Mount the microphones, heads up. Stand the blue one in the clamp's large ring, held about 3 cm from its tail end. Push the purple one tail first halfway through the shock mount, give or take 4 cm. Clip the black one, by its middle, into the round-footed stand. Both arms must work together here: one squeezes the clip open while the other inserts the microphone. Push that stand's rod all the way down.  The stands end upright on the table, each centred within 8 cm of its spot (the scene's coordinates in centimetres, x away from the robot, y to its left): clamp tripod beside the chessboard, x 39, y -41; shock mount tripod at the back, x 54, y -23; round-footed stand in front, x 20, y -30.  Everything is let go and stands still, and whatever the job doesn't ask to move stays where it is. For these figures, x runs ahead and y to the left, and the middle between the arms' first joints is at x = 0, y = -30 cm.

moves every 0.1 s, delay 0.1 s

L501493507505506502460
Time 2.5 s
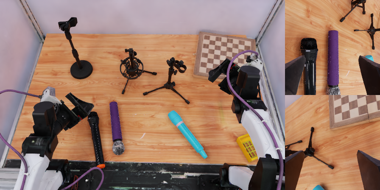C560 R575695385499544590584548477093 L440706355524549584575435517093

L503485513510511505460
L498479526513516509469
L492473536517518512500
L491470534517516510500
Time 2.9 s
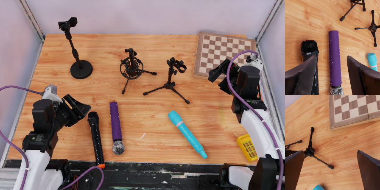C560 R575695385499544590584548477093 L440706357528549583578438511053

L490467537519518511500
L489465538520520512500
L489466536519518511500
L486468539520518511500
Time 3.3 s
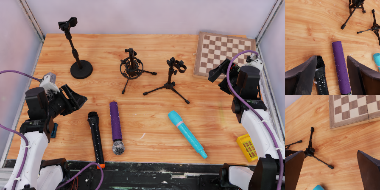C560 R575695385499544590584548477093 L434702369535545582584445494052

L485473538519520511500
L486473533518518510500
L484471537520519511500
L485473537520520511500
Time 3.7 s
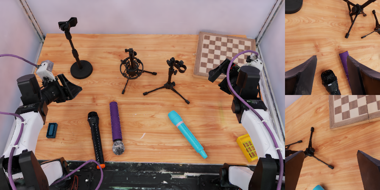C560 R575695385499544590584548477093 L430701378542542581585451481052

L486475532518518510500
L484477534518518510500
L483478534519519510500
L485479531518518509500
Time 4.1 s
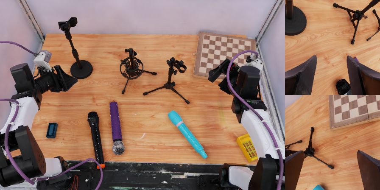C560 R575695385499544590584548477093 L425698388550537578585460464052

L483482533518518508500
L484482532519519508500
L486482529518517507500
L484484530518517507500
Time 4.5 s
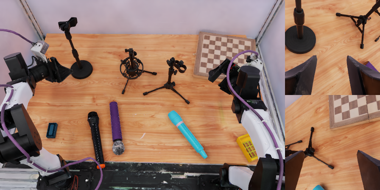C560 R575695385499544590584548477093 L419696399559531575581472449052

L485485528518517507500
L486485527517516506500
L487488522514514505500
L490491515511512503500
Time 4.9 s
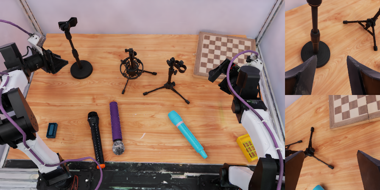C560 R575695385499544590584548477093 L414694411566524571574487435052

L492490513510510502500
L492491510508508501500
L494492507507507501500
L494492506506506501500
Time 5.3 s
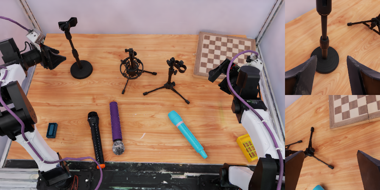C560 R575695385499544590584548477093 L412694415570522568571493430052

L494492505505506500500
L494493504504505500500
L494493504504504499500
L494494503503504499500
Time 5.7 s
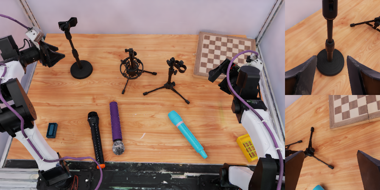C560 R575695385499544590584548477093 L410693418571521567569498428052

L496494501503504499500
L496493500503503499500
L498494497502503498500
L498494497501503498500
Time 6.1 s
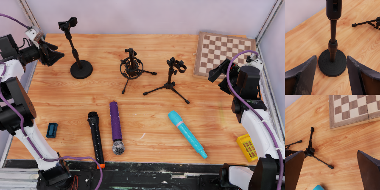C560 R575695385499544590584548477093 L409693420572520567568499427052

L498494497501503498500
L498494497501503498500
L498495497
L500497497
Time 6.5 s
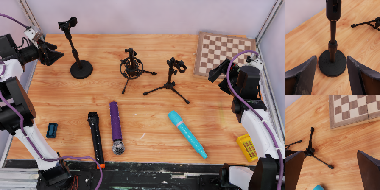C560 R575695385499544590584548477093 L409692419573519566567499426052

L501499498
hold
hold
hold
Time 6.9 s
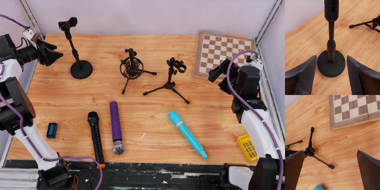C560 R575695385499544590584548477093 L409691419574518565566498425052

hold
L503498510502498501500
L507497518504497502500
L518500526503497502500
L529506531501497501500
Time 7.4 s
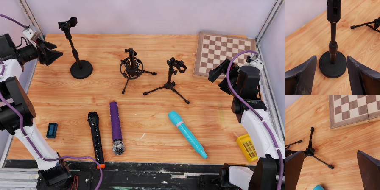C560 R575695385499544590584548477093 L409691420574517565566500425052

L527506526
L524507523498497500500
L519505521498497500500
L512502518499496500500
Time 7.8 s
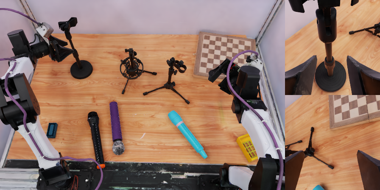C560 R575695385499544590584548477093 L419694427575518563565499424052

L511501515500497500500
L508500510500497500479
L504499508500497500480
L502498507500497501485
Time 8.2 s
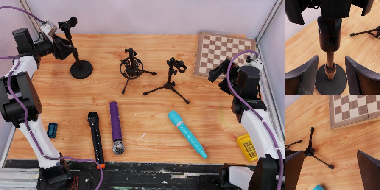C560 R575695385499544590584548477093 L421695429575518563564499424039

L502499507500497501500
L501498506500497501500
L501500505500497500500
L501500504500497500469
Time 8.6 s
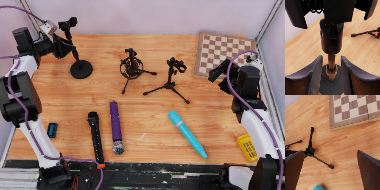C560 R575695385499544590584548477093 L421695430574518564566499425032

L501500503500498500469
L502501501500499500480
L500501500500499500491
L500501499500500500491
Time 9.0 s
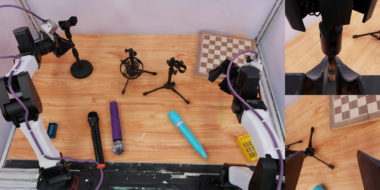C560 R575695385499544590584548477093 L421694431573518566567499425011

L500501499500500500491
hold
hold
L501497496496500499491
L502492492493500498490
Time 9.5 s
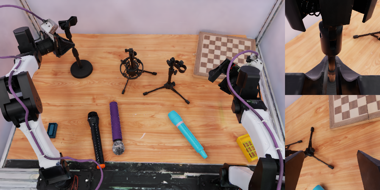C560 R575695385499544590584548477093 L421694431573518566567499426011

L501472495494499498490
L500452498496498499490
L502434497500492500490
L504417496507487502490
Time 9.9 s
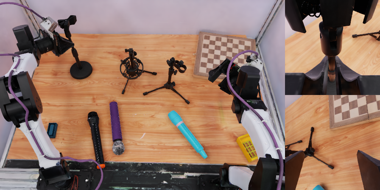C560 R575695385499544590584548477093 L421693431571522567569493428011

L505420496512489503490
L506422494515494503490
L514428483515494503490
L521438474513491502491
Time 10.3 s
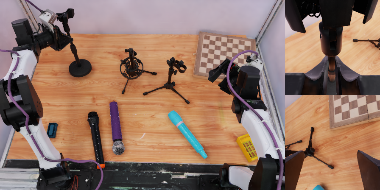C560 R575695385499544590584548477093 L422685431563525573577492436011

L528442466511488502491
L523438475513492502491
L515433487517495502490
L512436487518493503490
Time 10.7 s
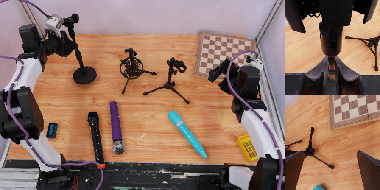C560 R575695385499544590584548477093 L430684422557530577582489444011

L513445479516490504490
L523448469514488503490
L525443474515492502490
L525441474516491501490
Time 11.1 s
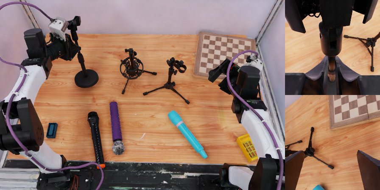C560 R575695385499544590584548477093 L434683415549532581587491451011

L520445474516489502490
L519452470515486502490
L512452478516489502490
L515451478516489501491
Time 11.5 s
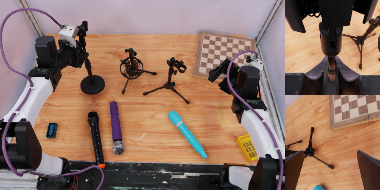C560 R575695385499544590584548477093 L443681404542534584590494458011

L514451478516487500490
L516454473516484501490
L512453479516487499490
L513451479516487498490
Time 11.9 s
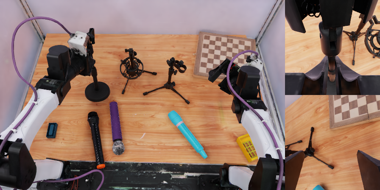C560 R575695385499544590584548477093 L453681393534535587593499464011

L511452480517485497490
L513453476517483499490
L509454481516486497490
L510452482516486495490
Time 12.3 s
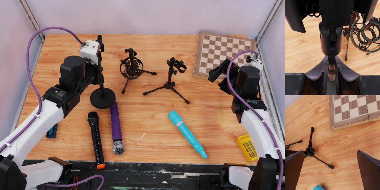C560 R575695385499544590584548477093 L460680386527535590595503470011

L509453483516484494490
L513454478516483495490
L512456481515486493490
L511456482514486492490
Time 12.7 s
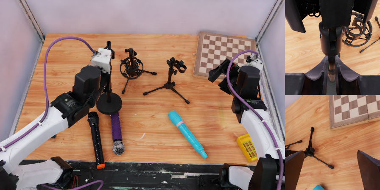C560 R575695385499544590584548477093 L469679377521532592597507475011

L509457483514484491490
L514458480513484493490
L513459485512486492490
L515461487511486491490
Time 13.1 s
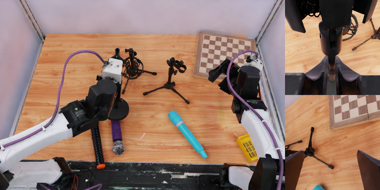C560 R575695385499544590584548477093 L478678367517529594597510479011

L516461488510485491490
L520460484511484491490
L517461487510486491490
L516468487509486491490
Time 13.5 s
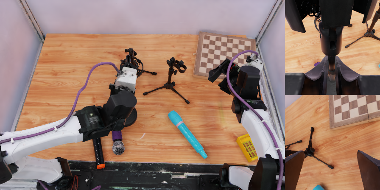C560 R575695385499544590584548477093 L486677362513527595598511483011

L514473487508485493490
L517477484508483495490
L512478487508486495490
L514481490508486492490
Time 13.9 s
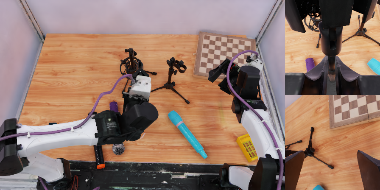C560 R575695385499544590584548477093 L496679355509526596599511488011

L510482495509486491490
L511480498510485492490
L511480498510486492490
L506477498510488492490
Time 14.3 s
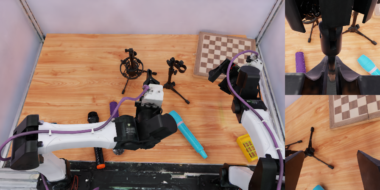C560 R575695385499544590584548477093 L504683351505526596599508492011

L500475502510489493490
L495474505511490494490
L494474506511490496490
L495474507512491497490
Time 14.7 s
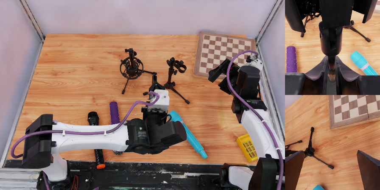C560 R575695385499544590584548477093 L509687349504528596600504494011

L495474507512491497490
L495473507512492497490
L495470507512492496490
L494472507512492496490
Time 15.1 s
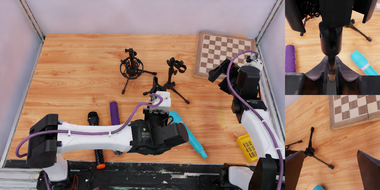C560 R575695385499544590584548477093 L509689349503528596600505495011

L492473507511492497490
L491472507511492497490
L491471507511492497490
L490470507512492498490
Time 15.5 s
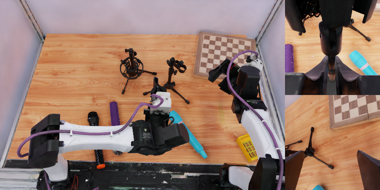C560 R575695385499544590584548477093 L510690349503528596600504496011

L490470507512492499490
L490470507512493499490
L490470507511493499490
L490471507511493499490
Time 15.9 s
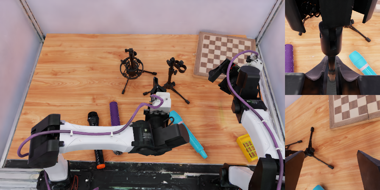C560 R575695385499544590584548477093 L510690349502526596600504497011

L491473506510494499490
L492476505509494499490
L492481504507495499490
L493485503505497499490
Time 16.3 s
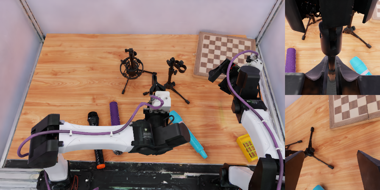C560 R575695385499544590584548477093 L509686350499521598600503500011

L494491502503498500490
L496496500
L497498500
hold
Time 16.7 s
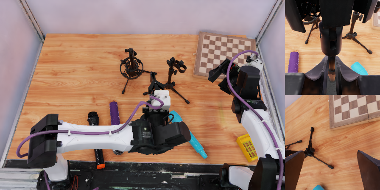C560 R575695385499544590584548477093 L508683351497517598600503503011

hold
L499502499
L500503499
L500504500
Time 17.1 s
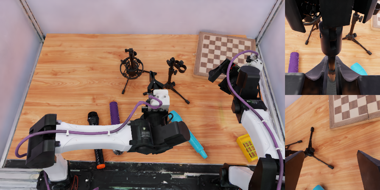C560 R575695385499544590584548477093 L508682351497517599600502503011

L500504500
R497509491494497498474 L502508500499500498490
R494518483488494495474 L505512500500500496490
R487522473483490492481 L504522500499501497490
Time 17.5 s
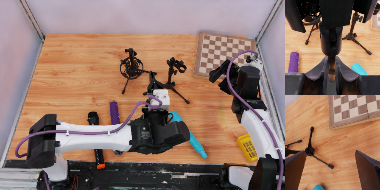C560 R575696384499545589585548476078 L508682351497517599600502503011

R481520467481486490500 L503531500
R476513464481482488500 L503533500498501500490
R475505464482480488500 L504531499498502501490
R477502463483480487500 L506527499497502501490
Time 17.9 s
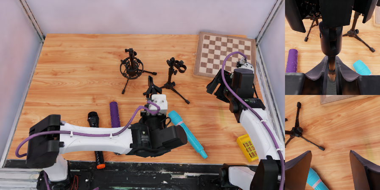C560 R570704376494562578591536478067 L507689351497517599600502503011

R478504462482480487500 L507528498497502502490
R479506460481480487500 L506525499496502503490
R482507460481480487500 L506523499496502503490
R484507461481481487500 L506523499496502503540
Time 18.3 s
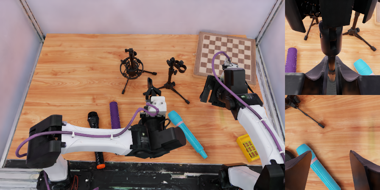C560 R563705366487575565597524492067 L506691351497517599600502503011

R485510461480481486500 L506522499496502503540
R486511460479481486500 L506523498496502503535
R487510460479481486500 L505526498495503505500
R489509461479481486500 L504526495494503506500
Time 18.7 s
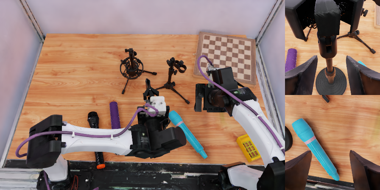C560 R556709355485588545599512509067 L506690351496515599600500504050

R490508462480481486500 L501525494494503507500
R490508463480481486500 L498521490495502507500
R491507465480481487500 L497517487495502507500
R492507469480482487500 L496514484495502507500
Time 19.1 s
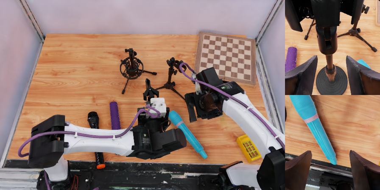C560 R551712347488595528597505524067 L506692350496516599600502504050

R493506472479482487500 L495509483496501507500
R494507476479482486500 L492506482497500508500
R494508480478481486500 L490504480498499508500
R496508486481484488500 L491504478497500506500
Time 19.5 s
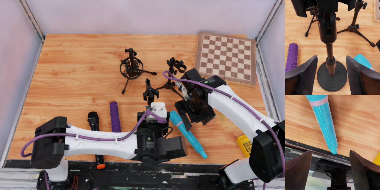C560 R547715341495600508592501540067 L506691345497517599600502503050

R498507490484487490500 L492504479496500504500
R499504492487489492500 L492503482496500503500
R499500493490491494500 L493504486496500503500
R500498493492493495500 L491506489495500504500
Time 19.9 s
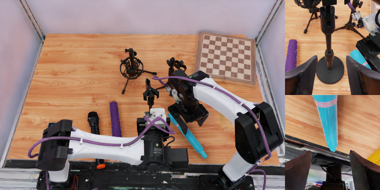C560 R545719341503600494586500550067 L507688339499517599600498502050

R501497493494495496500 L489507491495501505500
R502497493494496496500 L489506492495501505500
R501497494495496496500 L489505492494501504500
R501497494495496496500 L486503491494502503500
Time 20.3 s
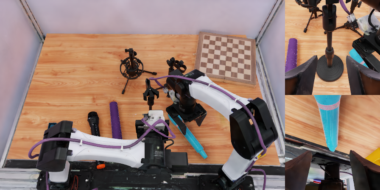C560 R544720341505599491585500553067 L506688337500517599600497501050

R502497493495497497500 L486503492494501504500
R502495493496497497500 L487506494494501504500
R503495493496498497500 L490509495494500505500
R503495493496498497500 L491511496494500506500
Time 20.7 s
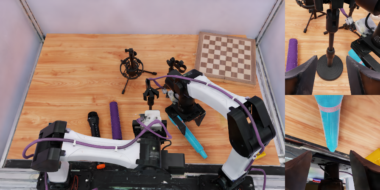C560 R544721341506599490584500554067 L505686336501517599600495499050

R503495493496498497500 L491512496494500506500
R502495494497498497500 L492511496494500506500
R502497495498498498500 L492511496494500506500
R502498497 L494508497496500504500
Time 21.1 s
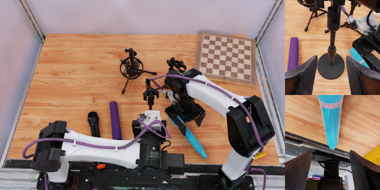C560 R544720340508599488583500555067 L504687336501519598600497500050

R502500499 L496505498497500503500
L498503499
hold
hold
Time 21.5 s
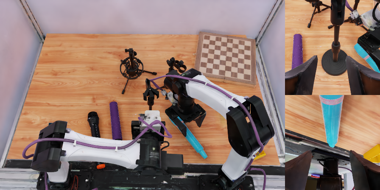C560 R544719339509599487583500556067 L503689335500523597600501500050

L501498500
L501498501
L501498501
L501498501
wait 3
R496510506503501502500
R492519513505501504500
R494533509504501503500
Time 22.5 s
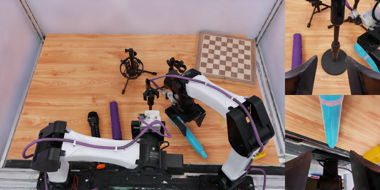C560 R544720341507599489583500556067 L503689335500523597600500500050

R499544503
R501536500
R503532496500501500500
R504529496499501500500
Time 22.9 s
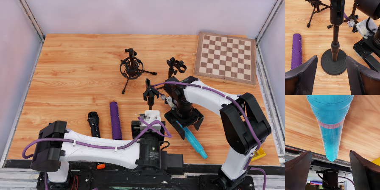C560 R544731340508599489583500556067 L503689335500523597600500500050

R506526492
R506522491497501498500
R503513495498501499477
R501507499499501500477
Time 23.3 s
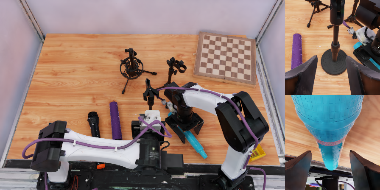C560 R545737339509599488583500556065 L503689335500523597600501500050

R502505498499501500483
R502504497
R503503496
R503503496
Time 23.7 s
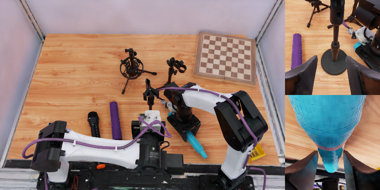C560 R545738339508599488583500556045 L503689335500523597600501500050

R503503496
R501502497499501500460
R500501498499501500460
R500500500500500500468
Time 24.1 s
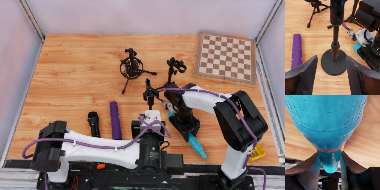C560 R546738338509599487583500556033 L503689335500523597600501500050

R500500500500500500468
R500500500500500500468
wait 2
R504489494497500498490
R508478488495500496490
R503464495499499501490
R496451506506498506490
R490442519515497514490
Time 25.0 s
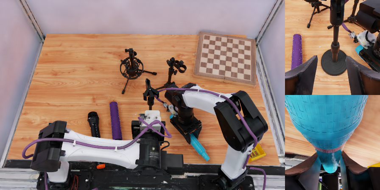C560 R547735336512598483583500556033 L503688335500523597600501500050

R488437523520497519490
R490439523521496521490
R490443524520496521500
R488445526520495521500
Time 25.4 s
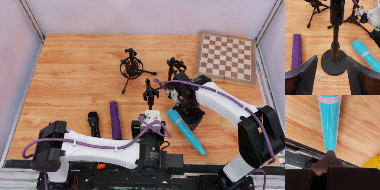C560 R545720342496600502582502557000 L503688335500523597600501500050

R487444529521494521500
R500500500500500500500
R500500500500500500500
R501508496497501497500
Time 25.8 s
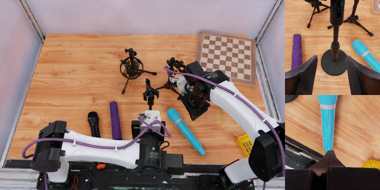C560 R545712346486598511581505559000 L503688335500523597600501500050

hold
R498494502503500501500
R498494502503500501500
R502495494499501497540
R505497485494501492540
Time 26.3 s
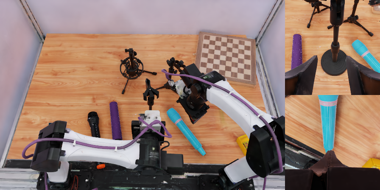C560 R545713345487599509581505558003 L503688335500523597600501500050

R502500484489501487540
R496503487486500484529
R491506500487501486526
R490507506490502489516
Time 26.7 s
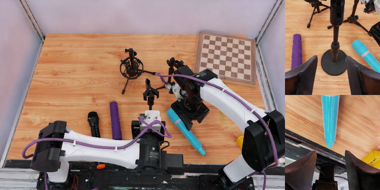C560 R545714342498600499581502559059 L503688335500523597600501500050

R491505509494503493500
R492501509496503495500
R492501508497502496500
R493501507497502497500
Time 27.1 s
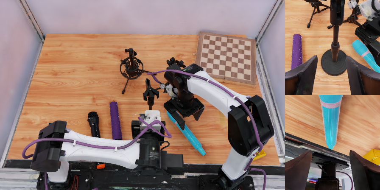C560 R542717346505600492582501557067 L503688335500523597600501500050

R494501504498501497500
R494500504498501498500
R494499505
R494500507
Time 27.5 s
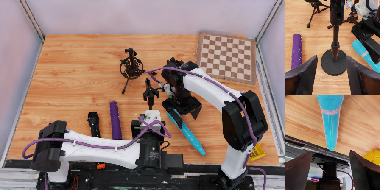C560 R540718347506599490583501556067 L503688335500523597600501500050

R495500504
R497499502
R498498500
R498498500
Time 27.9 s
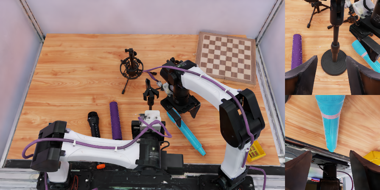C560 R540718349506599490583501556067 L503688335500523597600501500050

R498498500
R498498500
R498498500
hold
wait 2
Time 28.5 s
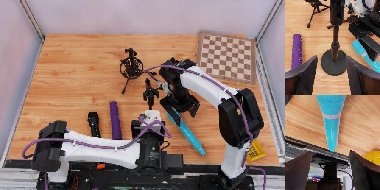C560 R539718349507599489583501556067 L503688335500523597600501500050

hold
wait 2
R498509504502500500500
R496518507503500501500
R497532505503500501500
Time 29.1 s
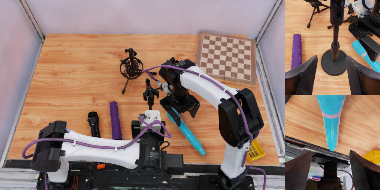C560 R539718349507599489583500556067 L503688335500523597600501500050

R500541501
R502539499
R502533498500500501500
R501527499
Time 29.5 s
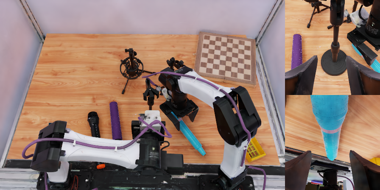C560 R540727348508599489583500556067 L503688335500523597600501500050

R502524497500500501500
R503522496
R503519496499500500500
R504516495
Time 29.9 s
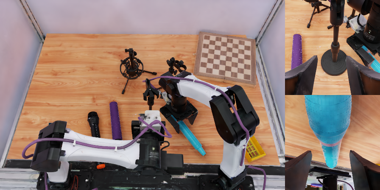C560 R540733348508599489583500556067 L503688335500523597600501500050

R504514494499500499500
R505513493498500499500
R505513492
R505512493
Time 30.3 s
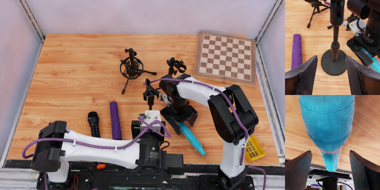C560 R540736347508599489583499556067 L503688335500523597600501500050

R504510494
R503507496
R503506497499500500478
R503506496499500500478
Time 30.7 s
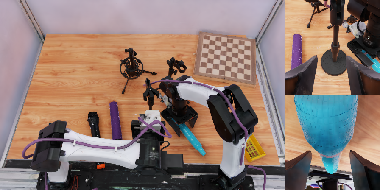C560 R541737346509599488583499556062 L503688335500523597600501500050

R503506496499500499483
R503505496
R502503498
hold
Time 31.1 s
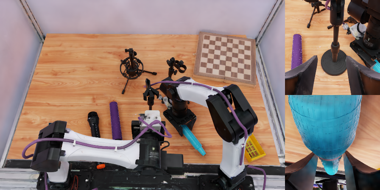C560 R542738345509599487583499556045 L503688335500523597600501500050

hold
R500500500500500500460
R500499500500500500460
R500499500500500500467
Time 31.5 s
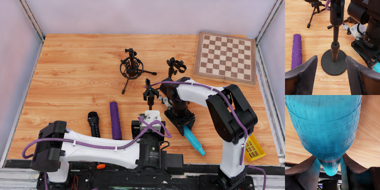C560 R542739345509599487583499556033 L503688335500523597600501500050

R500499500499500500468
R500499500500500500468
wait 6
R504488494497500499490
R507477489495500497490
R502463496500500501490
R494451507508499506490
R489442514517498512490
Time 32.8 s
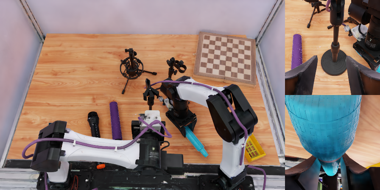C560 R543735343512598483583499556033 L503688335500523597600501500050

R488437514522497516490
R489437514524496518490
R488440515524495518490
R488442518524495518490
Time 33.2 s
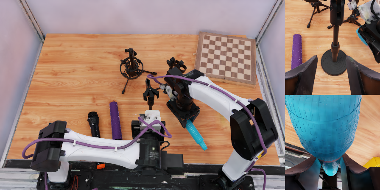C560 R541716347497600506583499556033 L503688335500523597600501500050

R488443523524495518490
R487440529525496520490
R487437534526496522490
R488434539528497523490
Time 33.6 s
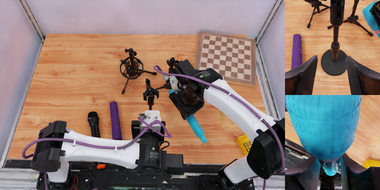C560 R539704350485596522581499558033 L503688335500523597600501500050

R488431541529497523490
R488429542530497523490
R488426543531496523490
R489423543532496523490
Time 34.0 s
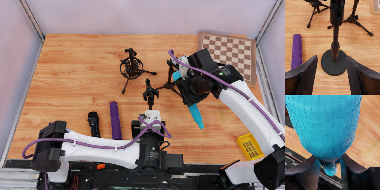C560 R539689359471586542582501557033 L503688335500523597600501500050

R490420543533496523490
R489435533527495518490
R490432533528495518490
R490428533530495518490
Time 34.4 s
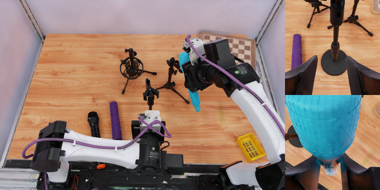C560 R539675368458570558583503556033 L503688335500523597600501500050

R492419536533496520490
R494427530530496517490
R493421528532495518490
R493419527533495518490
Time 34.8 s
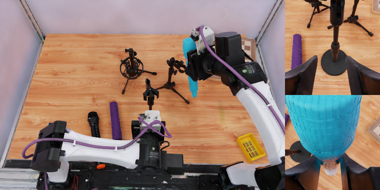C560 R539665376451554568582503557033 L503688335500523597600501500050

R494429522529496516490
R495425522531496517490
R496428521532496517490
R498429523534496519490
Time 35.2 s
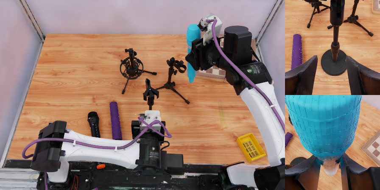C560 R539653383445535576582503557033 L503688335500523597600501500050

R500450519530497517490
R499468515525497514490
R498473508520497510490
R497473503517497507490
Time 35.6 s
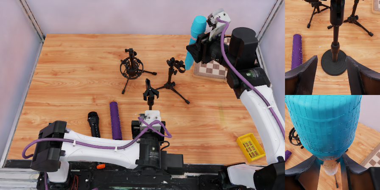C560 R539653388443519580582505557033 L503688335500523597600501500050

R498471500516497506490
R499477499513497504490
R500481498511498504490
R500481498511498503490
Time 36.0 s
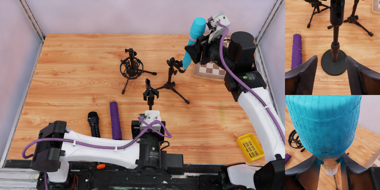C560 R539653389442516580581505558033 L503688335500523597600501500050

R500481498511498503490
R500481497510498503490
R500479497511498503490
R500479497510498503490
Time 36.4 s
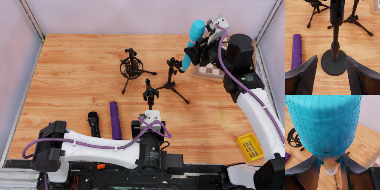C560 R539656389442516580581505558033 L503688335500523597600501500050

R500479497510498503490
R500479498509498502490
R500479497509498502490
R500479497509498502490
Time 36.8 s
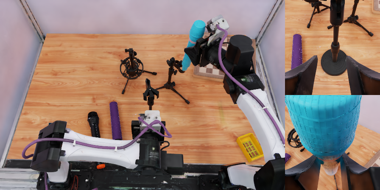C560 R539656389442515580581505558033 L503688335500523597600501500050

R500479497509498502490
R500479497509498502490
R500479498509498502490
R500481499508499502490
R500486500506499501490
R500494501503500501490
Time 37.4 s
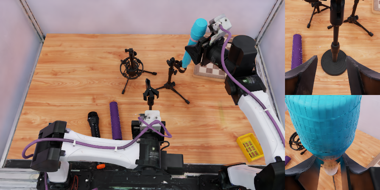C560 R539651388440508580580502560033 L503688335500523597600501500050

hold
R501502501
R501503501
R501503501
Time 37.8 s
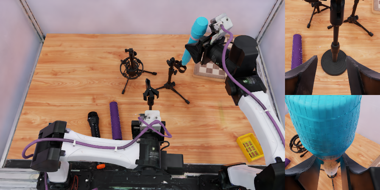C560 R539650389440507580580502560033 L503688335500523597600501500050

R500503501
R500503501
R500503501
R500503500
R500503500
R501503501
R501502501
R500502500
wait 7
R500503501
R499506502
R499508502
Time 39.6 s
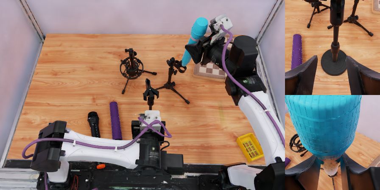C560 R539652389440508580580502560033 L503688335500523597600501500050

R499507503
R498503503
R498499503503500500490
R498497503503500500490
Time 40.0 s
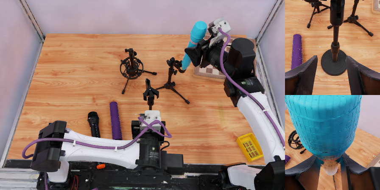C560 R539655389441510580581503559033 L503688335500523597600501500050

R498496503504499500490
R497496503503499500490
R497496503503499500490
R497496502503499500490
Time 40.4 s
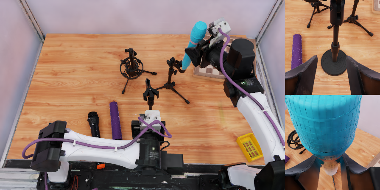C560 R539655389441510580581503559033 L503688335500523597600501500050

R497496502503499500490
R497496502503499500490
R497497502
R498498502
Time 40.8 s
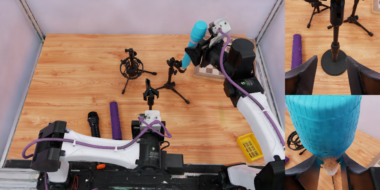C560 R539654389441508580581502559033 L503688335500523597600501500050

R498500501
hold
hold
hold
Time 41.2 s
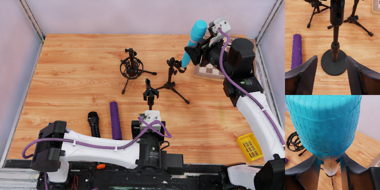C560 R539654390441508580581502559033 L503688335500523597600501500050

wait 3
R499501500
R498503501502500500490
R497505501
R498507502504500501490
R499509502504501501490
R500510503505501501490
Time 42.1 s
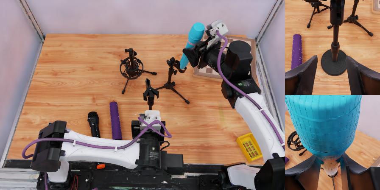C560 R538657390440507580580502560033 L503688335500523597600501500050

R500506502504501501490
R500503501503501501490
R500501501
R500503500
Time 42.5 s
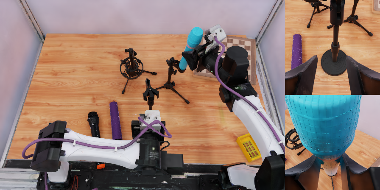C560 R537661390440506580580501560033 L503688335500523597600501500050

R501505500
R501505500500500501490
R501504500
R501503500
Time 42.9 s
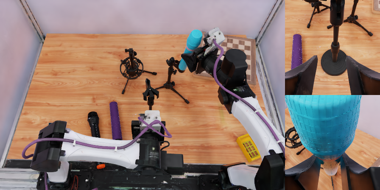C560 R537664390440505580580501560033 L503688335500523597600501500050

R501503500
R501503500
R501503500
R501503500
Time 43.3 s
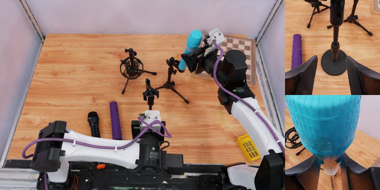C560 R537664390440504580580500560033 L503688335500523597600501500050

R501503500
R501503500
R501503500
R501503500
R501503500
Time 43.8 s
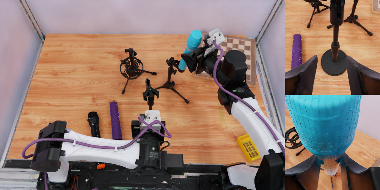C560 R537664390440504580580500560033 L503688335500523597600501500050

R501503500
R501502500
R501503500
R501503500
R501502500
R501502500
R501502500
R501502500
R500502499
R500502499
R500502499
R500502499
R500502499
R499502499
R499502499
R499502499
hold
R500501500499500500535 L494507497494500499518
R500500500500500500535 L489514495487500499518
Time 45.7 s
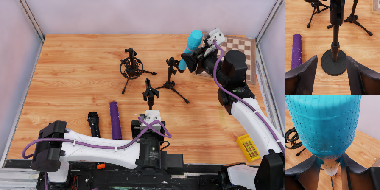C560 R537664390441504580580501559033 L503688335500523597600501500052

R500499500500500500533 L476521493479499499513
R500493501503500500500 L465527492473498500500
R499488502506500500500 L458530494470498500500
R499485502507500500500 L457532495468498501500
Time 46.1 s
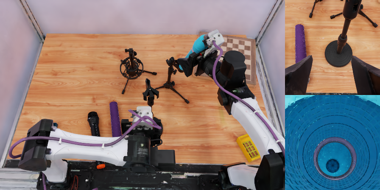C560 R537667389441508580580504559068 L494691334499540592600498501067

R500487499506499500500 L460533495467499501500
R501488496505499500500 L464533494467499501500
R508491484504498499500 L467533495467500501500
R514491472503497499500 L469532495466501500500
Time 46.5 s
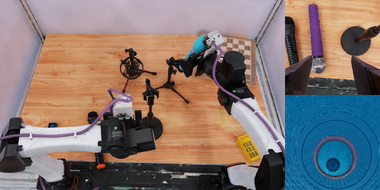C560 R537668389440509580580504560068 L481696335495561579600498507067

R523491464501499499500 L472529496468502499500
R527490463501502499500 L476526496470503498500
R522494469500502498500 L484522495474504498500
R519502470494506496509 L484522497474504498500
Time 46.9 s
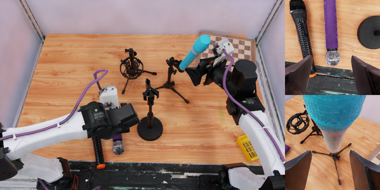C560 R545668379442512581581507558068 L470701337492580560599500513067

R518506469490510494509 L481522500472503497500
R514502466487515491507 L475524504470502495500
R512494466487520489500 L473525504469502494500
R498481467489518488500 L477526502471503494500
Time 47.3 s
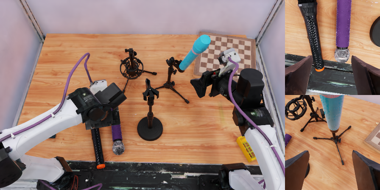C560 R549672368450526582586511549076 L461705341492591540598501518067

R492474470490518488500 L482527500472505494500
R492475473491518489500 L487525499475505493500
R492476477492518490500 L488524500478504493500
R491479480493518491500 L489522502480502493500
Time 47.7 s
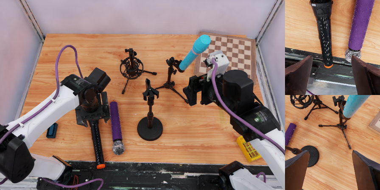C560 R539666355459543581591507542076 L451711344494599516598503521067

R487478480494517492500 L489522505482501493500
R492479487497515495500 L493518504485501493500
R490479489499514497500 L497513503489501493500
R486481490500514498500 L501509503492501494500
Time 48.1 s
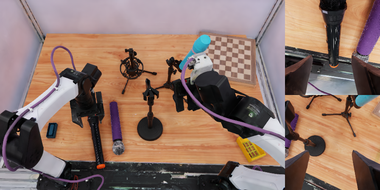C560 R532664348468553578593503536076 L446717346495600502597504523067

R474478486500512498500 L501509503493499494500
R477480490501510499500 L501508503494499495500
R477485495501511500500 L502507501495499495500
R478489499502511500500 L505505500496500496500
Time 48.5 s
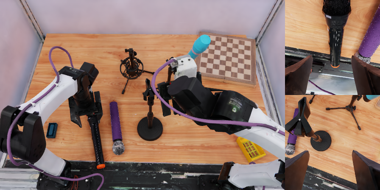C560 R523662343474559577595500532076 L445718347496600498597504524067

R472488498502509501500 L506504500497500496500
R471490499503508502500 L506504500497500496500
R482489502504507502500 L506504500497500496500
R487489504505506503500 L505504500497500496500
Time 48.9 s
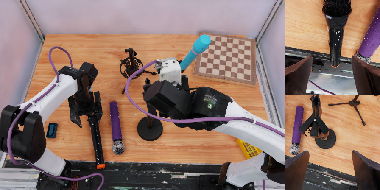C560 R514664340481563576596498526076 L445719347497600497597504524067

R488487505505505503500 L503502501498500497500
R486488506505504503500 L502501502
R485489506505503502500 L501500502
R486490506505503501500
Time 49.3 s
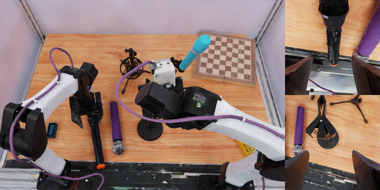C560 R510665340484564575597498523076 L446719346500600494597501524067

R488488505506502502500
R488487505506502502500
R489487505506502502500
R490486506506502502500
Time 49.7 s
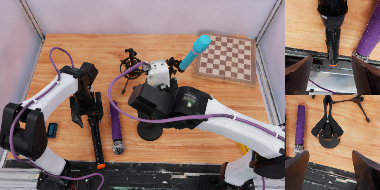C560 R508666340485565575597497522076 L446719347500600495597501524067

R492487506506502502500
R494486505506502502500
R496485505507501503500
R496485505507501503500
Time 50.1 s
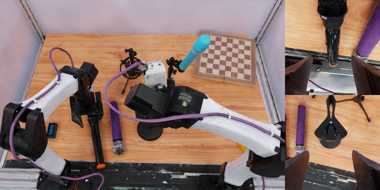C560 R507666340486565575598497522076 L446719347500600495597501524067

R496485505507501503500
R496485505507501503500
R496486505506501503500
R496488505505501503500
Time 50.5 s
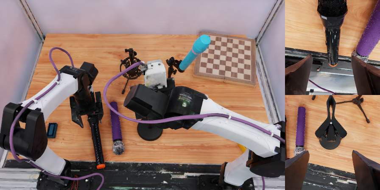C560 R506665341486563577598496521076 L446719347500600495597501524067

R497492504503500502500
R498497502
hold
hold
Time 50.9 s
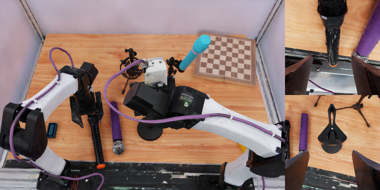C560 R506663342485560579598498520076 L446719347500600495597501524067

hold
hold
hold
hold
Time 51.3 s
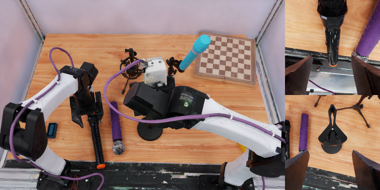C560 R506662342485560579598498520076 L446719347500600495597501524067

hold
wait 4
R497503503500499501500 L502508508503500499500
R494504507500498502500 L505517516507499498500
R494507511 L504531515506499498500
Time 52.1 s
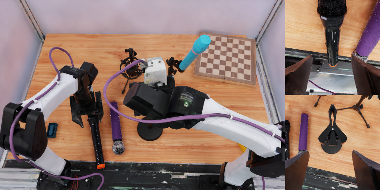C560 R505662342484559579598498521076 L446720348501600496597500524067

R496511514 L503543508503499499500
R498509511 L501535504
R499508511 L501532500500499500500
R499507510 L500529497499500500500
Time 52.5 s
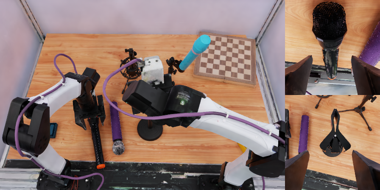C560 R504665345483559579597498522076 L447731349501600497597500524067

R500509512 L499526494
R500509513 L498523491497500501500
R500508512499499501500 L499513495499499501481
R500508511 L500506498500499500481
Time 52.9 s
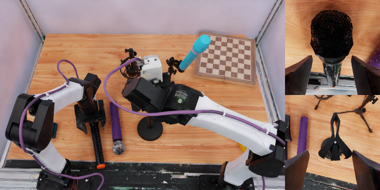C560 R503668349484559579597497522076 L446737347501600495597501524063

R501508509 L501504499500500500460
R501508507499500500500 L500503497499500500460
R501506504499500501488 L500503497499500500460
R501503503499500501488 L500503497499500500464
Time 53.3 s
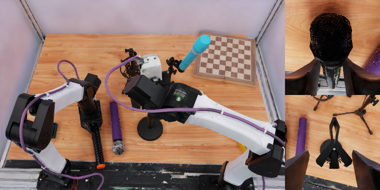C560 R503670351484560579597497523075 L446737348501600496597500524037

R502504502499500501490 L500503496499500501464
R501504502 L499503496499500501464
R501504501 L499503496
R501503501 L500503496
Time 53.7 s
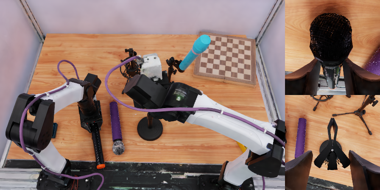C560 R504670351484560579597496523064 L446737348501600496597500524037

R501502499499500502483 L498493489495500501490
R500499497499500502483 L496486484493500502490
R500497497500500502487 L495482482492500502490
R500497496500500502481 L497478487494500502490
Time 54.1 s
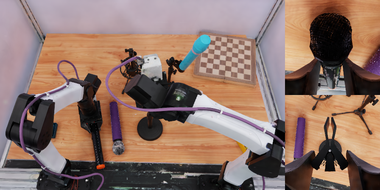C560 R504671351484560578597496523056 L446737346500600494597501524037

R501497496500500502481 L500475498499500500490
R502497496500500501482 L503473507503500499490
R502498496500501501490 L503474509505500499490
R502498496500501501493 L503475508505500499490
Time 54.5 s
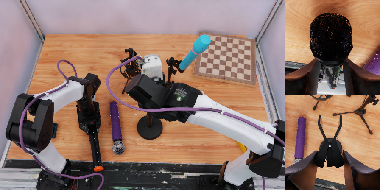C560 R504671351484560578597497523043 L445734345499599490597504524037

R502498496500501501494 L503477507505500499490
R502498495500501501494 L503478507505499499490
R502498493500501501483 L503480506505500499490
R502497492 L503481505504500499490
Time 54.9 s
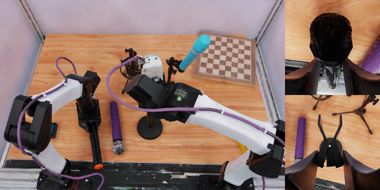C560 R504671351484560578597497522041 L446732346499600492597503524037

R502497493500500500470 L503483505504500499490
R502498496501501500478 L502484504503500499490
R502498498501501500473 L502485504503500499490
R502498500501501500476 L502485504503500499490
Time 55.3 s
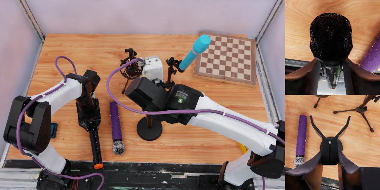C560 R504671349483561578597498523025 L446731346499600492597503524037

R502498500501501500476 L503485504504500499490
R502498500501500500476 L502487504504500499490
R502498500 L502492502
R502498500 L501497499
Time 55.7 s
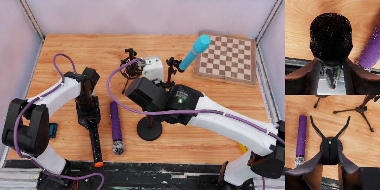C560 R504671349483561578597498522025 L446727347501600496597500524037

R501498500
R501498500
R501498501
R501498501 L500502501
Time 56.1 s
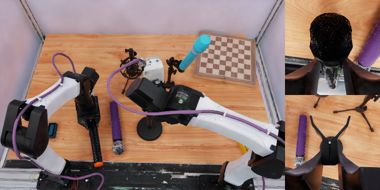C560 R504671349483561578597498523025 L446727347501600496597501525037

R501498501
R501498501
R501498501
R501498501
R501498501
R501498501
R501498501
R501498501
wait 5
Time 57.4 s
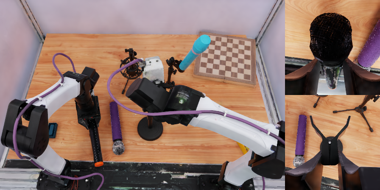C560 R505671349483561578597498523025 L446727347501600496597501525037

hold
R500510497497499497490 L503493500501503496490
R501522493493498493490 L506485501503506491490
R503536490490497489490 L511473506508509486490
R504549486487495486490 L516461511514511481490
R505559485486495485490 L519451516519511478490
R506570484485495484490 L521447517521511477490
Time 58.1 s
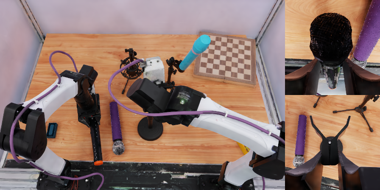C560 R505671348483560578597498523025 L449722349510600501598490518037

R505579484484495483490 L524449518521512477490
R504577484483495482490 L519464512515510483490
R503571484483495482490 L513477508510507488490
R505574483482495482490 L516474511512507488490
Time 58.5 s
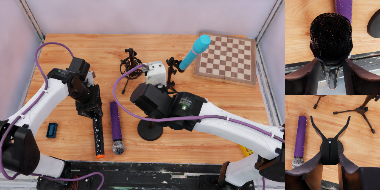C560 R506675349481558579597499523025 L454710352527595515596472507037

R506572483482495481490 L513477511511506489490
R506571483482495481490 L511477511511505490490
R505565483482496482490 L509480510510504492490
R507574482482496481490 L515472513514506489490
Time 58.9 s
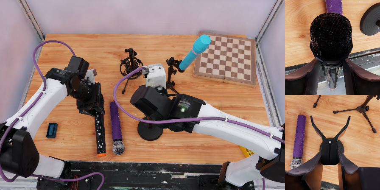C560 R506677349481558579597499523025 L456708353532593517594467504037

R508575482482496481490 L514473513513505490490
R508573482482496481490 L513474512513505491490
R508576481482495481490 L518467515516507488490
R508572481482496481490 L516472512514507489490
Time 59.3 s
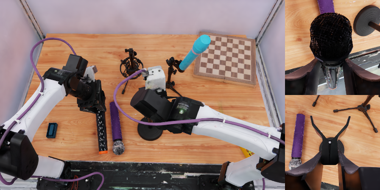C560 R505680349481558579597499523025 L458705355536591522593463501037

R509572481482496481490 L515475511513506490490
R508566481482496481490 L512478509511505492490
R511575479480495480490 L520470513516508489490
R512575479480495480490 L518471513515507489490
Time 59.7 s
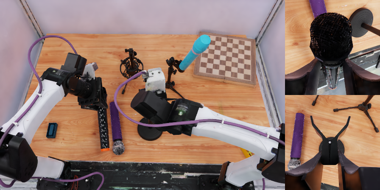C560 R505682349481558579597499524025 L459702357540588525591459497037

R512574479480495480490 L517472512514507490490
R512577477479495479490 L521465515518509487490
R513574477479495479490 L519469513516508489490
R513573477480495479490 L517472511515507490490
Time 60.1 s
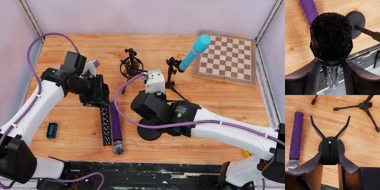C560 R505685349481558579597499524025 L462699359546584530589454492037

R513569477480495479490 L513475508512506492490
R513568477480495479490 L510478507511505494490
R513567477480495480490 L509480506510505494490
R513567477480495480490 L508480506510505495490
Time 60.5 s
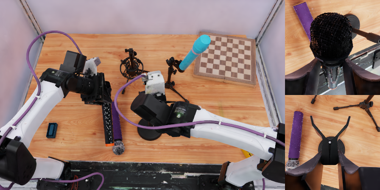C560 R505686349481558579597499524025 L464697360549581532587452488037

R513567477480495480490 L507482505508504495490
R514569476479495478490 L514478510512506492490
R514569476479495479490 L512486508509505494490
R514569476479495479490 L509492505506504496490
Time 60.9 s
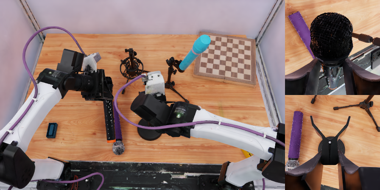C560 R505686349481558579597499524025 L467691362555575537583449480037

R514569476479495479490 L504499502502502498490
R514569476479495479490 L501502501
R514569476479495479490 L499503500
R514569476479495479490 L499503500
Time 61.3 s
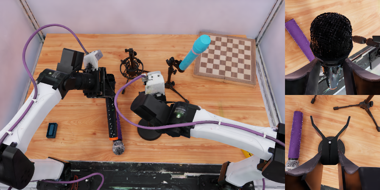C560 R505687349481558579597499524025 L469689363559571539581447475037

R514569476479495479490 L499503500
R514568476479495479490 L499503499
R514568476479495479490 L499503499
R514568476479495479490 L499503499
R514568476479495479490 L500503499
R514568476479495479490 L499503499
R514568476479495479490 L499503499
R500500500500500500490 L500500500500500500490
hold
R501504499
R501505498
R501505498 L506494508506503497490
R501505498 L512488516511506494490
R501505498 L520484524517510491490
R501505498 L525483529521513489490
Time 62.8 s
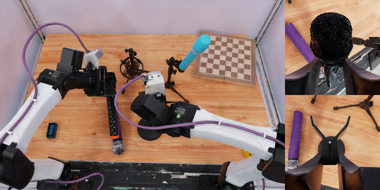C560 R505687349481558579597499524025 L471687365563566541578446468037

R501504498 L528485532522515488490
R501504498 L529488533522516488490
R501504498 L531488532523517488490
R501504499 L533487530524517488490
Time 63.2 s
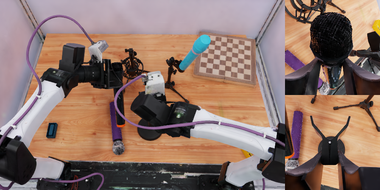C560 R505687349481558579597499524025 L477683373573552544568446451037

R501504499 L536486527525517487490
R501504498 L538486524525518487490
R501504498 L540487519524518487490
R501504498 L541487515524519488490
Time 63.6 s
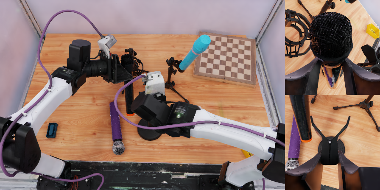C560 R505687349481558579597499524025 L487681380585535540553451431037

R501504499 L538489508524519489490
R501504499 L535491502523519490490
R501504499 L523493500518514493490
R500503499 L516495498518514494490
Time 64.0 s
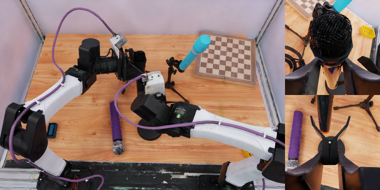C560 R505687349481558579597499524025 L498679382594519529534461414037

R500504499 L512497496519515495490
R500503499 L508501494519514497490
R500503499 L505506493518513498490
R500503499 L502507491512509499490
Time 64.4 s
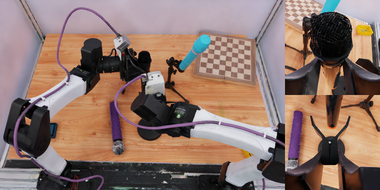C560 R505687349481558579597499524025 L502676380598510518520475405037

R500503499 L502506491508506499490
R500503499 L503506492504503500490
R500503499 L502504492
R500503499 L502502492
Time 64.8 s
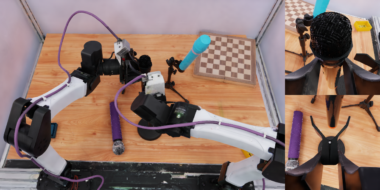C560 R505687349481558579597499524025 L502678377599508512513482402037

R500503499 L501500492
R500503499 L501496493
R500503499 L500493495503499499490
R500503499 L500493497503499499490
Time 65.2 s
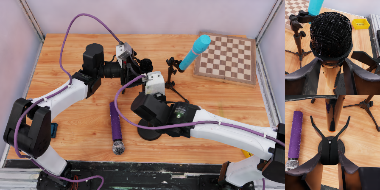C560 R505687349481558579597499524025 L503680375599509510511481402037

R500502499 L499495499503499499490
R500502499 L499496500
L499497500
L499497500
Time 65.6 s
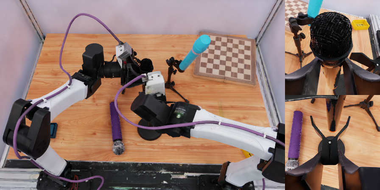C560 R505687349481558579597499524025 L503679375599508510511483402037

L499497500
L499497500
L499497501
hold
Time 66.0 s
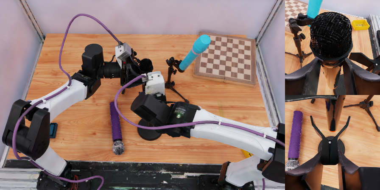C560 R505687349481558579597499524025 L503678374599508510511484402037

hold
L500502502
hold
hold
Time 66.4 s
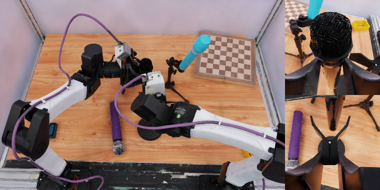C560 R505687349481558579597499524025 L503678374599507510511484402037

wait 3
R502513496496499496490
R505524492493497492490
R508537487489496488490
R511551482485495484490
R511550482485495485490
R514560479483494483490
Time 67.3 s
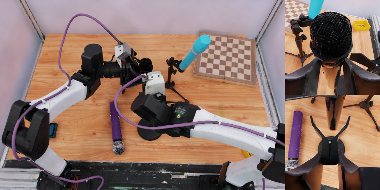C560 R505687349482558579597499524025 L503678375599508511512485402037

R517568476482493481490
R519571473480493479490
R521569471479492478490
R521565471479492479490
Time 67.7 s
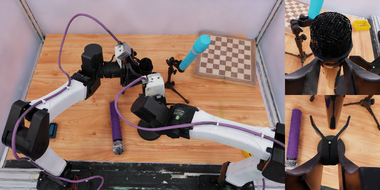C560 R505689349482558579597499523025 L503678375599508511512485402037

R521564471479493479490
R521564471479493479490
R521564471479493479490
R521564471479493479490
R521564471479493479490
R521564471479493479490
R521564471479493479490
R521564471479493479490
R521564471479493479490
R521564471479493479490
R521564471479493479490
R521564471479493479490
R500500500500500500490
hold
R501503499
R500507499498500497490
R500507499 L499499498500500499490
R500507499 L498497497501499497490
R500507499 L497500494500499497490
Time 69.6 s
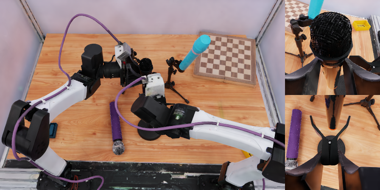C560 R505689349482558579597499523025 L503678374599508511512484402037

R500507499 L496500492499498498490
R501507499 L498494488
R501507499 L501488484
R500507499 L501482486502499497490
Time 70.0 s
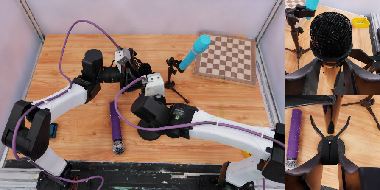C560 R505689349482559579597499523025 L502683372599509511513481403037

R500507499 L503479485503499497490
R500507499 L502480488503499497490
R500507499 L501484487502498498490
R501507499 L501485489502499498490
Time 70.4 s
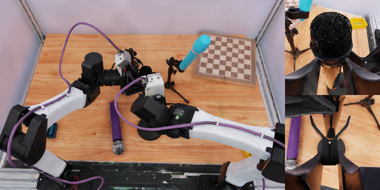C560 R505689349482559579597499523025 L503682368599508511512482402037

R501507499 L501485490502499498490
R501507499 L500485491
R501507499 L500487490
R500507499 L500486489
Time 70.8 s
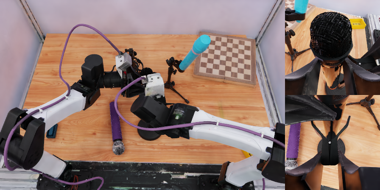C560 R505689349482559579597499523025 L504681366599508511512483402037

R500507499 L500487491
R500507499 L499488494
R501507499 L499490496
R500507499 L498491497
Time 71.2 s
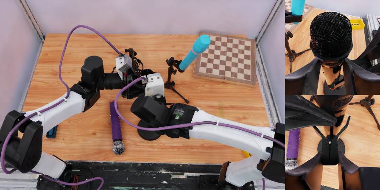C560 R505689349482559579597499523025 L504679364599507511512484402037

R500507499 L498491497
R500507499 L498490496
R500507499 L499491497
R500507499 L499493498
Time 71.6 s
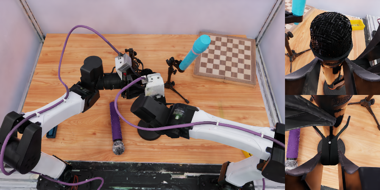C560 R505689349482559579597499523025 L504678364599506512513484402037

R500507499 L500498499
R500507499
R500507499
R500507499
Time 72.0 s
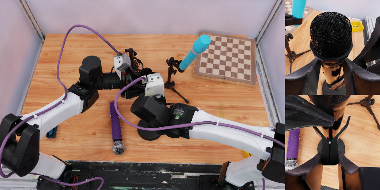C560 R505689349482559579597499523025 L504677363599506512513484402037

R501507499
R500507499499499498514
R500507499
R500507499499499498509
R500506500499500499495
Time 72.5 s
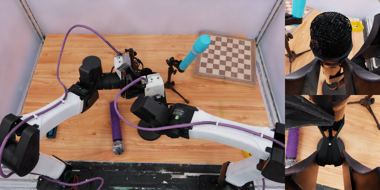C560 R506691348482560578597497524039 L504677363599506512513483402037

R498500504501501501506
R498501504501501501507
R499501505501501501523 L501500500500501499532
R497493507503502504518 L500500500500501499532
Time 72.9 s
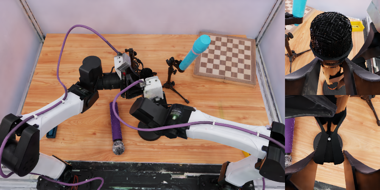C560 R507695347485564575596493526047 L504677363599506513514483402037

R495484507505502507512 L500500500500501500530
R494481506505502507500
R495479504506503508500 L500502499
R496477503506503508500 L500502500
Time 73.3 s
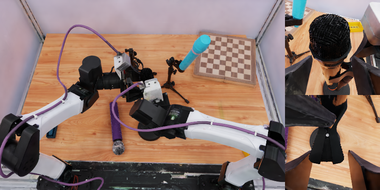C560 R508697346487567573596489527062 L504676363599505512513484402068

R495473500506503509500 L498503498
R494470498507503510500 L496503497499501501500
R494466496507504511500 L485503493498502501500
R494461496508505512500 L476503490497503502500
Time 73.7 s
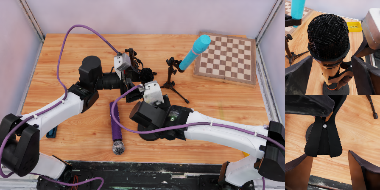C560 R510698343489569572595485529062 L504676363599505511511484402068

R497457496509506513500 L462506489497502503500
R499456496510507513500 L454506488497501503500
R500458499510507513500 L460508488498502503500
R503451496511507515500 L466514486502503507500
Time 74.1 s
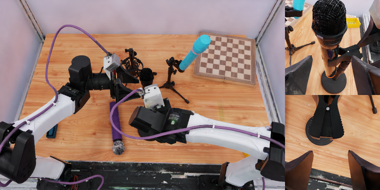C560 R511696338490570571594484529062 L492677361599507511512481403068

R505445492512506517500 L471520485506504511500
R517444497513506519500 L477522483511506514500
R529447505514507521500 L483518484515507515500
R531455513513508519500 L490511486515507513500
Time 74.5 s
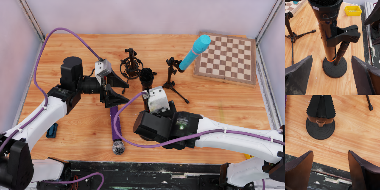C560 R515689334487568572595487530062 L486681358598515509511487401068

R536469518512509515500 L493511487515508512500
R536478523511510511500 L494512486514508512500
R539485525511510508500 L495513488515507513500
R526481521511508510500 L496509490512506510500
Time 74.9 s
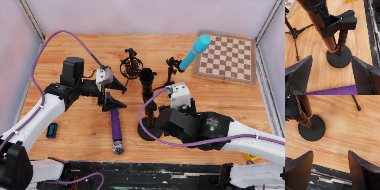C560 R530686336489564576597491522062 L484685355596526504503503400068

R520478519511507511500 L496512489514507513500
R517479518511508512500 L495514488516509515500
R511481517509507511500 L495516486519512518500
R504481514509505511500 L493519484519513520500
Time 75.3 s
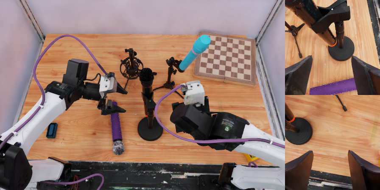C560 R538686339492562578598491517062 L484688352594535500495514401068

R494478511509503511500 L491522485518514522500
R491480510509502511500 L489523486517514523500
R491480510508503512500 L488523487517515523500
R492480511508503512500 L486524488516515524500
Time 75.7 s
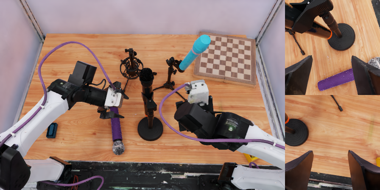C560 R540686339493561579598491516062 L483692348586551496478529407068

R492480510508503511500 L485523489515516524500
R493483509507502509500 L484521490515516525500
R495487507505502506500 L483520491515516524500
R497491506504502504500 L482520491515516525500
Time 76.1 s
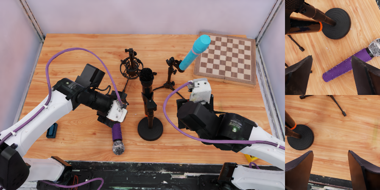C560 R538682341489557581599498515062 L481698344571570493456537418068

R499494504502502501500 L481519492514516525500
R500496502 L482518493514516525500
R501498501 L482516494514516525500
L481516495514516525500
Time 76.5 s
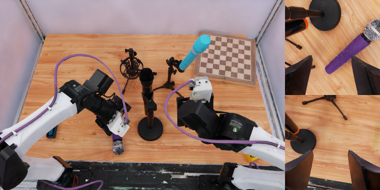C560 R538681342489555583599499514062 L479703342557582493439537430068

L481516496514516525500
L480516496514516525500
L480517496513516525500
R501501499 L480518495513516526500
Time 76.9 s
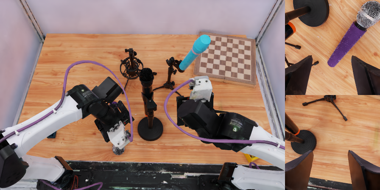C560 R538681342489555583599499513062 L477706340539592498422532446068

R501501499 L479522495512516527500
R501501499 L478525494512516527500
R501501499 L478525494511516527500
L479523494511514525500
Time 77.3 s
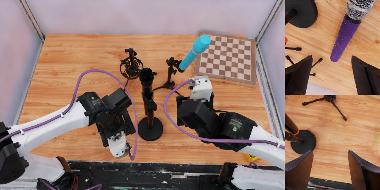C560 R538681342490555583599499513062 L475711338522597506410522464068

L482519496509512521500
L483516496507509518500
L485513498505507514500
L487512497503506512500
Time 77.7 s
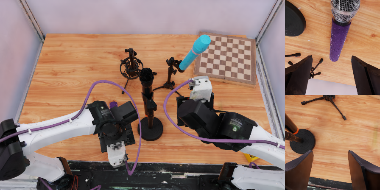C560 R538681342490555583599498513062 L474715336508599512404511476068

L487512496502506512500
L488512494502506511500
L489511495501505510500
L488509497501504509500
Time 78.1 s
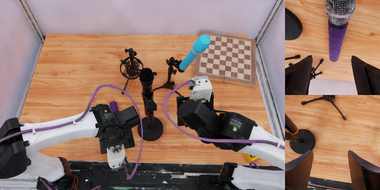C560 R538681342490555583599498513062 L473717335503599514402506480068

L489506499501503508500
L489506499501503507500
L489505499500503507500
L489505499500502507500
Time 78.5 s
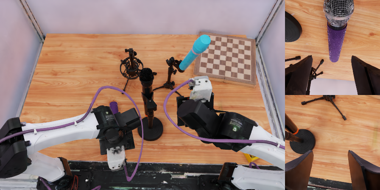C560 R538681342490555583599498513062 L473718335502599515402505481068

L490504499500502506500
L491503498500501505500
L492502498499501504500
L496500498
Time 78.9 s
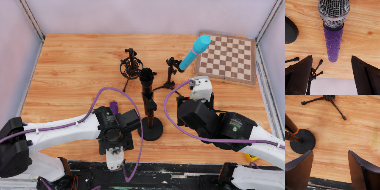C560 R538681342490555583599498513062 L471719335499599516401501483068

L498500499
hold
hold
hold
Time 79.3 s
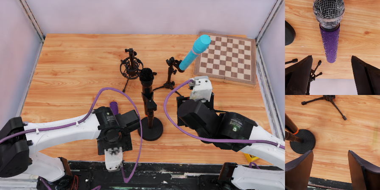C560 R538681342490555583599499513062 L470719335497599515401499484068

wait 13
L508506503502500497500
L514513506503499494500
L512523506503500495500
L507533504501500498500
L501534502
L501532503
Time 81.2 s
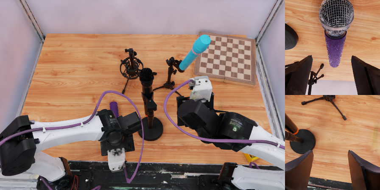C560 R538681342490555583599499513062 L472727335498599516401501484068

L501526504501500499500
L501523504
L499520504
L496519503500499500500
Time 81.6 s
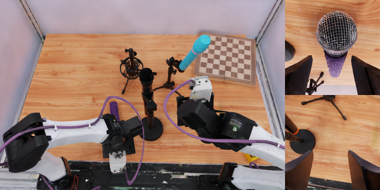C560 R538681342490555583599499513062 L473733336498599516401500484068

L495516503
L495513503
L495509502500499501485
L495506501500499501485
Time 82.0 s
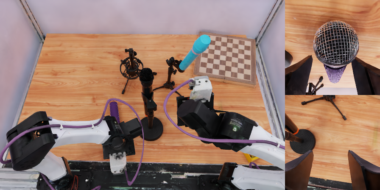C560 R538681342490555583599499513062 L472737336498599515401500484066

L495505501500499501489
L495504501
L495503501
L495503501
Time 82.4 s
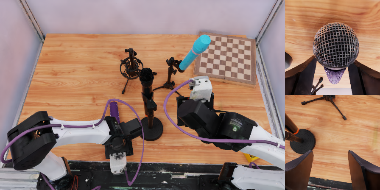C560 R538681342490555583599499513062 L472738336497599515401500484053

L495503501500499500460
L497502501500500500460
L499501501500500500460
L499501500500500500460
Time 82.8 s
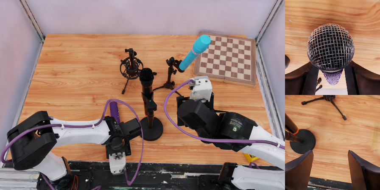C560 R538681342490555583599499513062 L471738336497599515401500483041

L499501500500500500460
L499501500500500500460
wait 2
R503501501 L491492495497500504490
R506501502501501501500 L483484491495500507490
R507501502 L490470492495498502490
R506502501 L499456495495496495490
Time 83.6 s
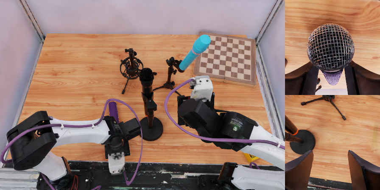C560 R539680342490555583599500512062 L469738335494599513401496483041

R504504500 L509457499497496491490
R503507499500499497500 L512454502496492486490
R502509499499498496500 L509456502493489484490
R502509499499498496500 L509451504491486480490
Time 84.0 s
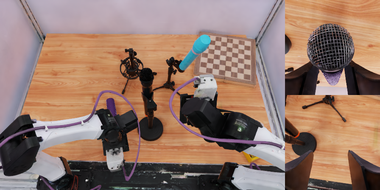C560 R539679343490554584599503511062 L470728336501599510402503479041

R502509499499498496500 L511445506491484477490
R502507499500499497500 L513442505491483475490
R501503500 L513443504490484475490
R501500500 L511458499492488481490
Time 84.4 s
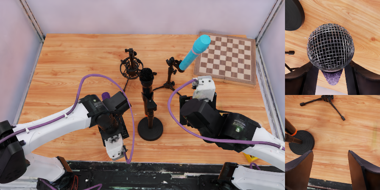C560 R540681342490555583599500512062 L472714340519598506409520464041

L511458500492489481490
L511455501491488480490
L511458503493489482490
L512452506494488479490
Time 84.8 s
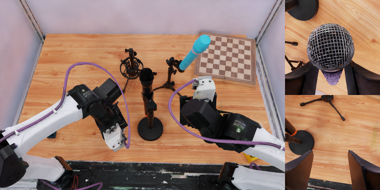C560 R540681342490554583599500512062 L472705343532595502418529451041

L513450504493488478490
L512456502494490481490
L513450506495489479490
L514449505494489477490
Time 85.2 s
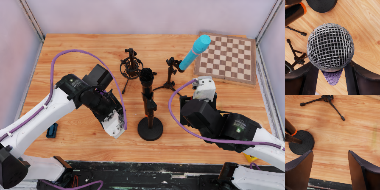C560 R540681342490554583599500512062 L473695346545589503429538441041

L512454504494490479490
L514449508494490478490
L516448508493490477490
L516453506494491479490
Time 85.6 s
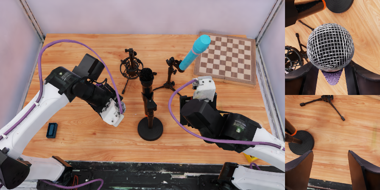C560 R540681342490554583599500512062 L474685350558581505442545432041

L517452510493490478490
L518452511492491477490
L517453512494492478490
L518450515494491477490
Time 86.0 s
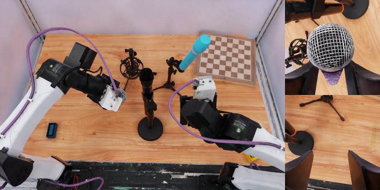C560 R540681343490554584599499512062 L476675355569572509458549423041

L520447515494492476490
L520449516495493477490
L521446520496492476490
L521445521495492475490
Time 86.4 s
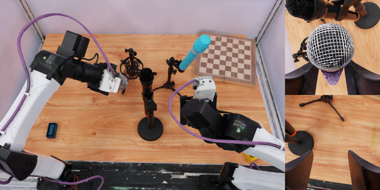C560 R540681343490554584599499512062 L478666360577562513474549417041

L521446520496493476490
L521443524496494475490
L522443524496494475490
L521445522496495476490
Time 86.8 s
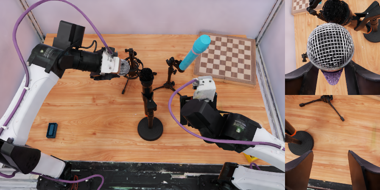C560 R540681343490554584599499512062 L481657368585550518491547412041

L521445525496495475490
L521443526496495474490
L519446523498496476490
L520449526497496475490
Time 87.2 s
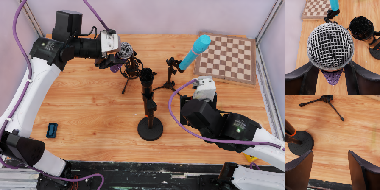C560 R540681343490554584599499512062 L485650377590537524508540408041

L519452526496497474490
L516457520497499478490
L513474515496500483490
L510488509496501487490
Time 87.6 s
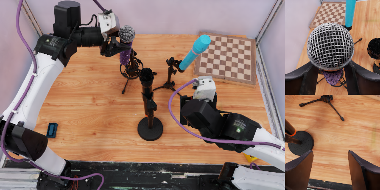C560 R540681343490554584599499512062 L488643386593522529522530407041

L509496505496501489490
L507496504497501491490
L506492502500502493490
L505487500502503494490
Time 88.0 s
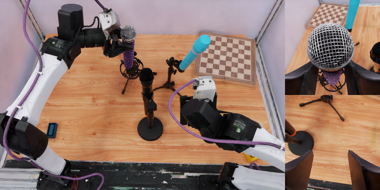C560 R540681343490554584599499512062 L489648388593520529525521406041

L505489499502503495490
L505493498502503496490
L505495498501503496490
L505495498501503496490
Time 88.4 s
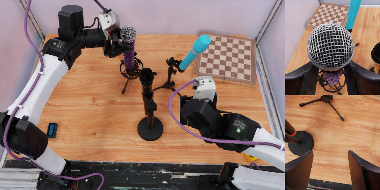C560 R540681343490554584599499512062 L489649389594520529526520405041

L505491498502503496490
L505487497503503496490
L505485497504503496490
L505485497504503496490
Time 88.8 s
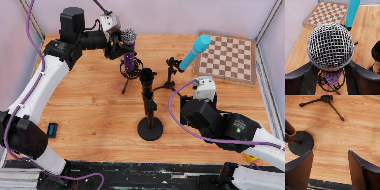C560 R540681343490554584599499512062 L489651389593520529526518405041

L505485497504503496490
L505484497504503496490
L504485497503503496490
L503488497502502497490
L502491497502502498490
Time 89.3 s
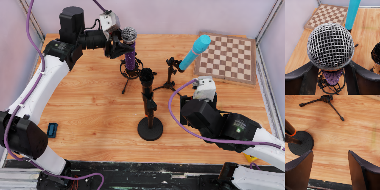C560 R540681343490554584599499512062 L490650389594518528525519405041

L501493498
L501495499
L500496499
L500496500
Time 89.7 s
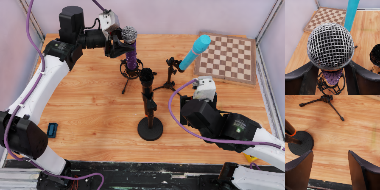C560 R540681343490554584599499512062 L490649388595516527523520405041

L500496500
L500497500
hold
hold
hold
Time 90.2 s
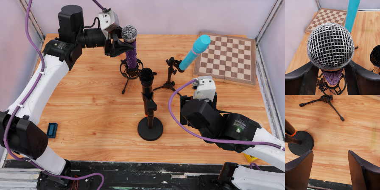C560 R540681343490554584599499512062 L490647388595515527523521405041

L497503500
L495505500
L493507500
L491508501
L491509500
L493509500
L494509499
L495507498
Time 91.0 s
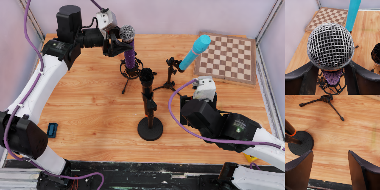C560 R540681343490554584599499512062 L489648389595516527524520405041

L496507498
L496506498
L496505498
L497504498
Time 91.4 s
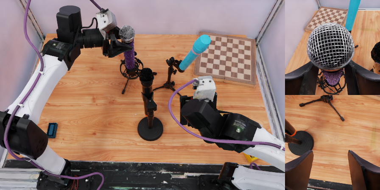C560 R540681343490554584599499512062 L489649389595516527524519405041

L497503498
L498500498
L499498498
L499497499
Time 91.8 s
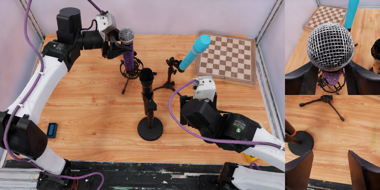C560 R540681343490554584599499512062 L488650389595516527524519405041

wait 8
L503501502
L506501503
L508501504
L508501504
L507501504
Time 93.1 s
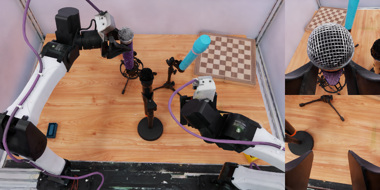C560 R540681343490554584599499512062 L488649388595516527523521405041

L506501505
L506502505
L505501504
L503500504
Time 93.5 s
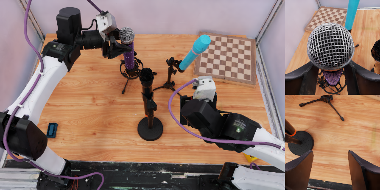C560 R540681343490554584599499512062 L489650389595516527523521405041

L501498502
L500497501
hold
hold
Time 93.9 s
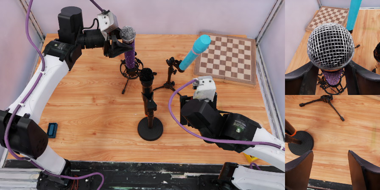C560 R540681343490554584599499512062 L489649390595516528524521405041

hold
hold
L502499499
L503498498
L503498498
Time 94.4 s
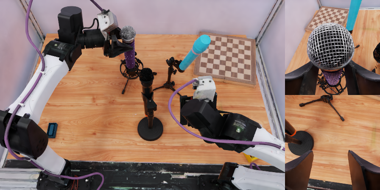C560 R540681343490554584599499512062 L489649390595516528524521405041

L502499499
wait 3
L496500500
L494500501
L492500501
L494500500
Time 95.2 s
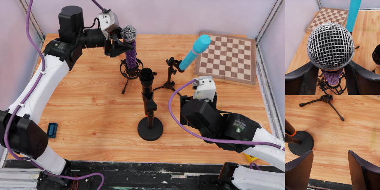C560 R540681343490554584599499512062 L490648389595515527524521405041

L494502500
L495502499
L495503499
L495503499
L495503499
L496503499
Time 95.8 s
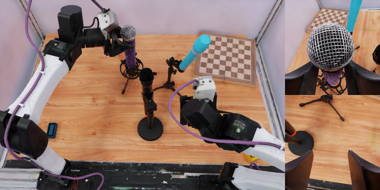C560 R540681343490554584599499512062 L489648389595515528524521405041

L498502498
L500501498
hold
hold
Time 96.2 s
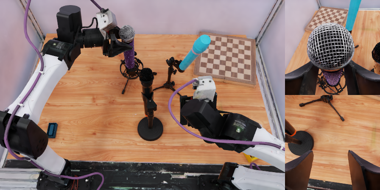C560 R540681343490554584599499512062 L489649389595516527524520405041

hold
hold
L502500501
L505500501
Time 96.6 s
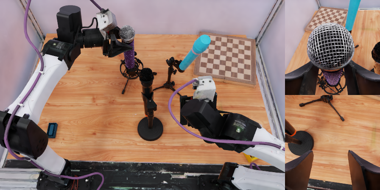C560 R540681343490554584599499512062 L489649389595516527523520405041

L504500501
L504500501
L504500501
L504500501
L504500501
L503500502
L502499502
L502499502
L501497501
L500497501
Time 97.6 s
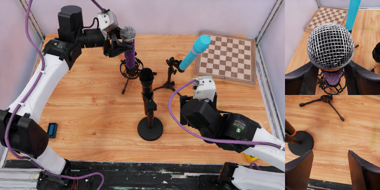C560 R540681343490554584599499512062 L489649389595516527523520405041

L500498501
hold
hold
hold
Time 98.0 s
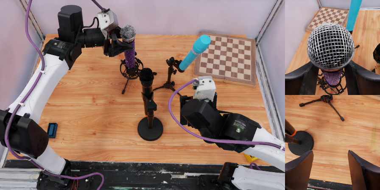C560 R540681343490554584599499512062 L489649390595516527524521405041

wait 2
L501500498
L503501496
L503501496
L502501496
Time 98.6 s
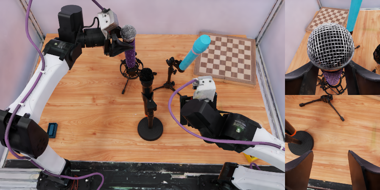C560 R540681343490554584599499512062 L490648390595516527524521405041

L500501497
L499501498
L498501497
L499501497
L499501497
L499501497
L499501497
L499501498
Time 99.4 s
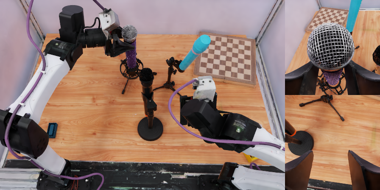C560 R540681343490554584599499512062 L490649389595516527524520405041

L499499498
L499497498
L499497498
L499498499
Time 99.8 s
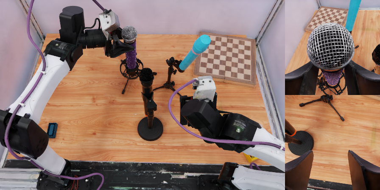C560 R540681343490554584599499512062 L490649389595516527524520405041

hold
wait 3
L500503502501500500490
L499504504
L499507504
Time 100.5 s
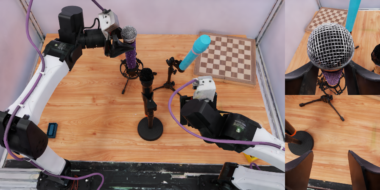C560 R540681343490554584599499512062 L490649389595516527524521405041

L500508504
L500508503
L500508503
L500507503
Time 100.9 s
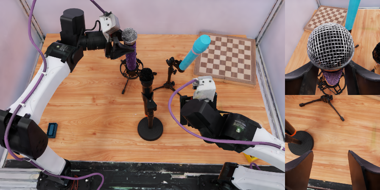C560 R540681343490554584599499512062 L490652389595516527524520405041

L499506503
L499504502
L499502501
hold
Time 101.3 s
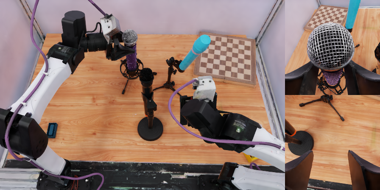C560 R540681343490554584599499512062 L490654390595516527524520405041

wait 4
L499498500
L499498500
L499498500
hold
hold
hold
L500505504502500499490
L500511507504500498490
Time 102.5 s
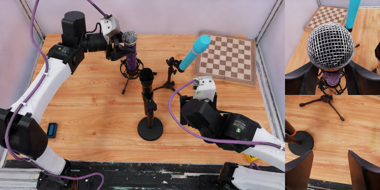C560 R540681343490554584599499512062 L490654390595515527524521405041

L500521509503500498490
L500528511
L500530511
L500532512
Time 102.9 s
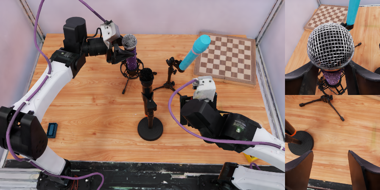C560 R540681343490554584599499512062 L490660391595514527524523405041

L501534512
L501535513499499500490
L501535513
L501536514497499501490
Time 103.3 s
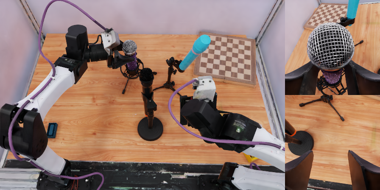C560 R540681343490554584599499512062 L490667392596512527523525406041

L500536514496499501490
L500537513496499501490
L500536513495498502490
L499537512494497502490
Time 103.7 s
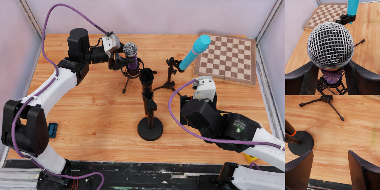C560 R540681343490554584599499512062 L490671393596510525522526406041

L499537511493497503490
L498538511492497503490
L498539510491497503490
L498540510490496503490
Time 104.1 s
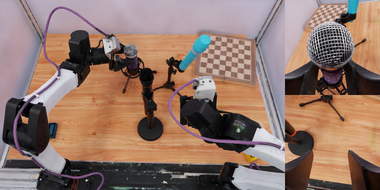C560 R540681343490554584599499512062 L490673393596510525521528406041

L498539510490496503490
L498538509490496504490
L498537509489496504490
L498536509489496504490
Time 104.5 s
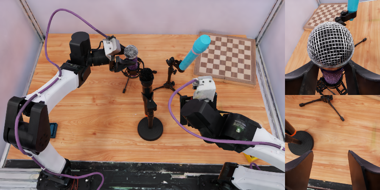C560 R540681343490554584599499512062 L490674394596509525521528406041

L497535508489496504490
L497535508489496504490
L497535508489496504490
L497535508489496504490
L498533507490496503490
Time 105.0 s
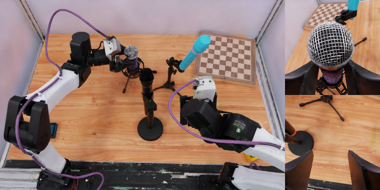C560 R540681343490554584599499512062 L490676394596510525521527406041

L498525503491497502490
L498516500493498502490
L498511500494498501490
L498510500494498501490
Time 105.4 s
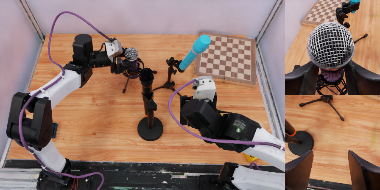C560 R540681343490554584599499512062 L490680396596512526522526406041

L498509500495498501490
L498505504496492499490
L497501508498486497490
L497501508498482496490
L498496505497481494490
L501498497496487495490
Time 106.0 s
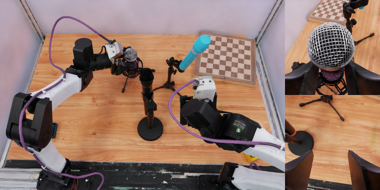C560 R540681343490554584599499512062 L489683398592511538535527410041

L504500491493493496490
L507503486492499497490
L509505483491502498490
L509506482491504498490
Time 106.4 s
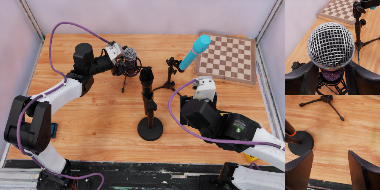C560 R540681343490554584599499512062 L488683399588509546542527413041

L509506481490509499490
L508506481490514501490
L508504484491518502490
L507502486492520502490
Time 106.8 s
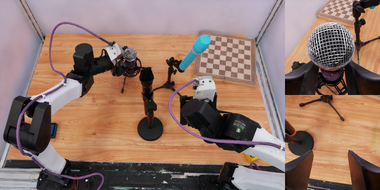C560 R540681343490554584599499512062 L488683399589510545541527413041

L508502488493519501490
L510499487494516500490
L511499485494513499490
L511498484495511498490
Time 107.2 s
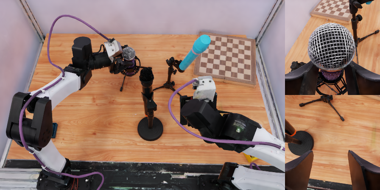C560 R540681343490554584599499512062 L487684400592514537532526409041

L511498484495510498490
L511498484495510498490
L511498484495510498490
L511498484495510498490
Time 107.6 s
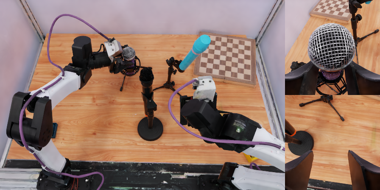C560 R540681343490554584599499512062 L487684400592515536532526409041

L511498484495510498490
L510498485495509498490
L508499487495508498490
L506499489496506498490
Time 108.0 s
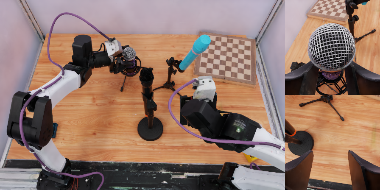C560 R540681343490554584599499512062 L488683399594515532527525407041

L504500492497504498490
L503500495497502499490
L502500497
hold
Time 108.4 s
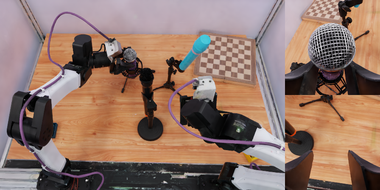C560 R540681343490554584599499512062 L489683397595514528524524406041

hold
hold
L501498500500499499490
L501495500502500499490
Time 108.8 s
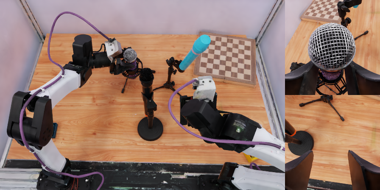C560 R540681343490554584599499512062 L489683397595514527523523406041

L500493501504500499527
L500491501505501499527
L500491501505501499526
L498482510515499500500
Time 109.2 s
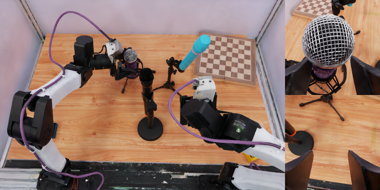C560 R540681343490554584599499512062 L490687393596518522521507403067

L496475514521498500500
L496472517525498500500
L496471517526498499500
L495470517527498499500
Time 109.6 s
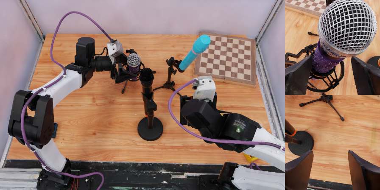C560 R540681343490554584599499512062 L490689392596520521521502402067

L490471515526499499500
L486471513526499499500
L479472509525500500500
L471473506523499500500
L466470506524499500500
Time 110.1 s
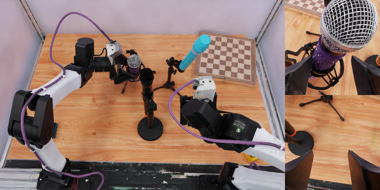C560 R540681343490554584599499512062 L487689391596519520520500402067

L467470505525499501500
L472469506527500501500
L477468507528500501500
L481468509529500501500
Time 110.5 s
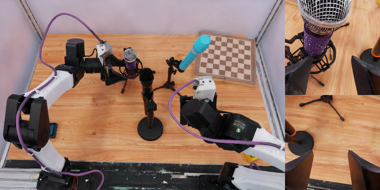C560 R540681343490554584599499512062 L480689388596520519521496402067

L482468512529499501500
L483469513530498501500
L482468515530498501500
L482468515530497502500
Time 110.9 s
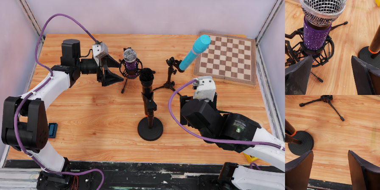C560 R540681343490554584599499512062 L477689387596520519521495402067

L483466516531497502500
L486467516531498502500
L488467516531498502500
L490469516530499502500
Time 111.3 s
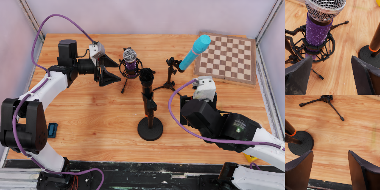C560 R540681343490554584599499512062 L475688387596519521522496403067

L490470516530498502500
L490470516530498502500
L490470517530498502500
L492471517529498502500
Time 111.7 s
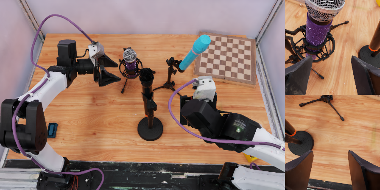C560 R540681343490554584599499512062 L474687387596519521522498403067

L495476515526499502500
L498484513521500502500
L499491512515500502500
L499495509510499502500
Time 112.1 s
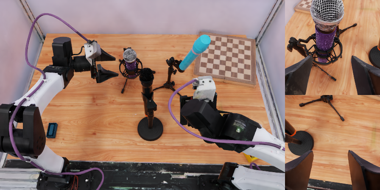C560 R540681343490554584599499512062 L473682389596515525522514404067

L499497507506499501500
L499499505503499501500
L500500503
L500501502
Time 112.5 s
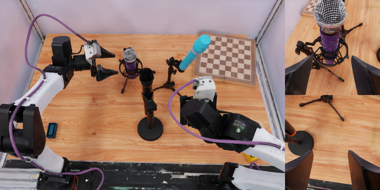C560 R540681343490554584599499512062 L473680391596514526522523405067

hold
hold
hold
hold
hold
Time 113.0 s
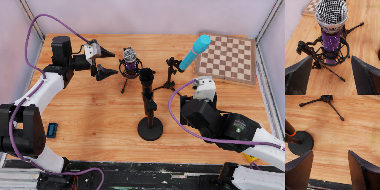C560 R540681343490554584599499512062 L473680391595515526523523405067

L500502500
L500503499
L500504500
L500503500
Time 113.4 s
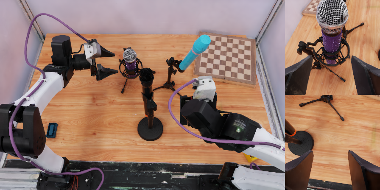C560 R540681343490554584599499512062 L473680391595515526523523405067

L500502500
hold
hold
hold
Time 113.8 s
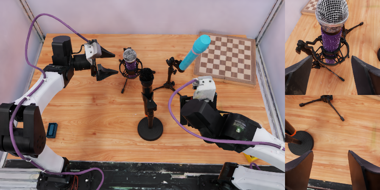C560 R540681343490554584599499512062 L473681392595515526523522405067

done
